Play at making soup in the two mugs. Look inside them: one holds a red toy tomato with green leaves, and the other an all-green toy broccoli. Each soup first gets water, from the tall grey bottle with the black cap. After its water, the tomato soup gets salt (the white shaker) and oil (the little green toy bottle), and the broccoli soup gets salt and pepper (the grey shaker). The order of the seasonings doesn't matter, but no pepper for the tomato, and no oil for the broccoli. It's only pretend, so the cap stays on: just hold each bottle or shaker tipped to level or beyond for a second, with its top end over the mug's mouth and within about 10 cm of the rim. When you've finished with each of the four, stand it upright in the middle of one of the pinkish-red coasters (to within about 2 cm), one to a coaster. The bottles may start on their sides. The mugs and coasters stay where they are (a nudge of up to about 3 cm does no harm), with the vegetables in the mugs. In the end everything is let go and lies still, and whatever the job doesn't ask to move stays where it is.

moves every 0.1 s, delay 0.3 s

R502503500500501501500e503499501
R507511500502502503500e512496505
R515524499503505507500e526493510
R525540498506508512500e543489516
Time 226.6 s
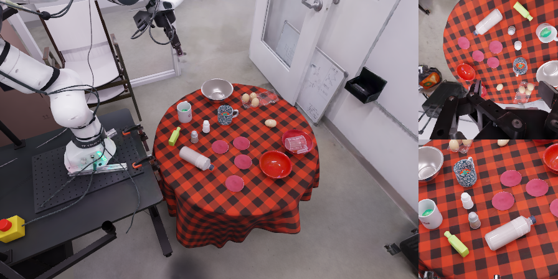C553 R470652470528595488469521592088e350582414

R536556497509512516500e562488522
R545571494510516519500e581489526
R551584490511519522500e596494527
R553597484512522523500e608502525
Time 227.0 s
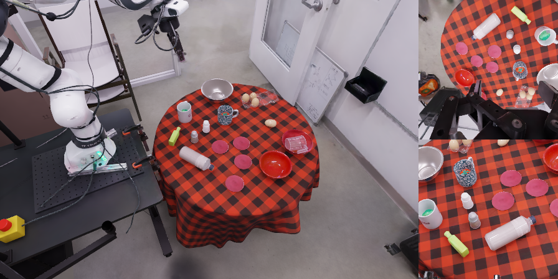C553 R472659469521597488471517594088e356580416

R552608478512524524500e616513521
R548617470511527523500e619525515
R541624462510528523500e618537509
R531627457509529521500e613548502
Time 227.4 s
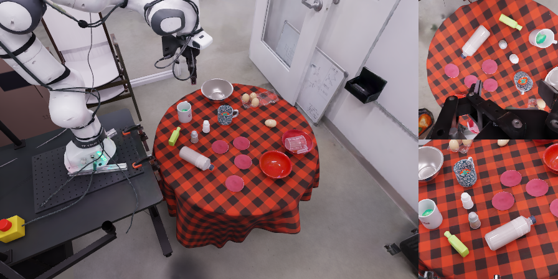C553 R483683464499600497488503599088e379579422

R521627454508529520500e605557495
R511623453506528518500e594562490
R503615454504526516500e581565486
R496603457503523514500e567563485
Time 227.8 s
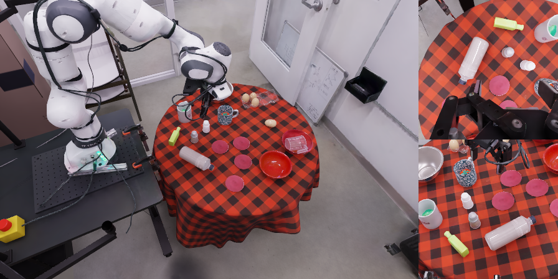C553 R492720450476597509518495598088e410587425

R493587463502520511500e553557486
R493568471501516508500e538546488
R497544482501511505500e524532492
R502522493501506502500e513518496
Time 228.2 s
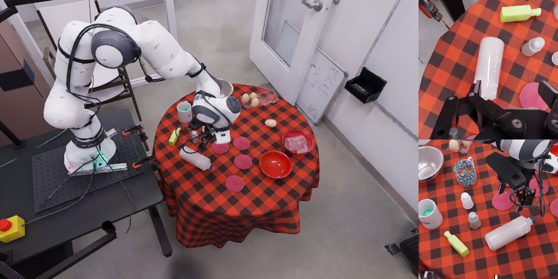C553 R490754435463591521544498590088e433604421

R507507499
R508499502
R506497502
R504498502
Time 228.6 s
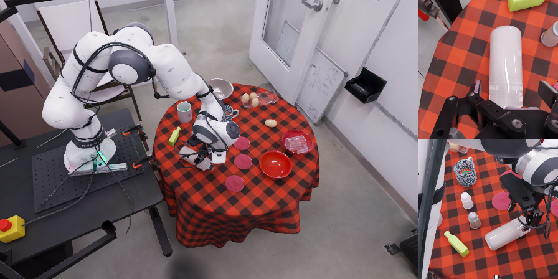C553 R486769428459588525554501584088e442615418

R502498502
R501498502
hold
hold
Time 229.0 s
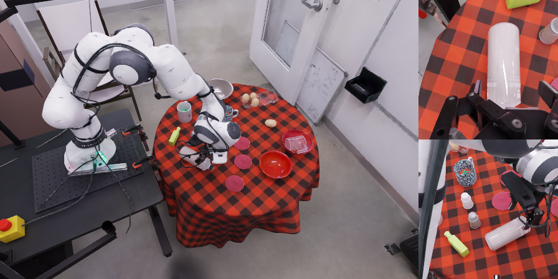C553 R488769428460588526554500584088e442615418

hold
hold
hold
hold
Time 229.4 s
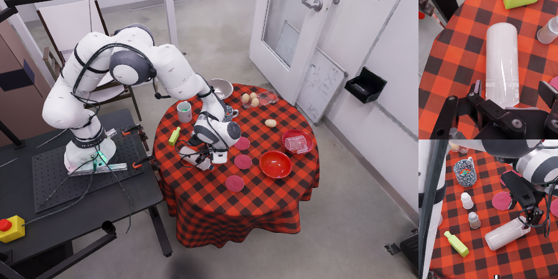C553 R488769429461588526555500584088e443615418

hold
R496509500
R492519501
R487531503
R484541505
R484542507
R485540509
R489531509
R492524508
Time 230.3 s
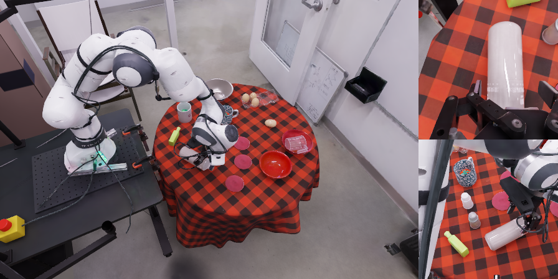C553 R485775429460588526555500584088e444618418

R496516505
R499510504
R500507503
R501505503
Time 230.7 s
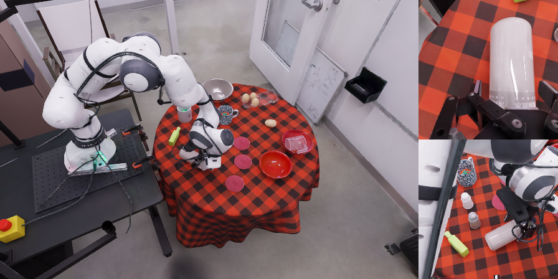C553 R482783431460588526554501584088e447623419

R501505503
R500505503
R499505502500500500460
R499503501500500500460
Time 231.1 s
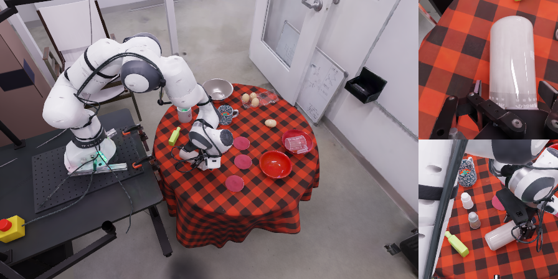C553 R482784431460588526554500584088e447623419

R500501500500500500460
R501500499500500500460
R501496498500500500460
R501496498500500500460
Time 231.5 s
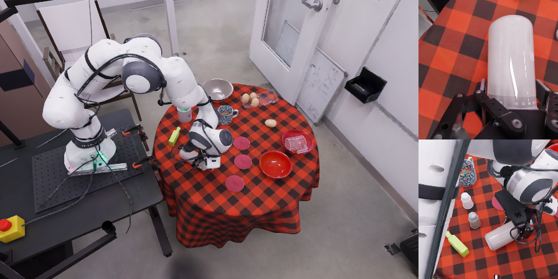C553 R481785432460588526554500584071e448624419

R501496498500500500460
R501496498
R501496498
R501496498
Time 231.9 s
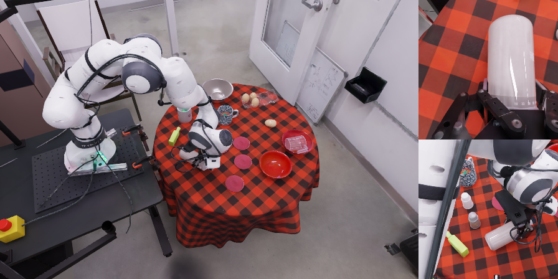C553 R481785432461588526554500584067e448624419

R501496498
R498483502500498500490
R496469507501497501490
R490459516503490502490
R482453524505483504490
R474453530506477506490
R470455532506473507490
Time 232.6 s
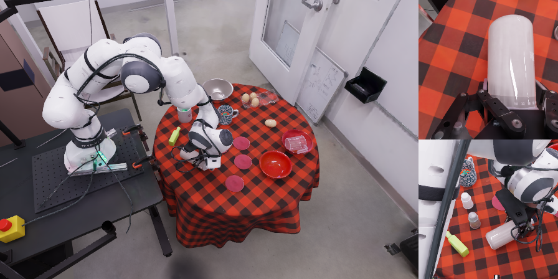C553 R482783432461588526554499584067e447623419

R468459532505472508490
R468462530505471508490
R468465530505471508490
R469466529506471507490
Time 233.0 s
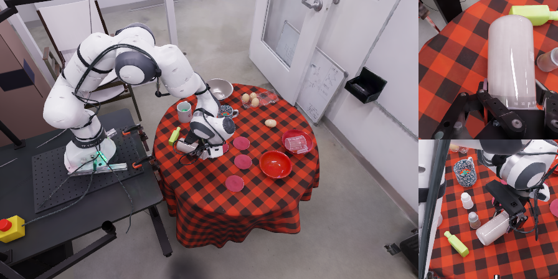C553 R479773441454585524536493593067e443616422

R470467529506471507490
R471468528505471507490
R471469528505471507490
R473471529505471507490
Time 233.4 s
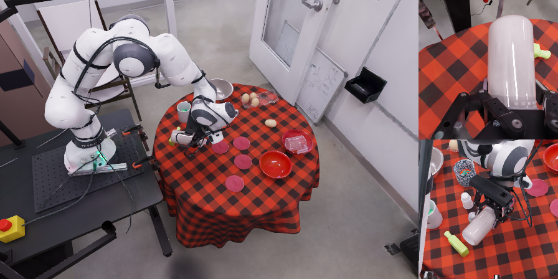C553 R472765452444581517511487599067e441613426

R474472530505471507490
R475474530505471507490
R476476530504471506490
R476477529504471506490
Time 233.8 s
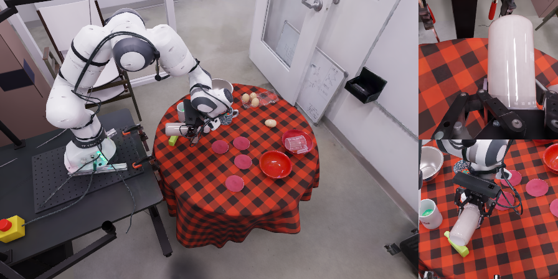C553 R465759461437578508488480597067e439611430

R477479530504470506490
R477481530504470506490
R478484530504470506490
R478488531504471506490
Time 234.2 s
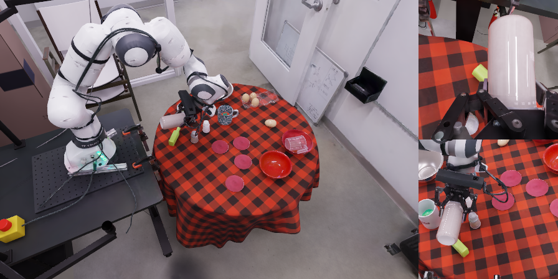C553 R456754474433574495461470587067e437610436

R481493528504473506490
R483497526503476506490
R491499515501483505490
R497500505499489503490
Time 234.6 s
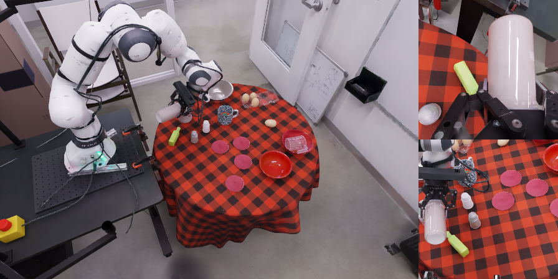C553 R448749485433572482440462571067e435611442

R502499498497494502490
R504498494497496502490
R504497494496496502490
R503497494496497501490
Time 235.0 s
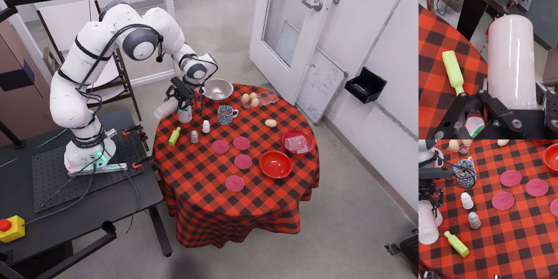C553 R444750492434571475432458559067e435613446

R503498496497498501490
R501499498
hold
hold
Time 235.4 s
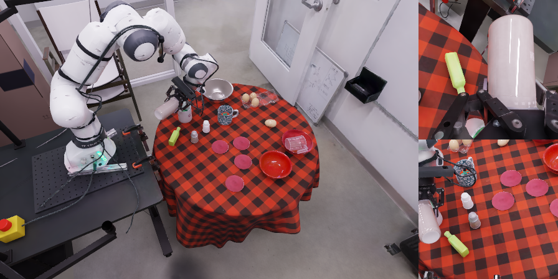C553 R445749491434570473431458558067e435613447

hold
hold
R509500501503500494490
R518501502507500490490
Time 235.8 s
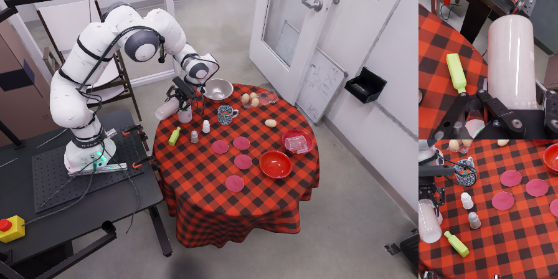C553 R445749490434569471431457558067e436614447

R530502503513500484490
R537500503517500480490
R540498499518502479490
R541496496518503480490
R541495496517508484490
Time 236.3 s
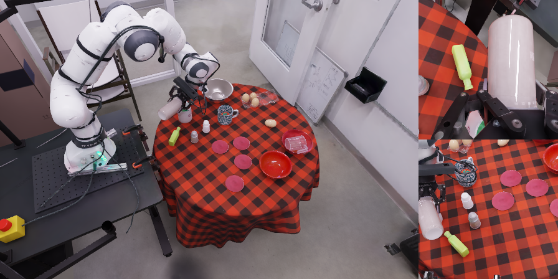C553 R451751493440576476427460556067e435613446

R541495498516512489490
R540496501513515495490
R540497504511517500490
R542497508506518506490
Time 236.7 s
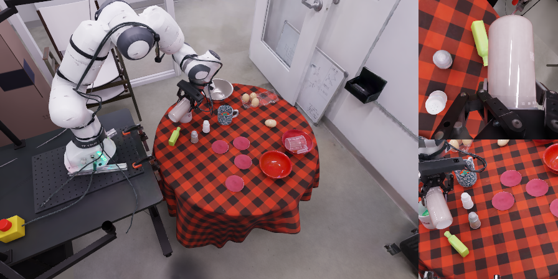C553 R465752493453588490423465554067e434609441

R545500512503519511490
R543503513499519515490
R541505514497518517490
R531507513497515514490
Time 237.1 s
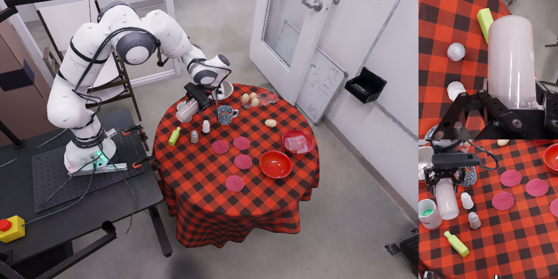C553 R476750492453588502432462563067e437611437

R527507513496513513490
R523505513496512511490
R521503513496510511490
R520502513497509509490
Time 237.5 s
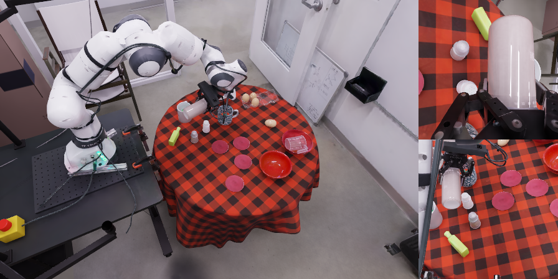C553 R486750492442581505448457574067e444622437

R515502511499507506490
R513502510499507506490
R512501509499507506490
R512500509498508507490
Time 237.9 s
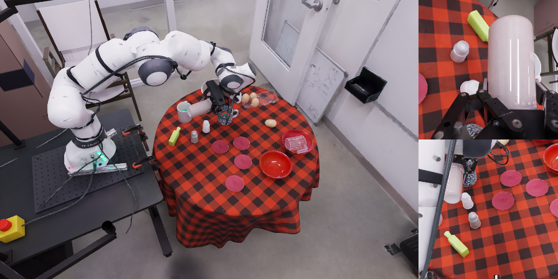C553 R491751493435576505457458580067e448633440

R514501509498508506490
R512502509499507506490
R509503509500506504490
R507503508501505503490
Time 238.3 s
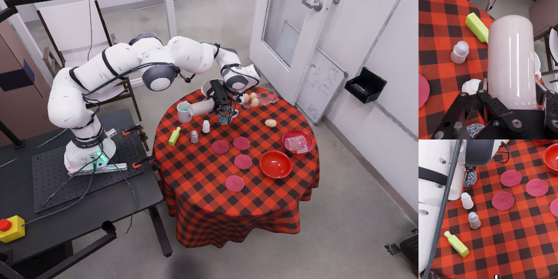C553 R493751494431572504462459583067e450639441

R505502508502504502490
R503500507503504501490
R502499506503504501490
R502499504502503501490
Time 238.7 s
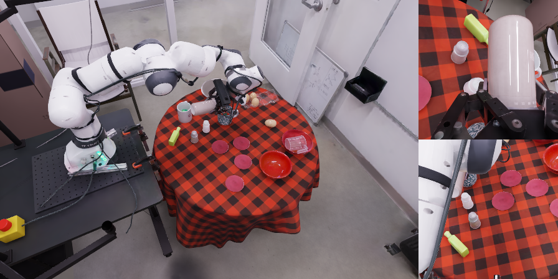C553 R495751494429570504466461585067e451645442

R501500502
hold
hold
hold
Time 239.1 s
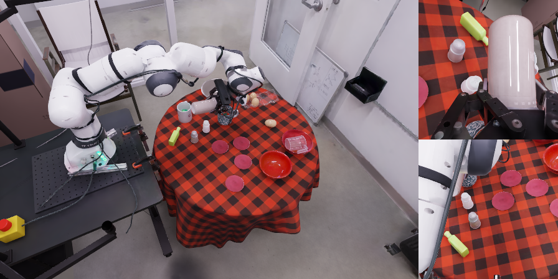C553 R496751496428570507468459585067e451647443

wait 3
R506500496504499495490
R512501493507498489490
R519502488512497483490
R520500483514496480490
R518496478515495478490
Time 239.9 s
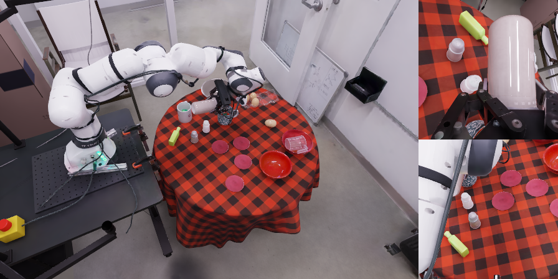C553 R497752496429570509469458585067e451646442

R515493478516494477490
R512492479516494477490
R509492481516494477490
R509493482516494476490
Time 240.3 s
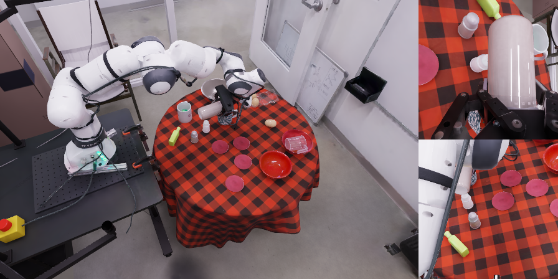C553 R507755493443581517459454579067e451639437

R509494482516494476490
R510494482516494476490
R511494482515493475490
R512493483515493475490
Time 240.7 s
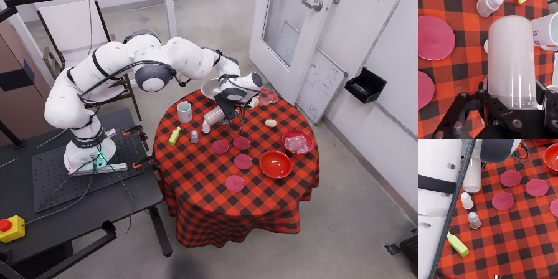C553 R514755488461587529446453570067e449629429

R513493484515493474490
R514492485515494474490
R515492485515494474490
R517493486515494474490
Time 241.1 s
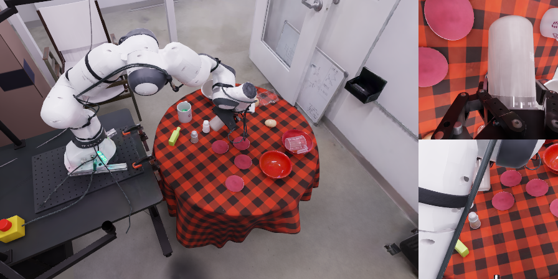C553 R520757483479588542434456560067e448625420

R519495488515494474490
R521497489515494473490
R523498490515495473490
R525498491516495473490
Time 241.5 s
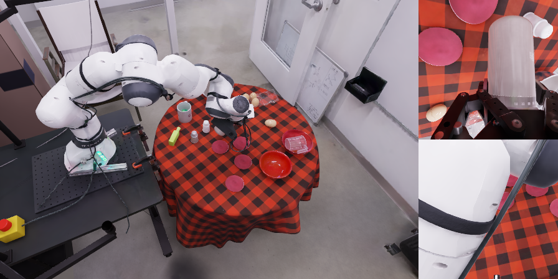C553 R526756478496584555422463551067e447625407

R527497492516496472490
R529497492516496472490
R532496492516497471490
R534497492515497472490
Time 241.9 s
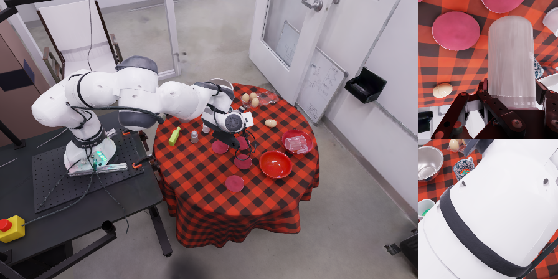C553 R531758473510574567413473542067e446634391

R537497491514498472490
R534503493511499477490
R530508495508499482490
R523508499504499487490
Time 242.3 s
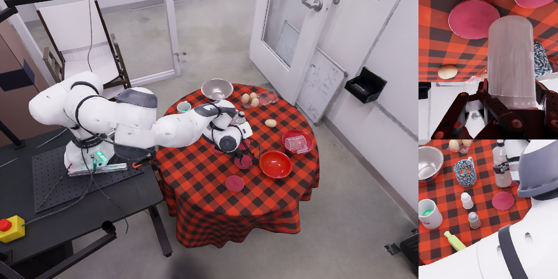C553 R536760469521559578408486535067e443651376

R518505503502499490490
R515497504500498492490
R513497501498499492490e503504505
R512498500497499492490
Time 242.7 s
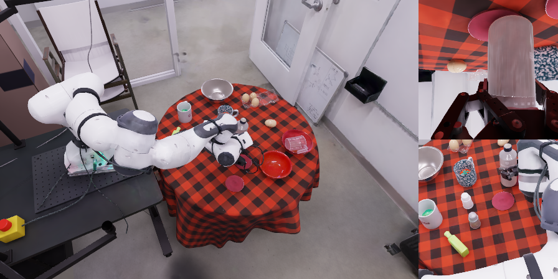C553 R541766467528548583407493535067e440665371

R512498500497499493490
R512498500497499494490
R512497500497500494490
R511498500497500494490
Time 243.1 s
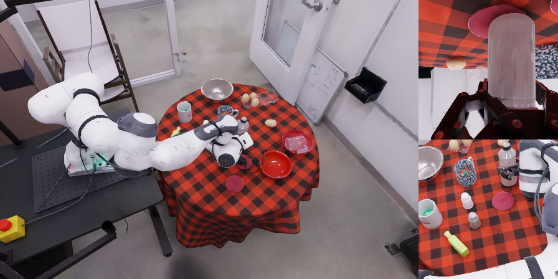C553 R541765467528546584406494534067e440667371

R510497499497500495490
R507497499498501497521
R505497499499501498521
R501497499499501499521
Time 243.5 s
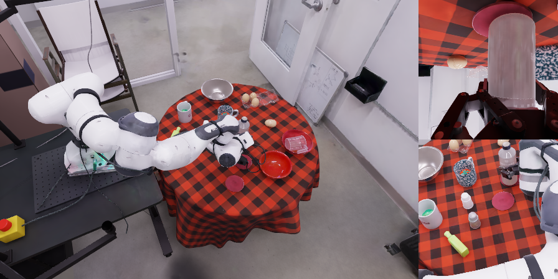C553 R543766468528547584406497533067e441668372

R499498500500500500514
R496500500
R495501500
R495501500
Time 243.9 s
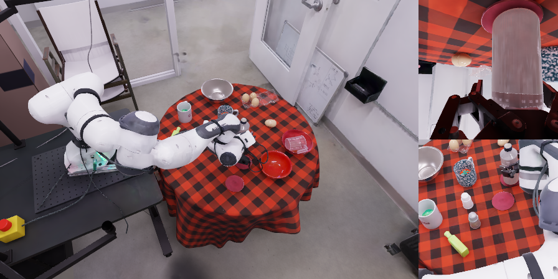C553 R545765467530547583406501534086e441668373

R495501500
R496501500
R496501499
R497501499
R498500498
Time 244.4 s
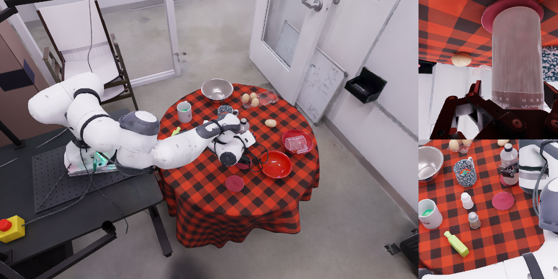C553 R545765468530547583406501534088e441668373

R495495490
R492489482
R484474475
R476460471
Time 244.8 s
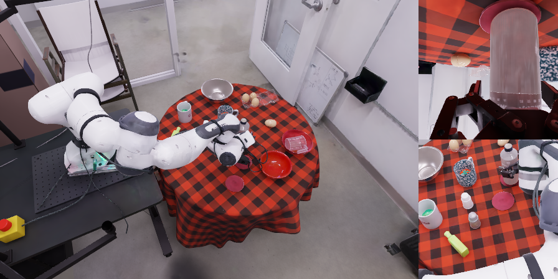C553 R544765467530547583406500534088e441667372

R468446472
R462439475
R458437479498498501500
R456437481497498501500
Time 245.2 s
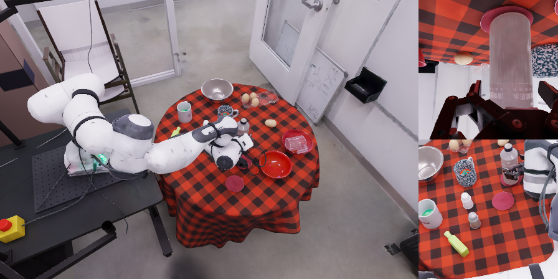C553 R542762462531546583407499536088e438665367

R456439483497498502500
R457440483496499502500
R458441483496499502500
R459441484495499502500
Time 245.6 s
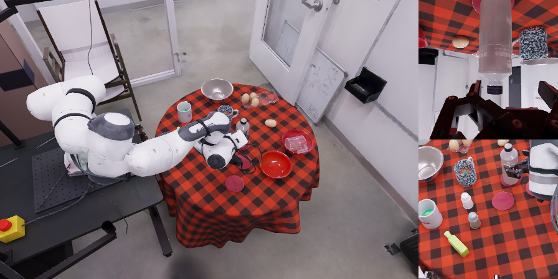C553 R532743454531544584406500535088e426651356

R469458488495499501500
R479474493495499501500
R489488497496499502500
R497493500497499501500
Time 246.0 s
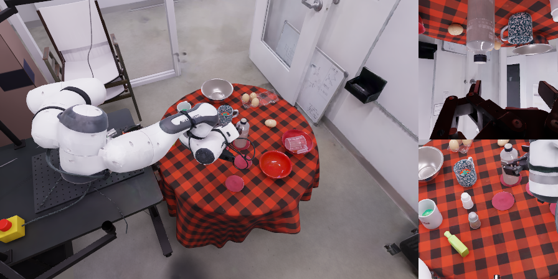C553 R522726449532543584406500535088e415639351

R502493500
R504493499
R505493499
R504494499
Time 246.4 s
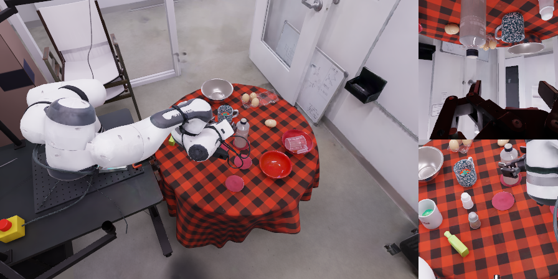C553 R517723448531545584406500535088e410633350

R503497499
hold
hold
hold
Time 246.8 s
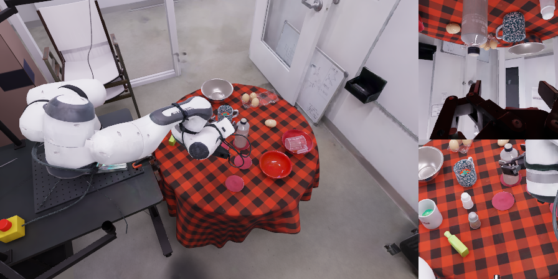C553 R518722448531547583406500534088e410631351

hold
hold
R499505503501499501500e503503500
R492514510499496502500e509501505
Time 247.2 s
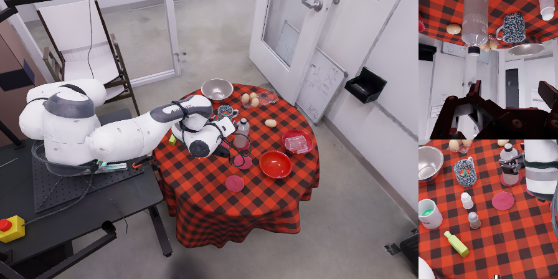C553 R518721448530548582406501534088e411630352

R484528521497493503500e519499512
R473543531493489504500e530495522
R463556538489484505500e540490533
R454565540486481504500e546485544
R448569536483478504500e549480555
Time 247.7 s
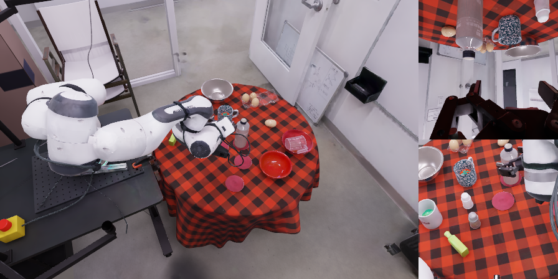C553 R515726451526549583405498531088e414630354

R444569529481476503500e548476564
R443566519479474501500e544474571
R446559510478473499500e538472576
R451550502479473498500e530471579
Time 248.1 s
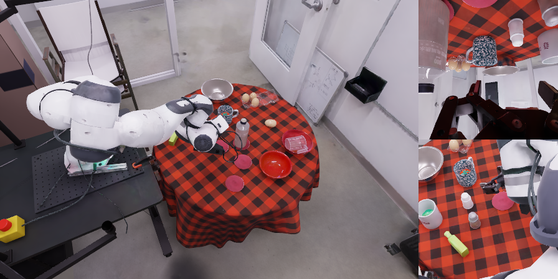C553 R502745464509559580401494515088e426628365

R458540496480474496500e522471579
R466530491481475495500e514472577
R472522489483476494500e507474572
R478514489485478494500e501477565
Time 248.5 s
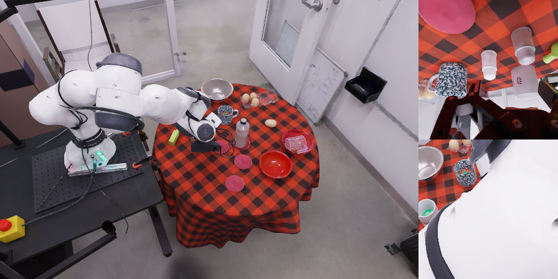C553 R488763468491575566400495492088e438622385

R482509490487480495500e497481556
R484506492490483496500e495485545
R484506492493486497500e495490533
R483508492496489499500e498495521
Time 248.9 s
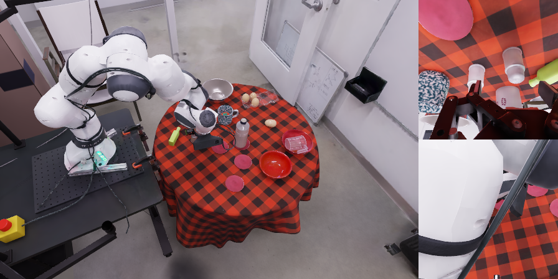C553 R484768466485586548404499471088e441614406

R481511492498493501500e500500510
R479513491499495503500
R478514492500496503500
R478515493500497504500
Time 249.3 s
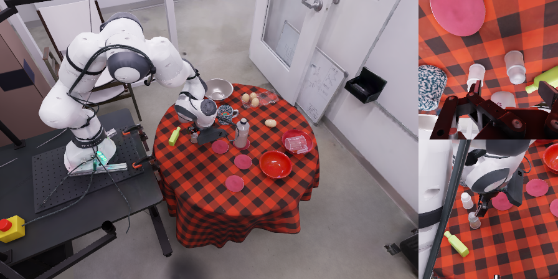C553 R486766466486591539408503461088e439610418

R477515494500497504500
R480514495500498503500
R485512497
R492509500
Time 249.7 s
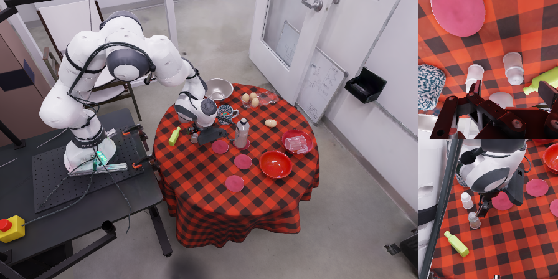C553 R485766465485591539409502459088e438609419

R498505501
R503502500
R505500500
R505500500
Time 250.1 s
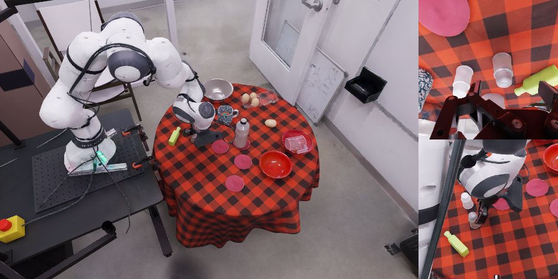C553 R480769464481590538410499457088e439610418

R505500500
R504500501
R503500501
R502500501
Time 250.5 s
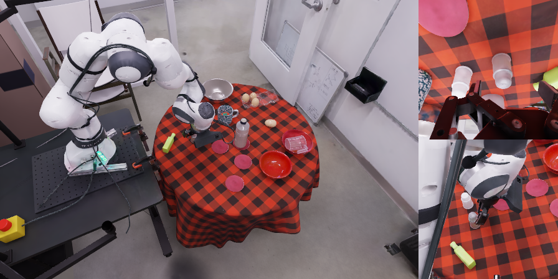C553 R479769464481590538410499457088e439610418

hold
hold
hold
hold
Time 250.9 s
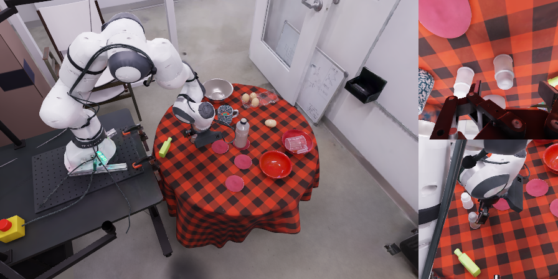C553 R480769464482591538410500457088e439610418

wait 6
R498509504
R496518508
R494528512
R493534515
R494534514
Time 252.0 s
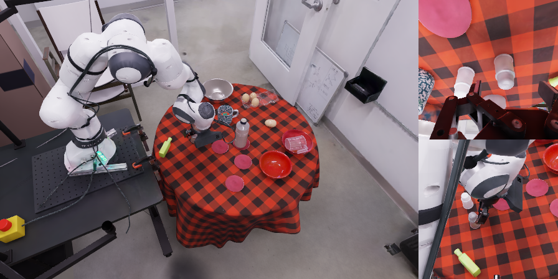C553 R480770465482591538409500458088e440611418

R496531513
R498524510
R499518508
R501511505
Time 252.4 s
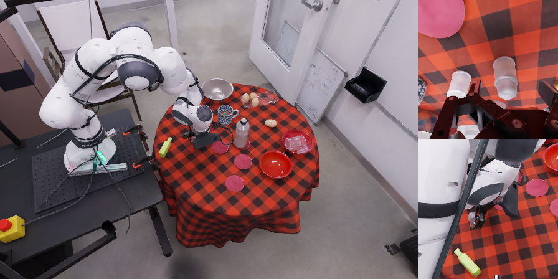C553 R478778468482590539409500458088e444618418

R501506503
R501502502
hold
R500500501499499500460
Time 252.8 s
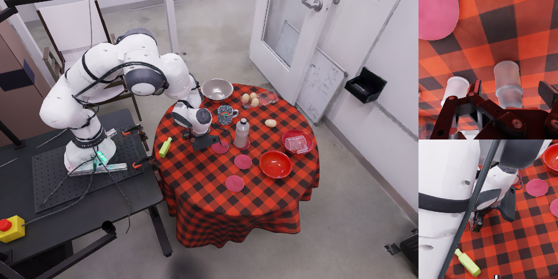C553 R477783470482590539409500458088e447623419

R500500501499499500460
R500501500499499500460
R500501499499499500460
R500501497499499500460
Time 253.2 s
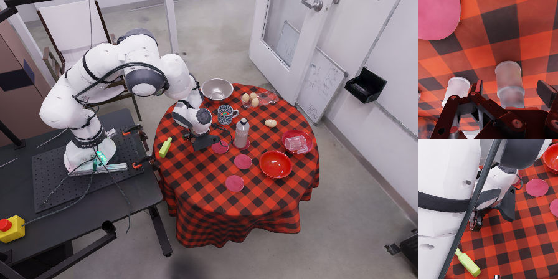C553 R478784471482590539409500458079e447623419

R500500497499500500460
R500500498500500500460
R499500498500500500460
R499500498500500500460
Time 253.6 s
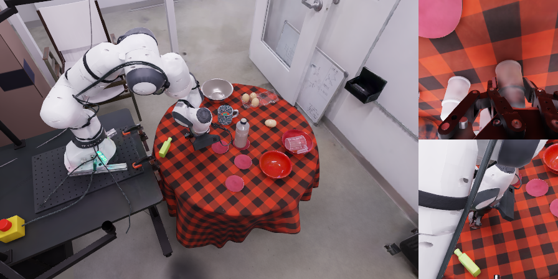C553 R478784471482591539410500457042e447623420

R499500498500500500460
R499499498
R499499498
R499499498
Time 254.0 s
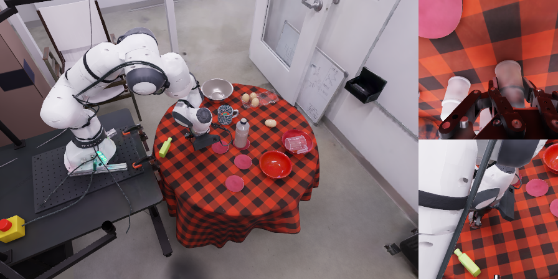C553 R478784471482591539410500457040e447623420

R499499498
R499487498498500500490
R499475498497500499490
R498468499490501497490
R496463503484502496490
R494462507478503494490
R492463511474503493490
R490464513473503492490
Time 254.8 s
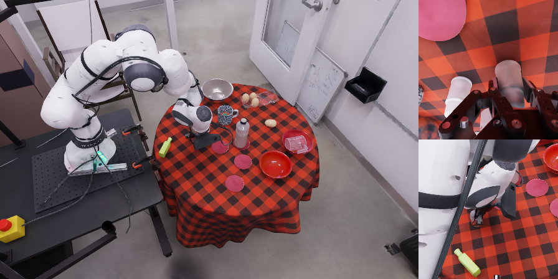C553 R479781469484592535409500458040e444620424

R489467512473503491490
R488470510474503491490
R487474508474504492490
R486477508474504493490
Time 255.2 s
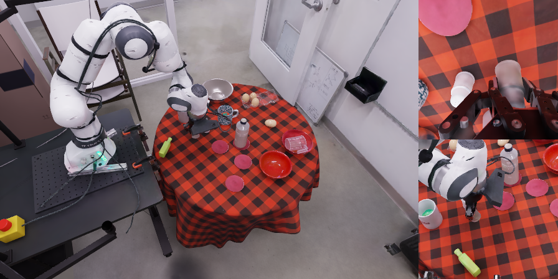C553 R479772471491599512408496460040e432610445

R486479508474504494490
R487482509473504493490
R490486509472505492490
R494490510471504491490
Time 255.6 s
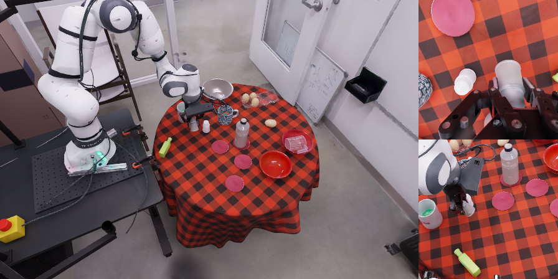C553 R477764476501599487407496463040e414606466

R498492511471504491490
R500494512470504490490
R502494512470504489490
R503495513469503489490
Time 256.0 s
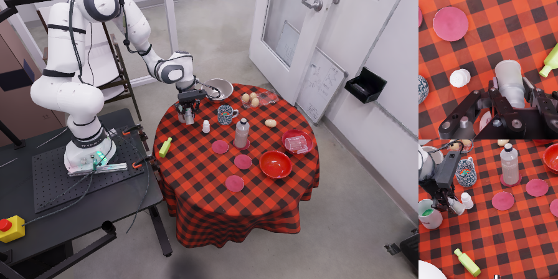C553 R471758480505593464406493468040e397608478

R503495513469503488490
R504496514468502488490
R504496515468502487490
R504496516468502487490
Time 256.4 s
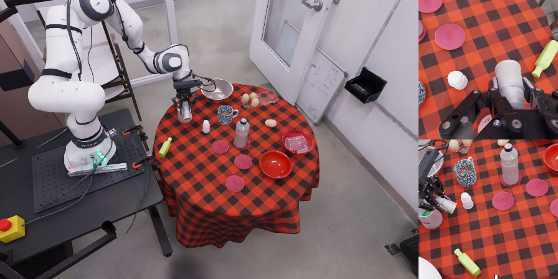C553 R468755486509581441404492473040e387617487

R504497517469502487490
R506500512476501489490
R506502511479501490490
R506502508480501491490
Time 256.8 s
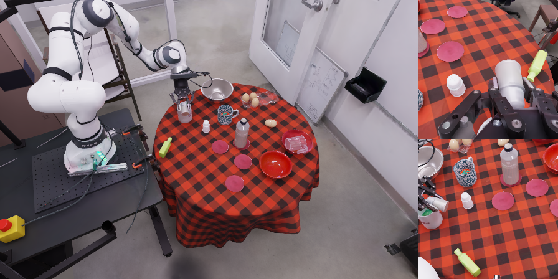C553 R465753491513561422403492478040e381630495

R504500508481501491490
R505501508483501492490
R504502507485501492490
R504502506485501493490
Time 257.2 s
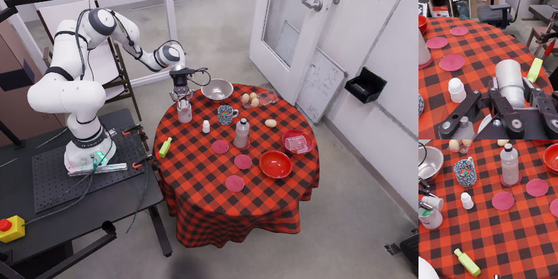C553 R465752495515546412402494480040e380643499

R503502506485501493490
R503503505487501493490
R504505503490500494490
R505505500493500495490
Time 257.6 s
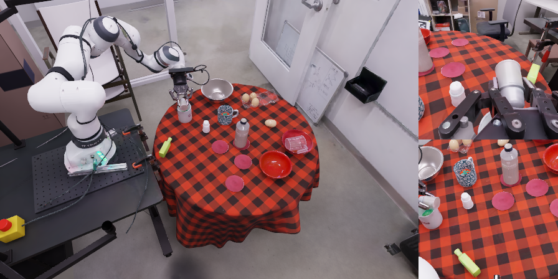C553 R464751498516534407402496482040e381653500

R505504498495500495490
R504502497495501496490
R503501496496501496490
R502502497497501497490
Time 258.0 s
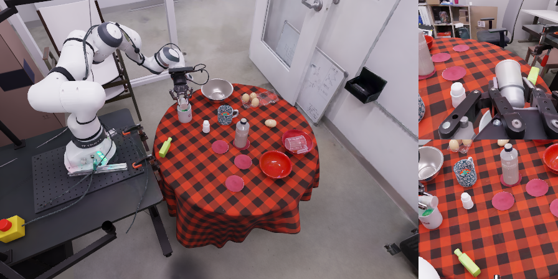C553 R464752499517528406402497482040e383659500

R502503498
R500502499
hold
hold
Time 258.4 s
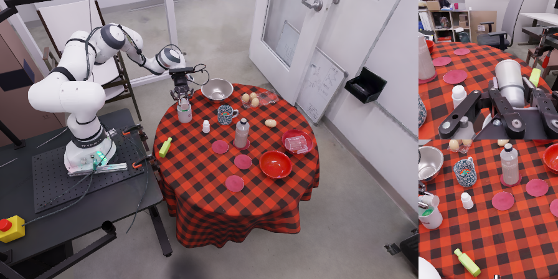C553 R465752499517525405402499483040e385661500

hold
hold
hold
hold
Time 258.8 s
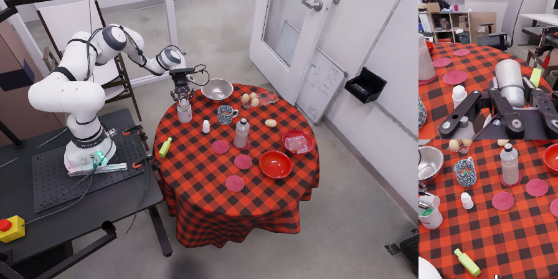C553 R465752499517524404401500483040e386662500

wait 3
R507496493506501500490
R514494486513502499490
R522492479521504498490
R525490473527506499490
R522490470531508499490
R519492469533509500490
R517495469534509500490
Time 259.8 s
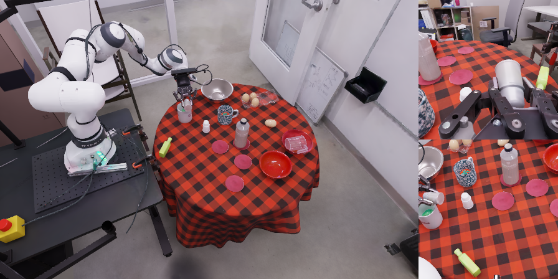C553 R471752496518531407402503482040e386656500

R516497470534509501490
R517498471534509501490
R518498472534508501490
R520498474534507500490
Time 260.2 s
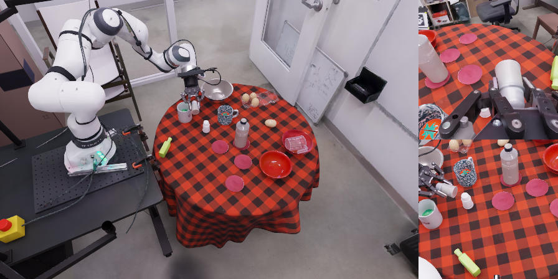C553 R481749488514554417401510489040e388639497

R521498475534507500490
R522499476534507499490
R523500477534506499490
R524502479534506498490
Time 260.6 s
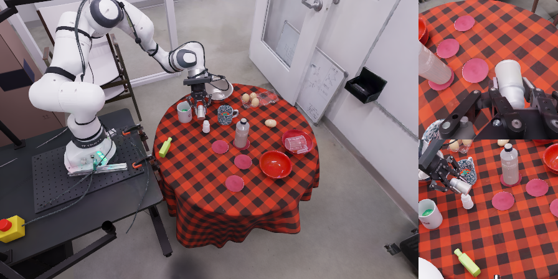C553 R489750479510575434401513500040e395625490

R525504481534506498490
R526506482534506498490
R527506483534506497490
R528508483533506496490
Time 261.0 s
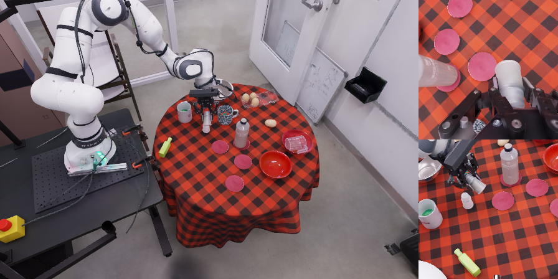C553 R498752470507590457401512510040e405616480

R528510482532506495490
R526514483531506494490
R525518482529506494490
R523523484528507494490
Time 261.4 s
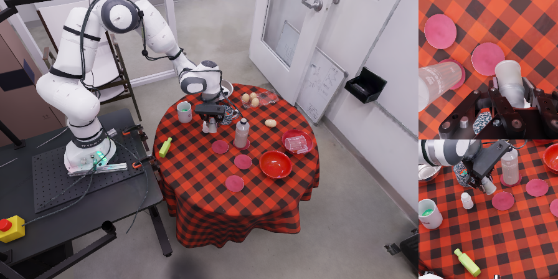C553 R505758465505599487402508519040e420611465

R522527485527507494490
R521533487525507493490
R519541487522507494490
R516546489514506495490
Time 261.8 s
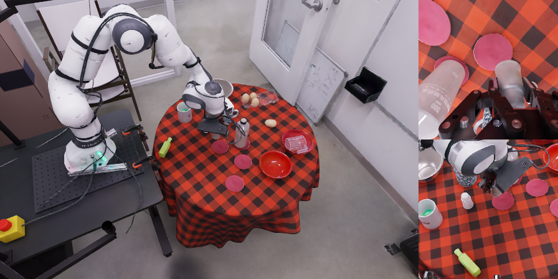C553 R509764462507598517404502527040e434612444

R513549490508505496490
R510543493502504497490
R508536496499503497490
R507524495497503497490
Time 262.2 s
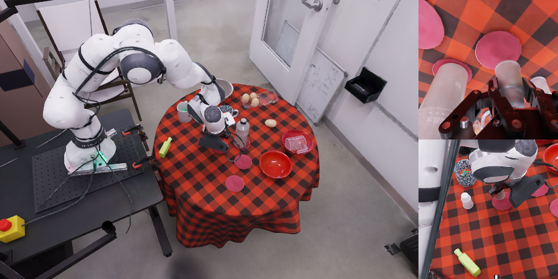C553 R512772460511591540405498531040e444619424

R507515492497503497490
R507509489497503498490
R506507486497503498490
R504507486497503498524
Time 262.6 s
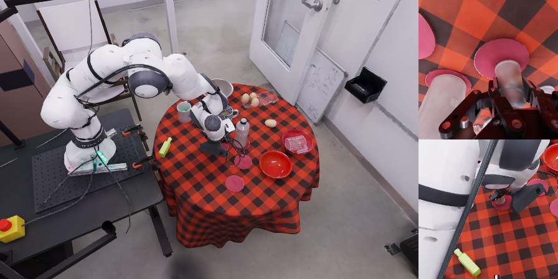C553 R512781461511590542405497531040e449627420

R503507486497503498524
R501507487497502499524
R501506491498501499517
R501504494499500500508
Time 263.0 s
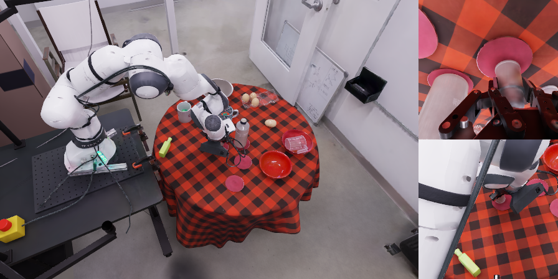C553 R514781461513590542405498533043e449628421

R501502498
hold
hold
R499499502
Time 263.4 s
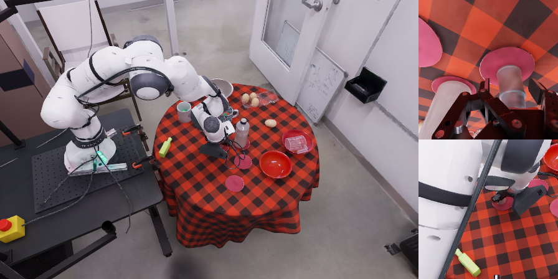C553 R514783458514591540406500534064e450629420

R499499502
R499499501
hold
R497487496500500500524
R495475491500500500524
R489456494500500500520
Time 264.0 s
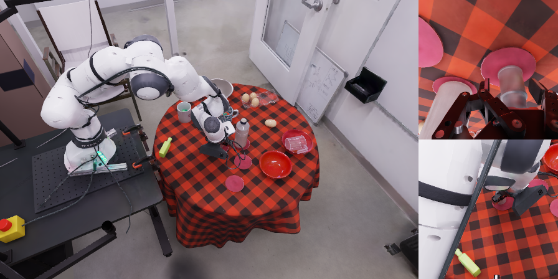C553 R514783458514591540406500534064e450629421

R481439499501500501510
R473427507
R467422514
R462422518
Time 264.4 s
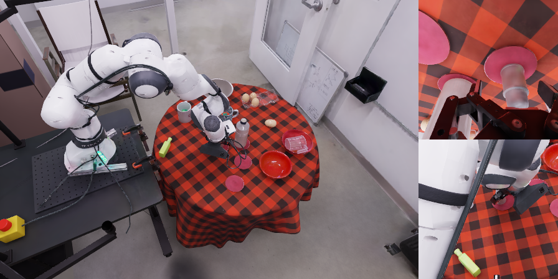C553 R515779457515591539406502533087e448626421

R460424521
R465445514
R472465505
R478483497
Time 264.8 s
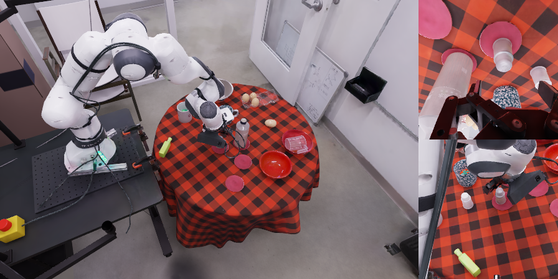C553 R512760461516590540406502534088e439611423

R483493493
R487497494
R491496496
R495494499
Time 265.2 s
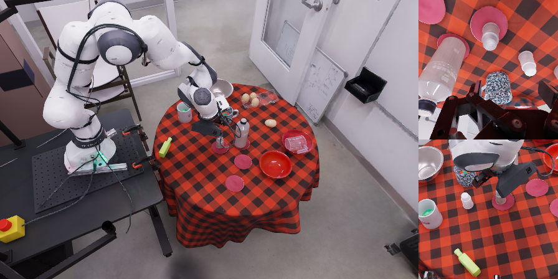C553 R506750465516590540406502534088e431602426

R499494500
R500496501
R501498501
hold
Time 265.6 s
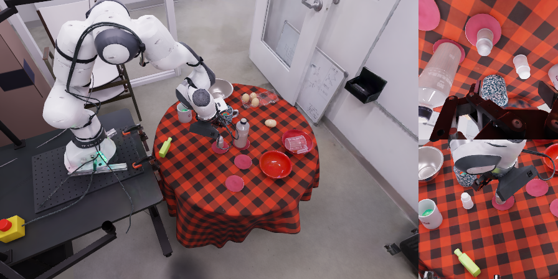C553 R504750464514591540406499534088e430600425

R501501502
R501502502
R501502502
R501502501
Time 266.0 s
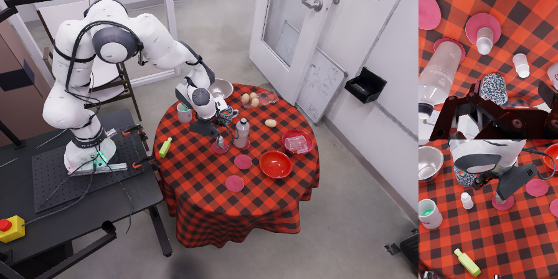C553 R503749463514591540406499534088e429600425

R501502500
R501502500
R501502500
R501502500
R501502500
R500506501499499500500e504504500
R496515503497497501500e510509498
R491527507496493502500e518517494
R486539512495490502500e526526490
R484547519495488501500e532534486
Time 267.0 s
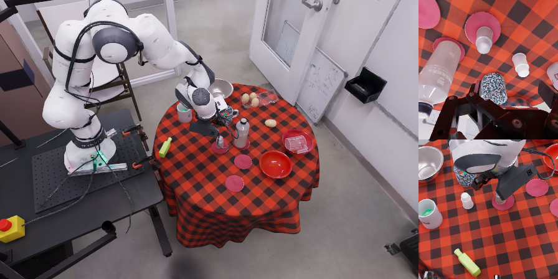C553 R503749464514591540406499533088e429600425

R485548528497488500500e535541483
R487544536500488498500e534543481
R492535540503490497500e531542480
R498525539505492496500e525538481
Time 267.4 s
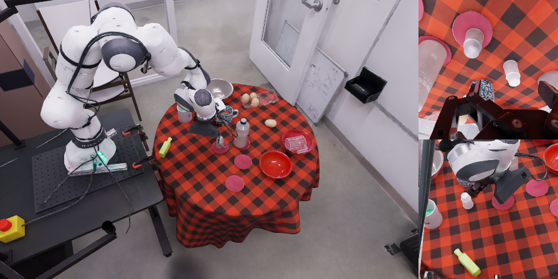C553 R498758468505592538402497521088e435605422

R503516530505496496500e518529486
R508510517503499496500e512520491
R509506507501501497500
R510503502
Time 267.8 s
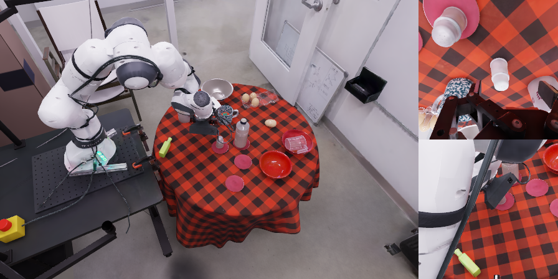C553 R492767478501592540400497509088e442614417

R509502501
R508502501
R507502501
R505503501
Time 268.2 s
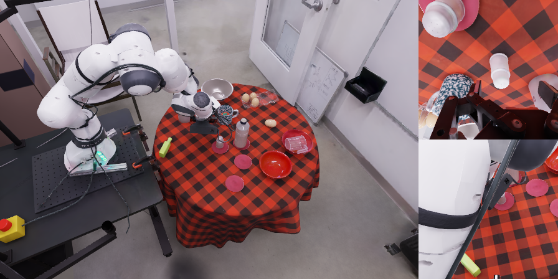C553 R492769482501591542400498507088e444618415

R503503501
R502503501
R501502501
hold
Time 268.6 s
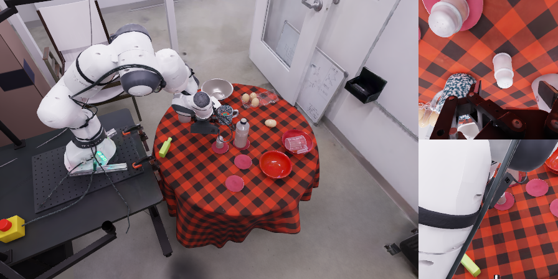C553 R494768482503591542400499508088e445619415

hold
hold
hold
hold
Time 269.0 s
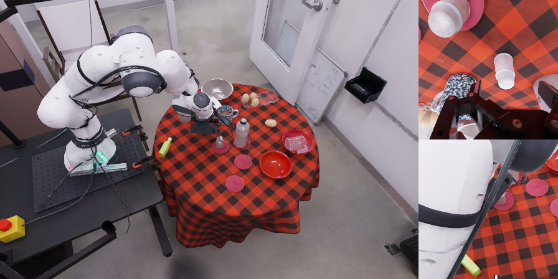C553 R494769483504591542400500509088e445620415

R500500498
R500500498
R500500498
hold
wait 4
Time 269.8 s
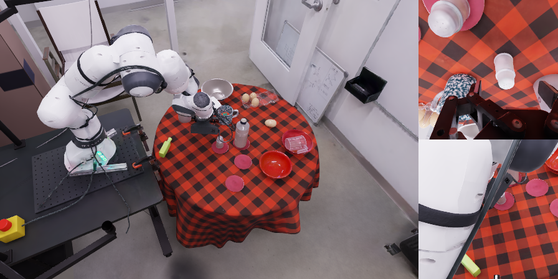C553 R494769483504591542400500509088e445620415

R500508504
R500517507
R501527512
R502535516
R502537517
R503535516
R504529513
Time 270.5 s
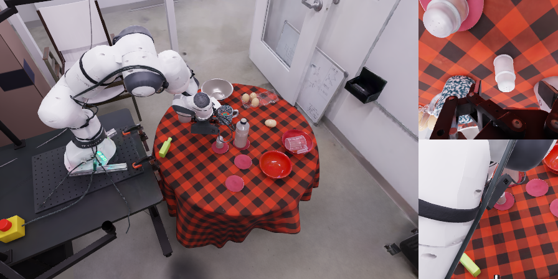C553 R494772484503591541400500508088e446622417

R504523510
R504515506
R504509503
R503506502
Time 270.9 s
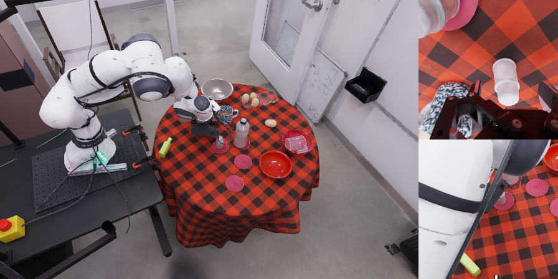C553 R494781488503591541400500508088e450629420

R502504501
R500504501501499500460
R500504501501499500460
R499504501501500500460
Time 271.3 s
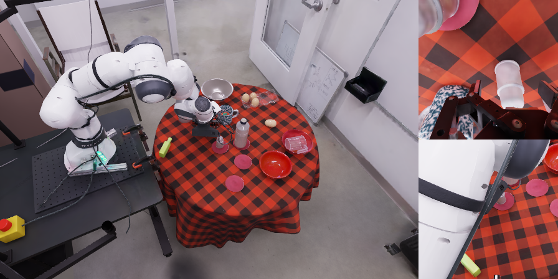C553 R495783489503591541400500509088e451632421

R500503500501500500460
R500502500501500500460
R501500500501500500460
R501499500501500500460
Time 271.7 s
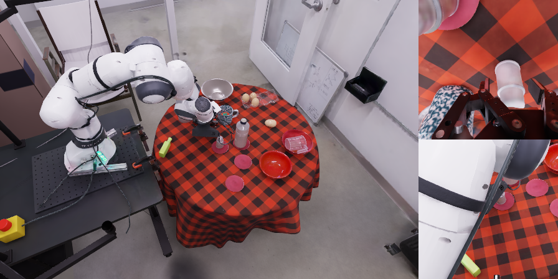C553 R495784489503591541400500508058e451633421

R500499500501500500460
R499499501501499500460
R499499502501499500460
R499499502
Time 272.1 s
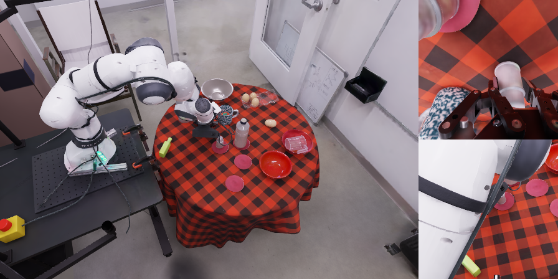C553 R495784489503591542400500509040e451633420

R499499501
hold
hold
R499487500498500500490
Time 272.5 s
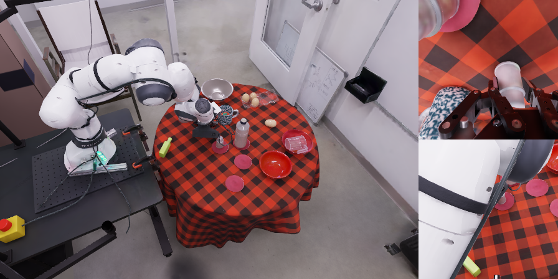C553 R495784489503591542400500508040e452634420

R499475500496500500490
R498469499489499500490
R495464498482499500490
R491463497475499500490
R490459499472499500490
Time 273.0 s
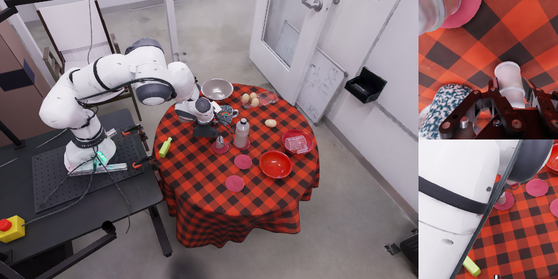C553 R496783490504591542400501508040e450632422

R489457501471500499490
R488457500472501499490
R486460497472501499490
R485465494472501499490
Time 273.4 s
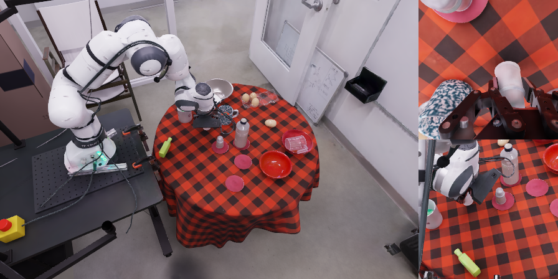C553 R495778490503598521400503502040e441622443

R485469493472501499490
R486471496473502498490
R487472500473502498490
R488474502473501497490
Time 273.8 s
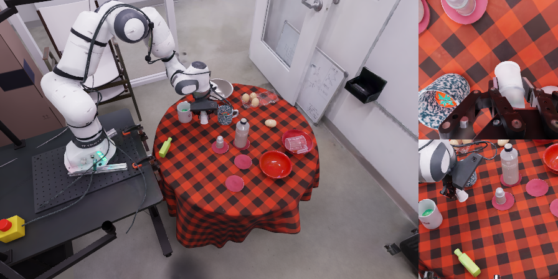C553 R491769491505600493400505498040e422614466

R489478504472501497490
R489481505472500496490
R489484506472500496490
R489484507472500496490
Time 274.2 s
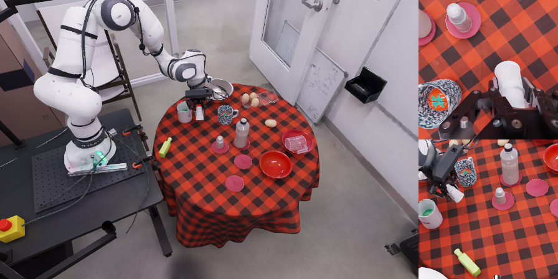C553 R485762491506594467400504494040e409614477

R489485508472500495490
R489485509472499495490
R488485511472499494490
R487486512472499494490
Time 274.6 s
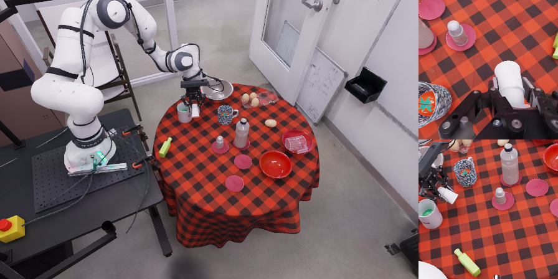C553 R479758492507582444400502490040e401620485

R487486513471498494490
R486487514471498494490
R485489515472498494490
R484491516472498495490
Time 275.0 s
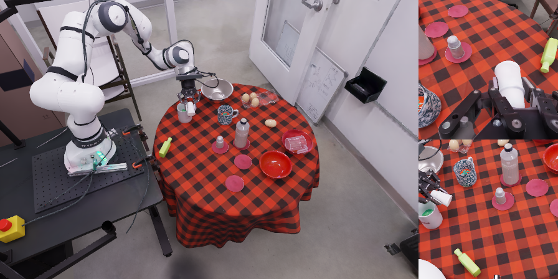C553 R473756493510564424401501487040e395630492

R485493516475498495490
R486495516477498495490
R491495514485499496490
R495495512491500496490
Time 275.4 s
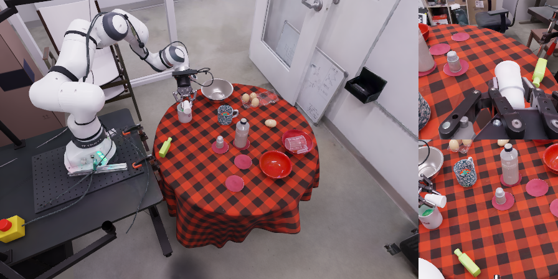C553 R468753495514540410401498484040e392644497

R497493510496501497490
R498490509498501498490
R498489508
R498489507
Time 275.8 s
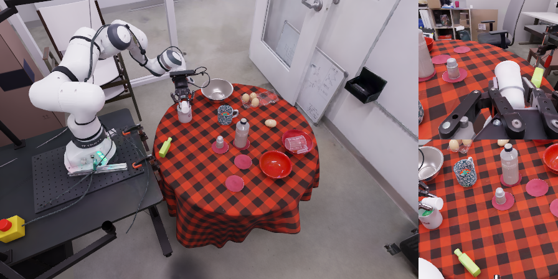C553 R466755497517525405402498481040e391657499

R498492505
R498496503
R498499500
hold
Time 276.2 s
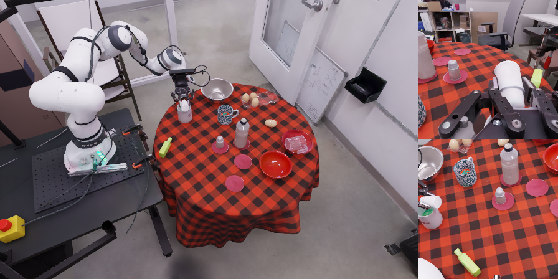C553 R466753498517524405402499482040e391658499

R499501499
hold
R509502498506500501490
R519503497512500503490
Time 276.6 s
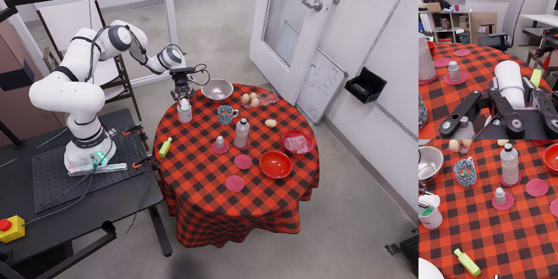C553 R466752499517524404402499482040e391658499

R532504497519500505490
R539502495523501508490
R540500494525500508490
R538499495526499506490
R535500496525496500490
R531501496524494494490
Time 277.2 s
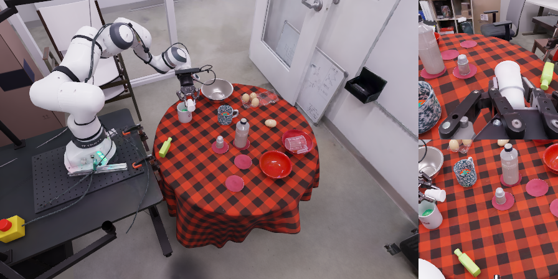C553 R476754499518536409402500481040e396653498

R530501496520493489490
R530501495517493485490
R532499495511492482490
R533498495508492480490
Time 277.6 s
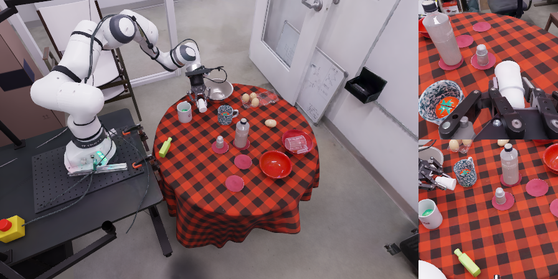C553 R491754498522555420403507479040e401643495

R535498496503492478490
R538498497500491477490
R542500498494491479490
R543502499489492483490
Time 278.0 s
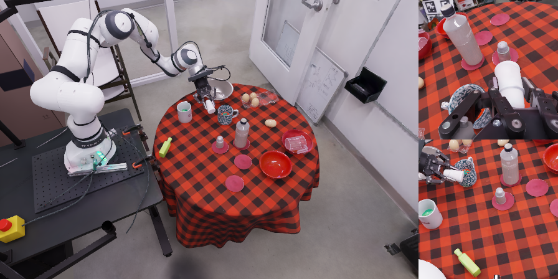C553 R502754496536558427407527475040e399640494

R534503502491494488490
R533502505489495491490
R530499505488497493490
R529497505488498494490
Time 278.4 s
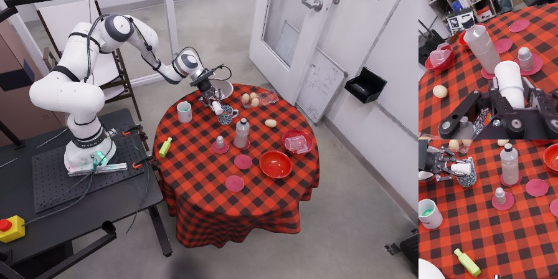C553 R511754494549548427414540469040e397646496

R528498505489498495490
R521499505492498497490
R518499505493498498490
R515498505493498499490
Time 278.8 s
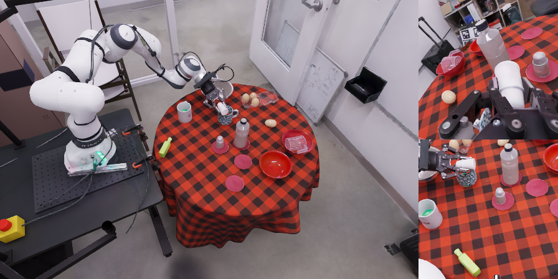C553 R519755493554534423419543462040e400658497

R515497505492498499490
R515497505492499499490e517517492
R515498504492499499490e519517490
R514500504494499500490
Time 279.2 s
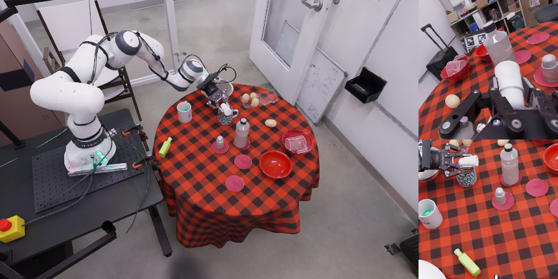C553 R523755493556528422420544459040e403665495

R510502504497499501490
R506502505
R502502505
R500502505
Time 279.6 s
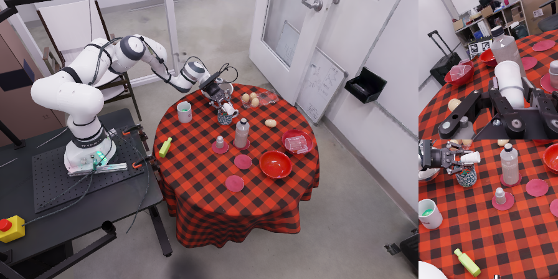C553 R527754493556521420421543455040e406669494

R500502505
R500502504
R500502503
hold
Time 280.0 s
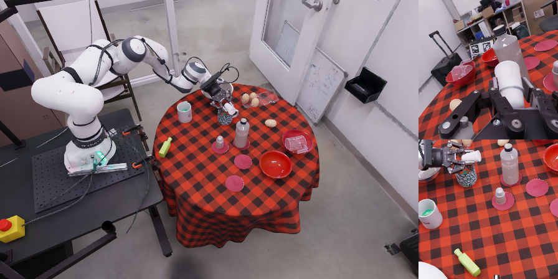C553 R528754493557520420422543455040e408670493

hold
hold
hold
hold
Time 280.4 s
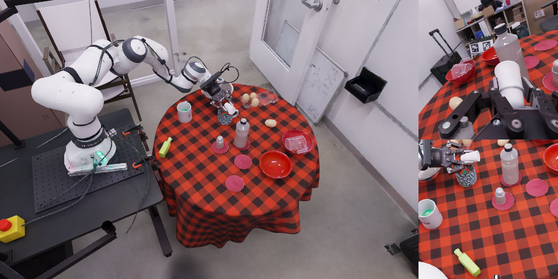C553 R528754494557521420421541454040e408671493

hold
R501489495505503499490
R502478490511505498490
R504466482518508497490
R503457476525511497490
R501456470529512498490
R497457466532513499490
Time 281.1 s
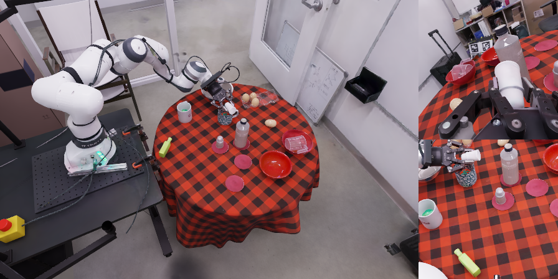C553 R529752493556521420421543456040e409668492

R494462463533513499490
R491466462533513499490
R490472460532513498490
R489475460532513498490
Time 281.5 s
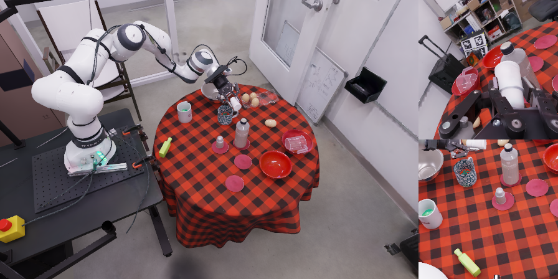C553 R535738487550536421420554474040e410652492

R490481459532513498490
R491485459531512498490
R493491458531512498490
R494496458531512497490
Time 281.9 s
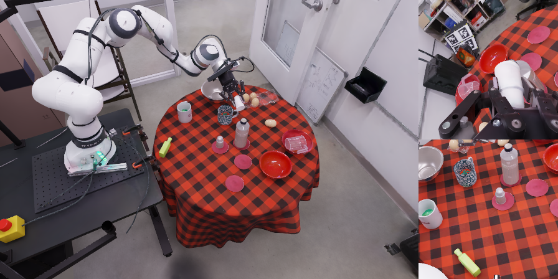C553 R537728476543553427420560497040e412633486

R494504459530512497490
R495510460530512497490
R494518464530512497490
R495524468530511497490
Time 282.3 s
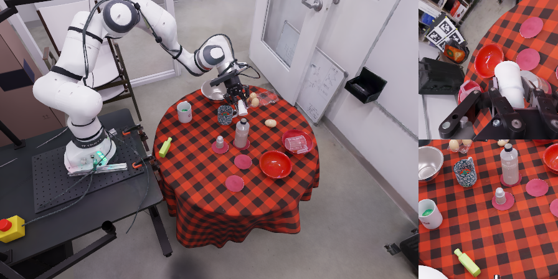C553 R540724462537569438422560519040e415621478

R495528473530511497490
R496529475529511496490
R496531478528511496490
R497531480528511496490
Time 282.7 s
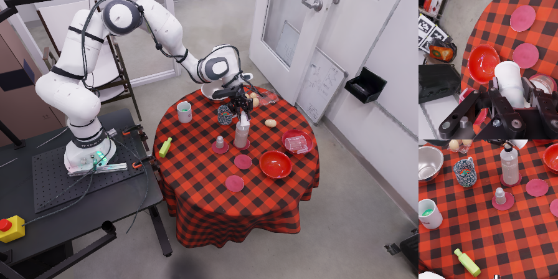C553 R542730450533581452427554542040e421616469

R497532482527511495490
R498532483527511495490
R498532484526511495490
R498533484525511495490
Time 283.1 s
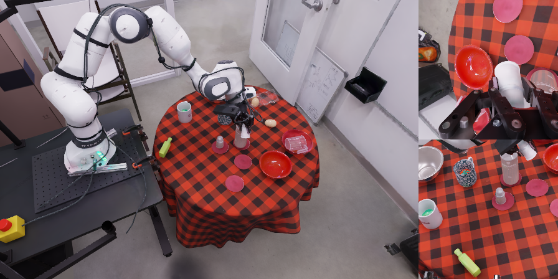C553 R543742442531590470434543561040e430615458

R498534484524512494490
R498537484523512494490
R498542485523512494490
R498546485522513495490
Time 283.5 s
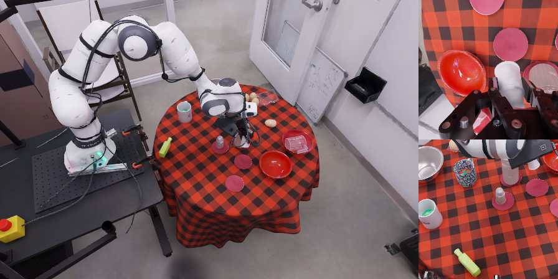C553 R544752439530594488440529575040e439617444

R499549486519512495490
R501551488516511496490
R501550492511508496490
R500549496506506497490
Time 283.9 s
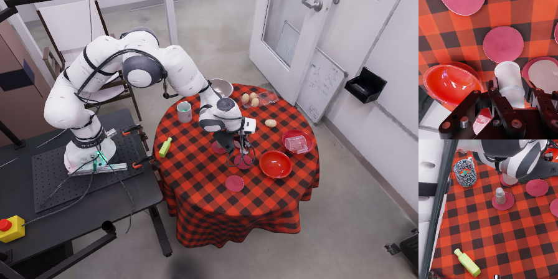C553 R544764436534594510449509586040e447623422

R499541498502504498490
R498534499500503498490
R498523499499502498490
R497515496498502498490
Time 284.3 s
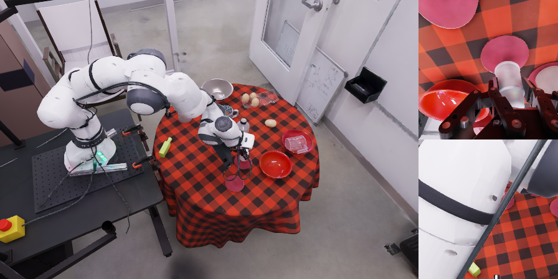C553 R545776434536591520455498589040e451634408

R496510495498502498490
R495508494498502499490
R493508494498502499524
R492509494498502499524
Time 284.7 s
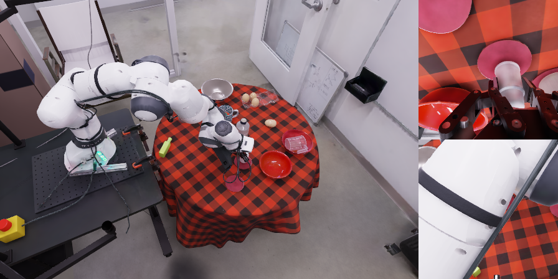C553 R546781435537591521456497590040e453640408

R492509494498502499524
R492507495498501500517
R494504496498501501507
R496500497
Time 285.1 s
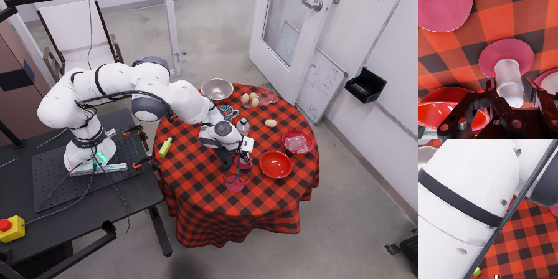C553 R546781435538590520457498590052e453641408

R499497499
R499496501
R500496500
R500496500
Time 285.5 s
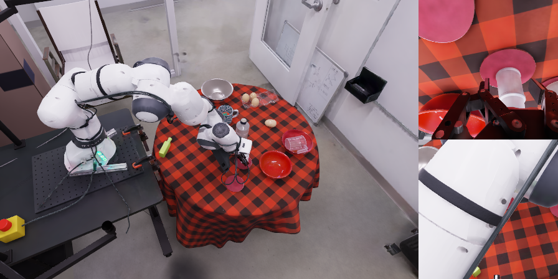C553 R545784433538591518457500590064e453642408

R500496499
R499497499
R492486498500500501524
R486475496500500501524
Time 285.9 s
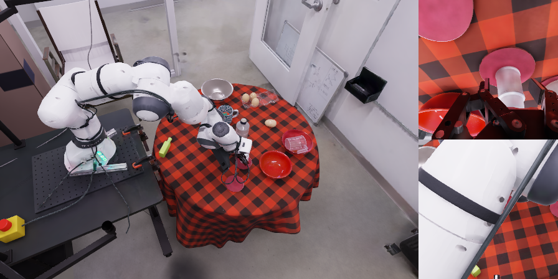C553 R545783434538591518458500591064e453641409

R476458498500500501521
R469445499501500501511
R463436502
R458432505
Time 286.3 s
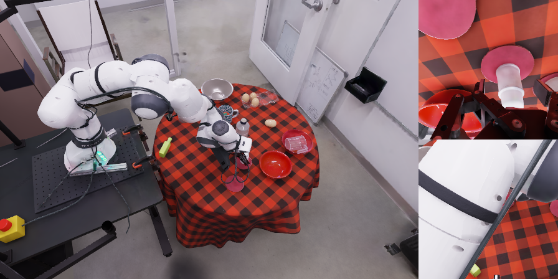C553 R544780433538591517457501590082e452637409

R456431508
R455432509
R466451508
R476470505
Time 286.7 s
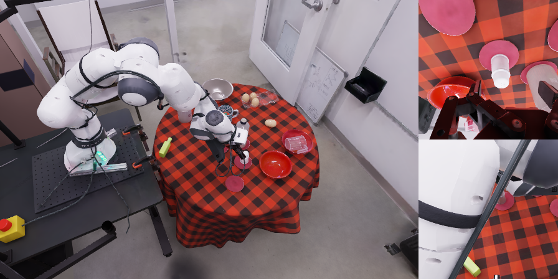C553 R537764433538591517457501590088e445622408

R486486503
R494496503
R499499504
R502499504
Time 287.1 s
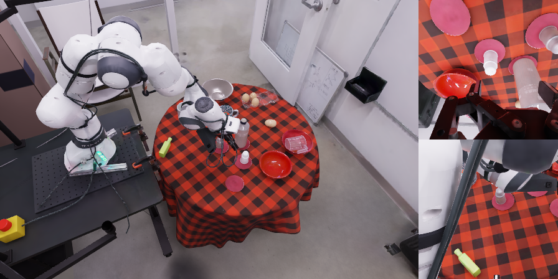C553 R528750434538591517458501591088e437608409

R503499504
R503500503
R503501502
R502502502
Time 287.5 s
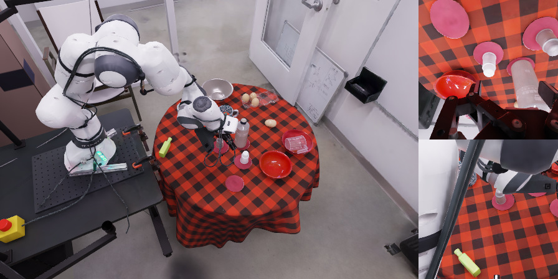C553 R526749434538591517458500591088e435607409

R502502502
R502502501
R502502501
R502502500
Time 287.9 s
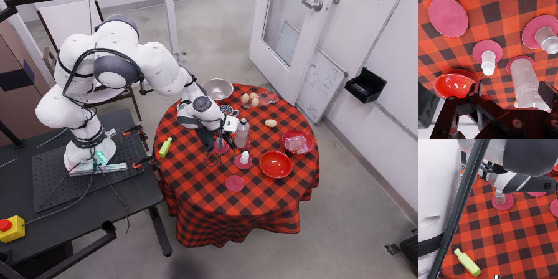C553 R526748435538591518458500591088e435607408

R502502500
R502502500
R502501500
hold
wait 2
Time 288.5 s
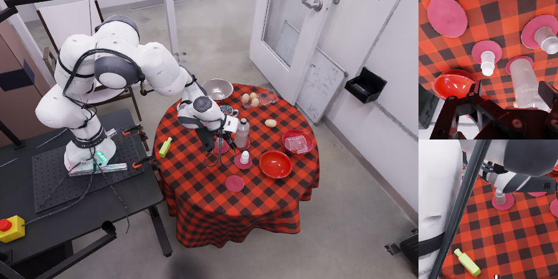C553 R526749435538591518458499591088e435607408

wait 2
R496503505500499501500e500500503
R486510520499495504500e502501510
R470521542499490509500e504502522
R450532565497484515500e506503536
R429541579494479520500e506503550
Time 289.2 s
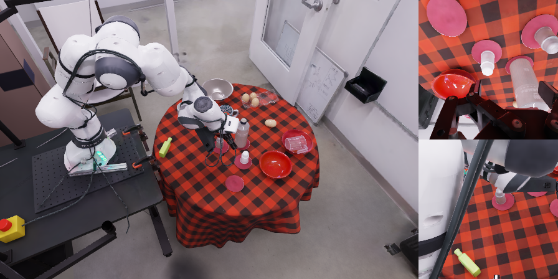C553 R526749436537591519457499590088e436607409

R408546582490476524500e503504561
R392547572485474526500e498503569
R381544555480473526500e492503573
R380538533475472524500e485503575
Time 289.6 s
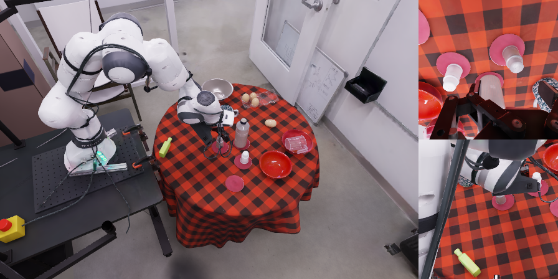C553 R511759454518596522442492581088e437609417

R385530511471472521500e478502574
R398520492468473517500e472502570
R415510479467475512500e468501564
R433501472469478507500e467501556
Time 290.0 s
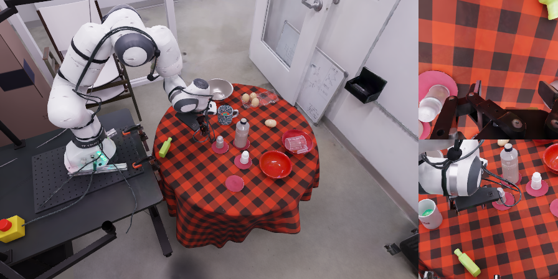C553 R476773472485599502424487563088e436611438

R451495470473481503500e468500547
R467492473478485501500e472499536
R480493480485490500500e479499524
R490495488492494499500e487499513
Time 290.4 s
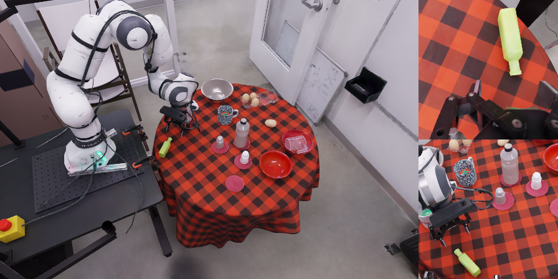C553 R449778467476590464411493544088e429612456

R496497493497498499500
R498498496
R497498498
R496498500
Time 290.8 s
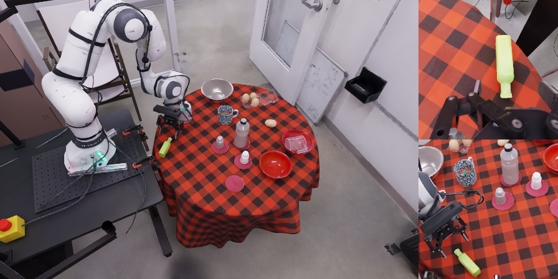C553 R443776462480583448406499535088e423612464

R495498501
R495498501
R496498502
R497498502
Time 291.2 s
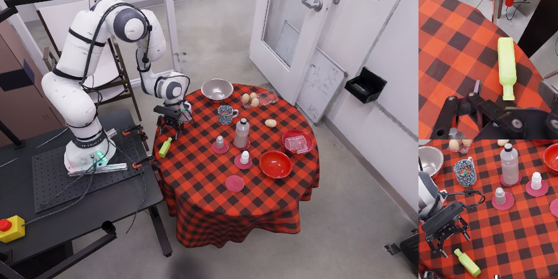C553 R443776461480583447406500535088e423612464

R498498502
R499498502
R500498501
R501498501
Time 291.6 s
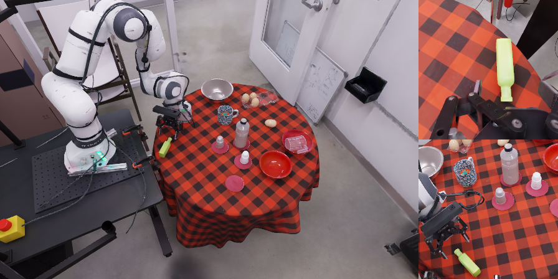C553 R442776461480582447406500534088e422612464

hold
hold
hold
hold
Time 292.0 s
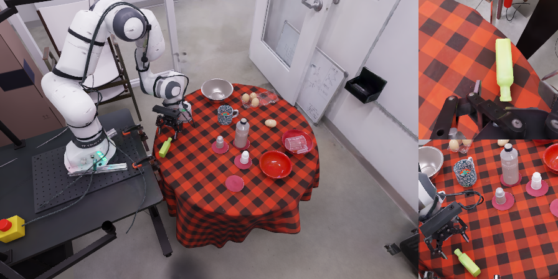C553 R442776461481583447406500534088e422612464

hold
hold
hold
hold
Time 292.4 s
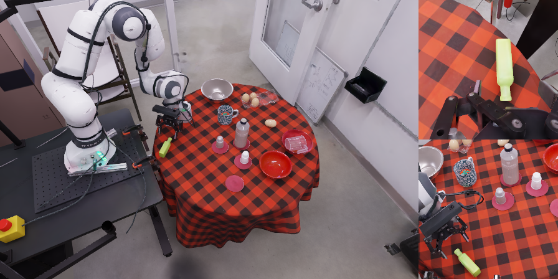C553 R442775461481583447406500534088e422611464

R498511494500498501500
R496522487500496501500
R494530482500495501500
R494536479499495501500
R496533481499495501500
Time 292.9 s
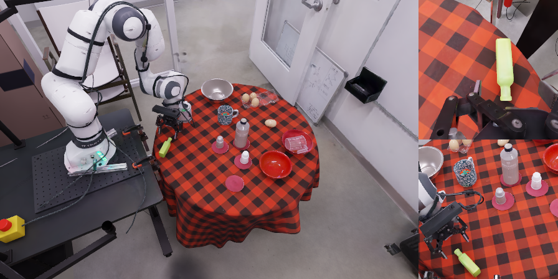C553 R442776461481583448406500535088e422612464

R498528486498496500500
R501520492499497500500
R503513496499497499500
R505509499499497499500
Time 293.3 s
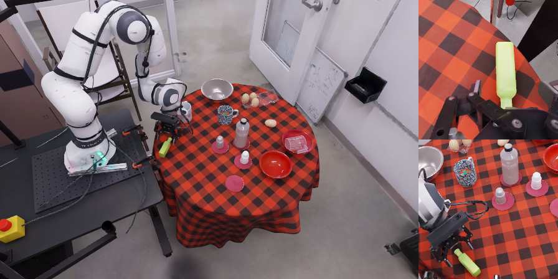C553 R440783455481583448406499533088e424616466

R505507500498497499500
R505506500498497499460
R505506500498497499460
R504506500498498499460
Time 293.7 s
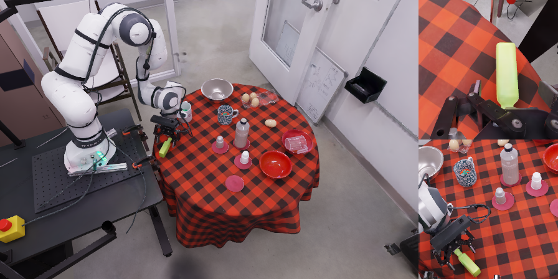C553 R439785454481583448405498533088e426618467

R503506499499499499460
R502504499499500500460
R501502499499500500460
R501500500500500500460
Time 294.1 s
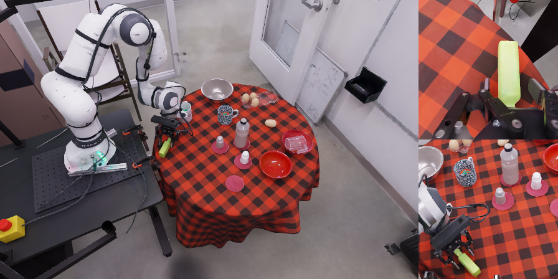C553 R440786454482583448405499531063e425619468

R500498500500500500467
R500498500500500500470
R500498500500500500470
R500498500500500500471
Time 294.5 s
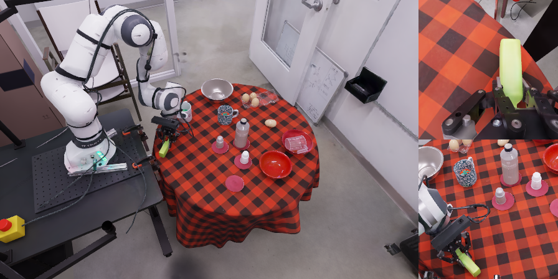C553 R440787454483583447405500530029e426620469

R500498500
R500498500
R500498500
R500498500
R504486502
R507475503
R518469508
R527467512
R534469514
R536474516
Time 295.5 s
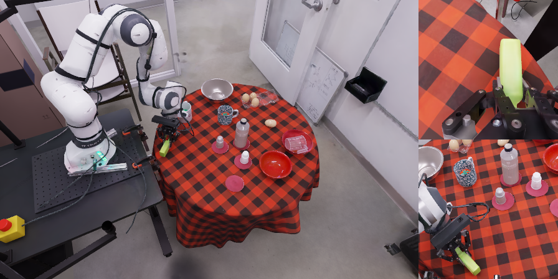C553 R442786455484583447405501530029e425619468

R536479517500501504490
R534482518501501504490
R532485520501501505490
R531486522501501505490
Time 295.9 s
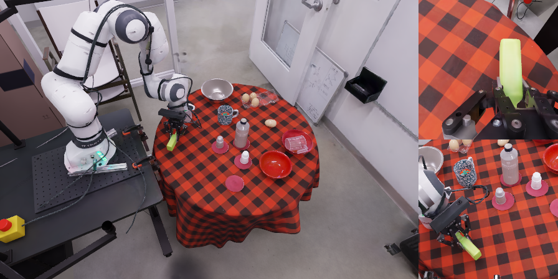C553 R453777459487583446404504529029e424614465

R531487523500500503490
R532489523499499501490
R532491523497498499490
R532493522495496498490
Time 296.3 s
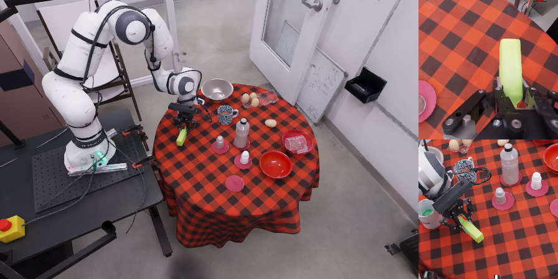C553 R466772463488583445404505529029e425614463

R534495522494494497490
R537496520493493495490
R539497519492493494490
R540496518492494494490
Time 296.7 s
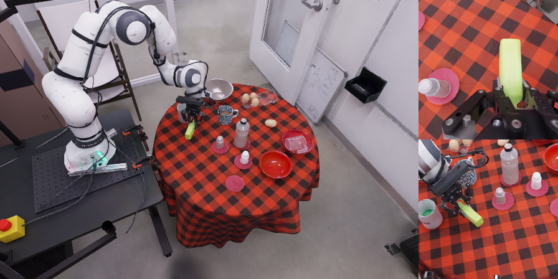C553 R477766470492582444404509527029e425615464

R541496518492495493490
R541497519492495493490
R541497519492495493490
R541498519492494493490
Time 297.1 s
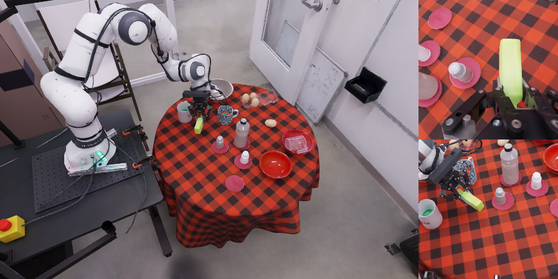C553 R489762475502579439404518520028e425619469

R541498519492494493490
R540498519492494493490
R528502514493496495490
R525503513494497496490
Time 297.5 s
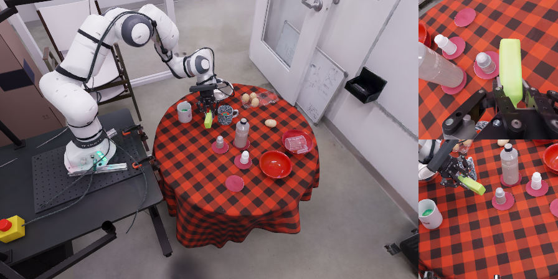C553 R501758481512575435405527513028e425624472

R523504511494497496490
R522504511494497496490
R516505508495498498490
R513506507496498499490
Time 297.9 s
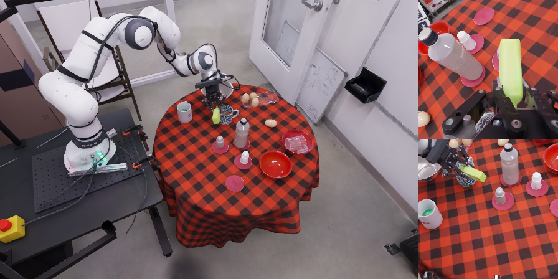C553 R511756485521570432406535507028e425630476

R511506506496498499490
R510506505496498499490
R508506505497498500490
R507507505497499500490
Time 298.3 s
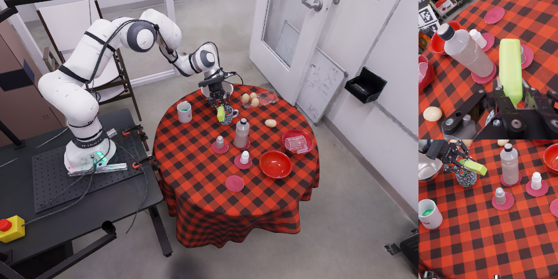C553 R517754488525567430408539504029e425634477

R506507504497499501490
R506507504496498501490
R504508503497498501490
R501509502497498502490
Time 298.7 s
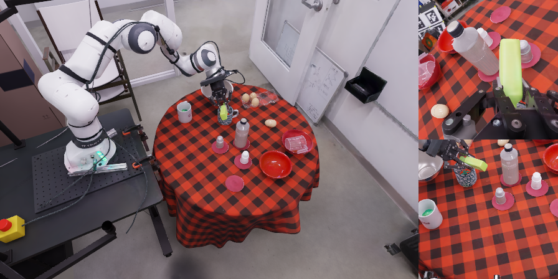C553 R520753489528565430409541502029e425636478

R499509501497499502490
R498509500498499503490
R497509500498499503490
R496509500498499503490
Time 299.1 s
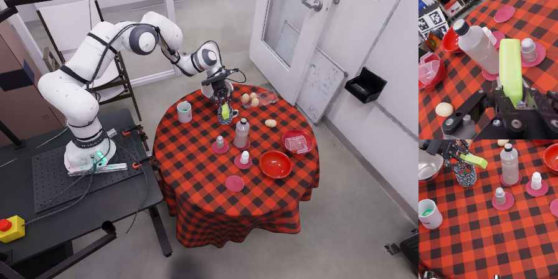C553 R523753490530564429410543501029e426638479

R496508500498500503490
R497506500
R498504501
R498502501
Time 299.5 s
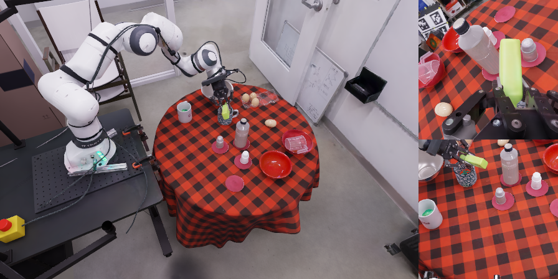C553 R523754490530563428410543500029e426640479

hold
R498500500
R498500500
hold
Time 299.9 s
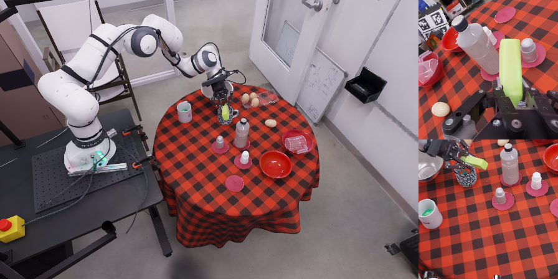C553 R522755490530562427409542498029e426642479

hold
hold
hold
R500488493507498501490
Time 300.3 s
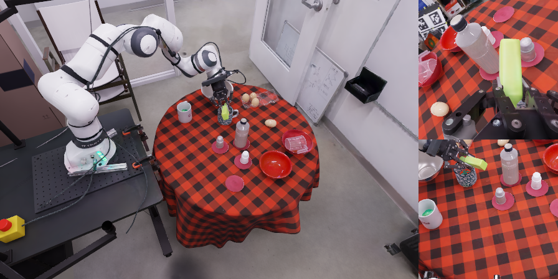C553 R522755491529563428409541499028e426641479

R501478487513497502490
R501469476520495504490
R498463466525494505490
R494463458526493506490
R488467456527493506490
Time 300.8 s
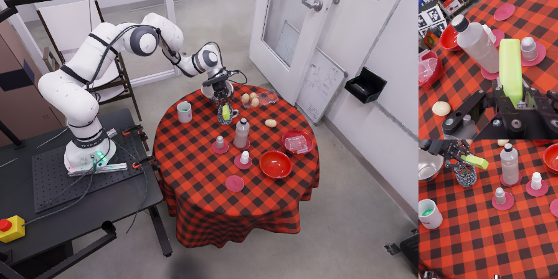C553 R524754489529566431409541501028e426637477

R483473457526492506490
R480479460526492506490
R479483462527492506490
R481485463527492506490
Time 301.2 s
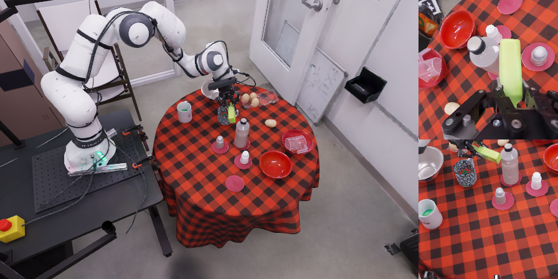C553 R529745479529580447407537505028e428620466

R483487463527492505490
R486488463526492504490
R488491464526493503490
R490493465526493503490
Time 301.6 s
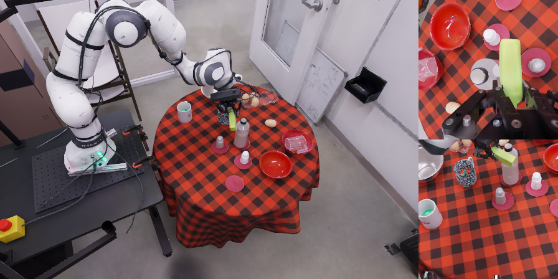C553 R529741465526591469405530508028e429607449

R492495465525493502490
R495497464525493501490
R497500464524493501490
R499504465524493500490
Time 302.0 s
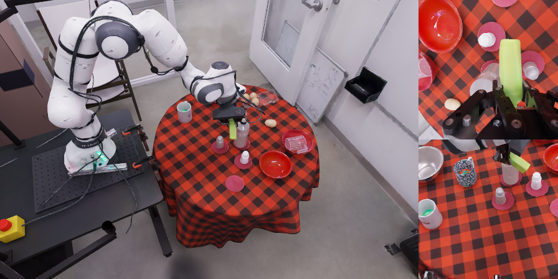C553 R528740450520598498402520509028e431602427

R502511466524493501490
R502516468524493502490
R506518470524494503490
R510519472525494502490
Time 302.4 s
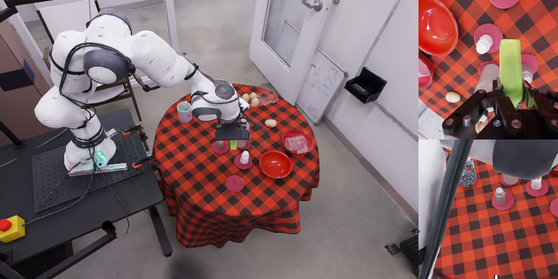C553 R527740436516596522401514508028e431603404

R513521473525494502490
R514523474526494502490
R515526474526495502490
R516528475526495502490
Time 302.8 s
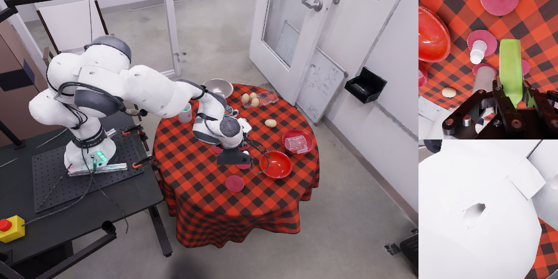C553 R525746423509589544400508504028e430612383

R516530476526495502490
R517532476526496502490
R517536478523496502490
R516540479521497502490
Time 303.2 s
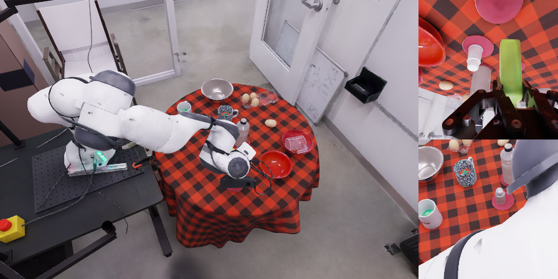C553 R526753413502577564400503500028e430629369

R515543486514498501490
R513545491508499501490
R511539497
R508531501
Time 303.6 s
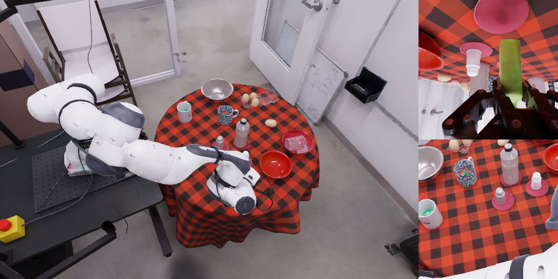C553 R527760406497562579400500496028e432648362

R506519501
R504511499497498500490
R501507497497498500490
R499506496497498501490
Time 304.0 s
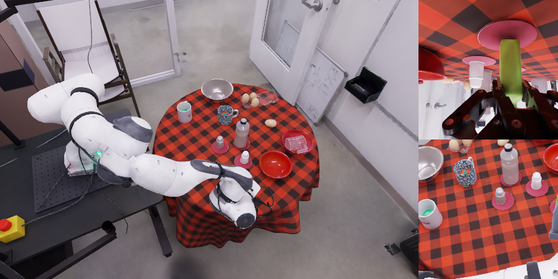C553 R529771405498554584400500497028e434664364

R498506497497498501524
R497506498497498501524
R497506499497498501524
R498505500498498501516
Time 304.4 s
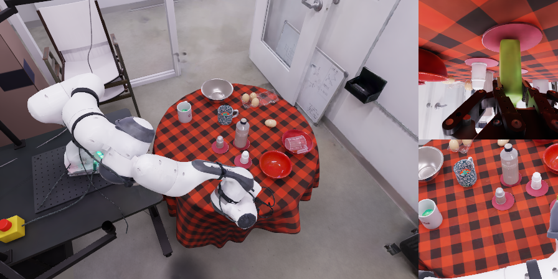C553 R531772404498554584400501497028e435665365

R498503499498498501506
R499502499
hold
hold
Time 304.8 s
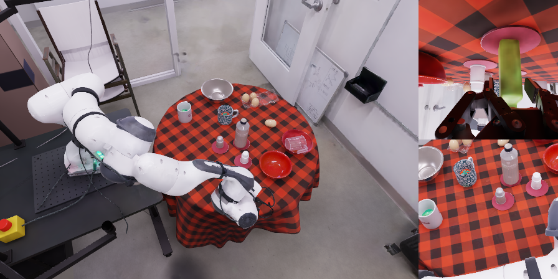C553 R530773404497555583400500496052e436666365

hold
hold
hold
hold
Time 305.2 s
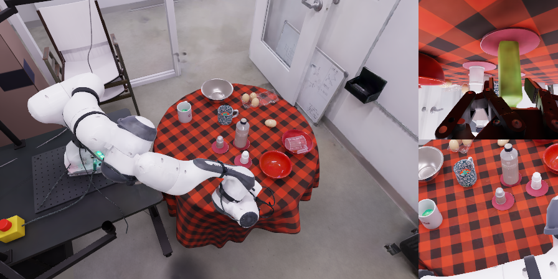C553 R530774404496556583400500494052e436666366

R500494492501501500535
R501488484500501500535
R501473475500501500532
R501460471500501500522
R500445474500500500512
R499435480
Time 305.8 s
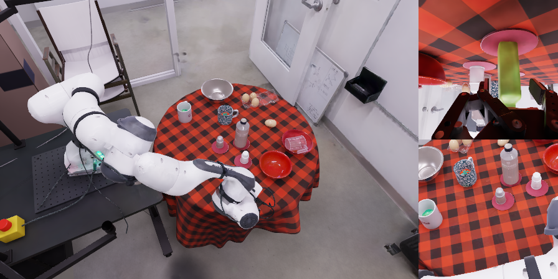C553 R530773402496556583400500495070e436665365

R498449489
R495466498
R493483504
R492493507
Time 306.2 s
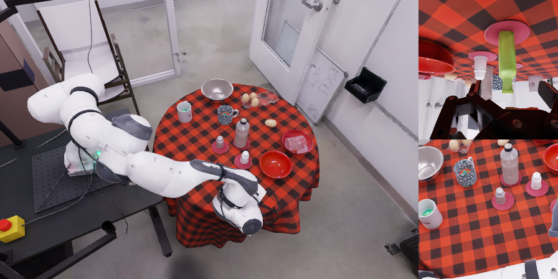C553 R532760393497556583400501496088e434661363

R493496507
R494495504
R496494503
R498494502
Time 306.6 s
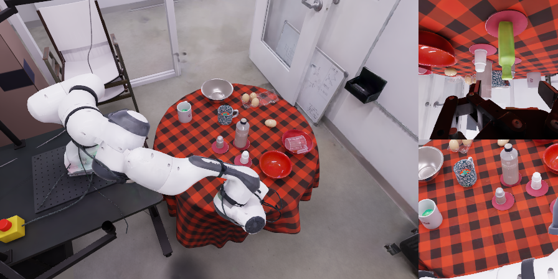C553 R532756393496557582400500495088e434656362

R501495502
R503497502
R504499502
R503501502
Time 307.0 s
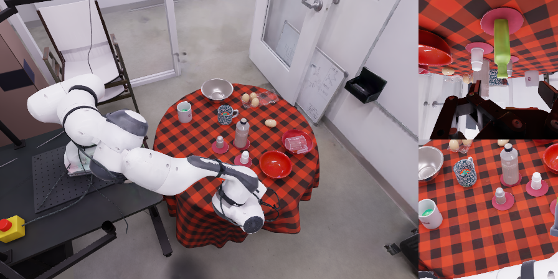C553 R530755393495556583400499494088e433655362

R502502501
R502502500
R502501499
R501501499
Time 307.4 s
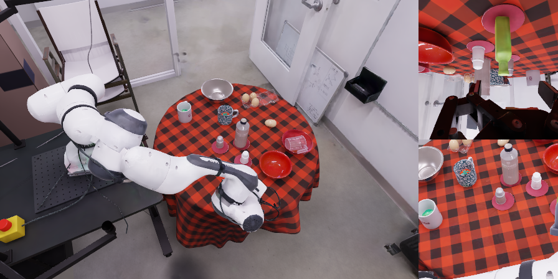C553 R530754394496556583400500495088e432653361

R501501499
R501501499
R501501499
R501501499
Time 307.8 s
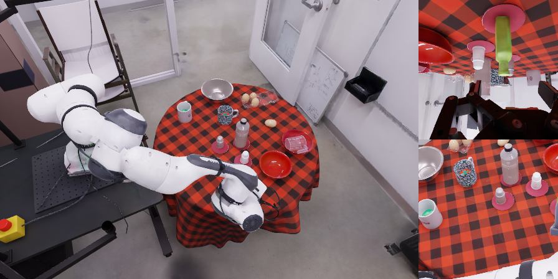C553 R530754394496556583400500495088e432653361

R501501499
R501501499
R501501499
R501501499
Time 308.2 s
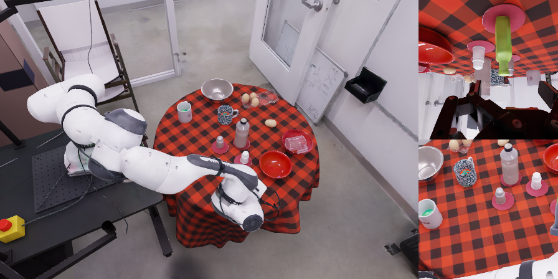C553 R530754394496556583400500495088e432653361

hold
hold
hold
hold
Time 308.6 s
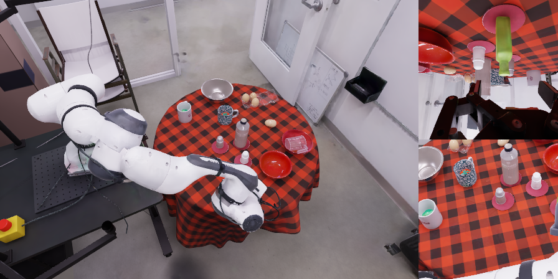C553 R530754394496556583400500495088e432653361

done
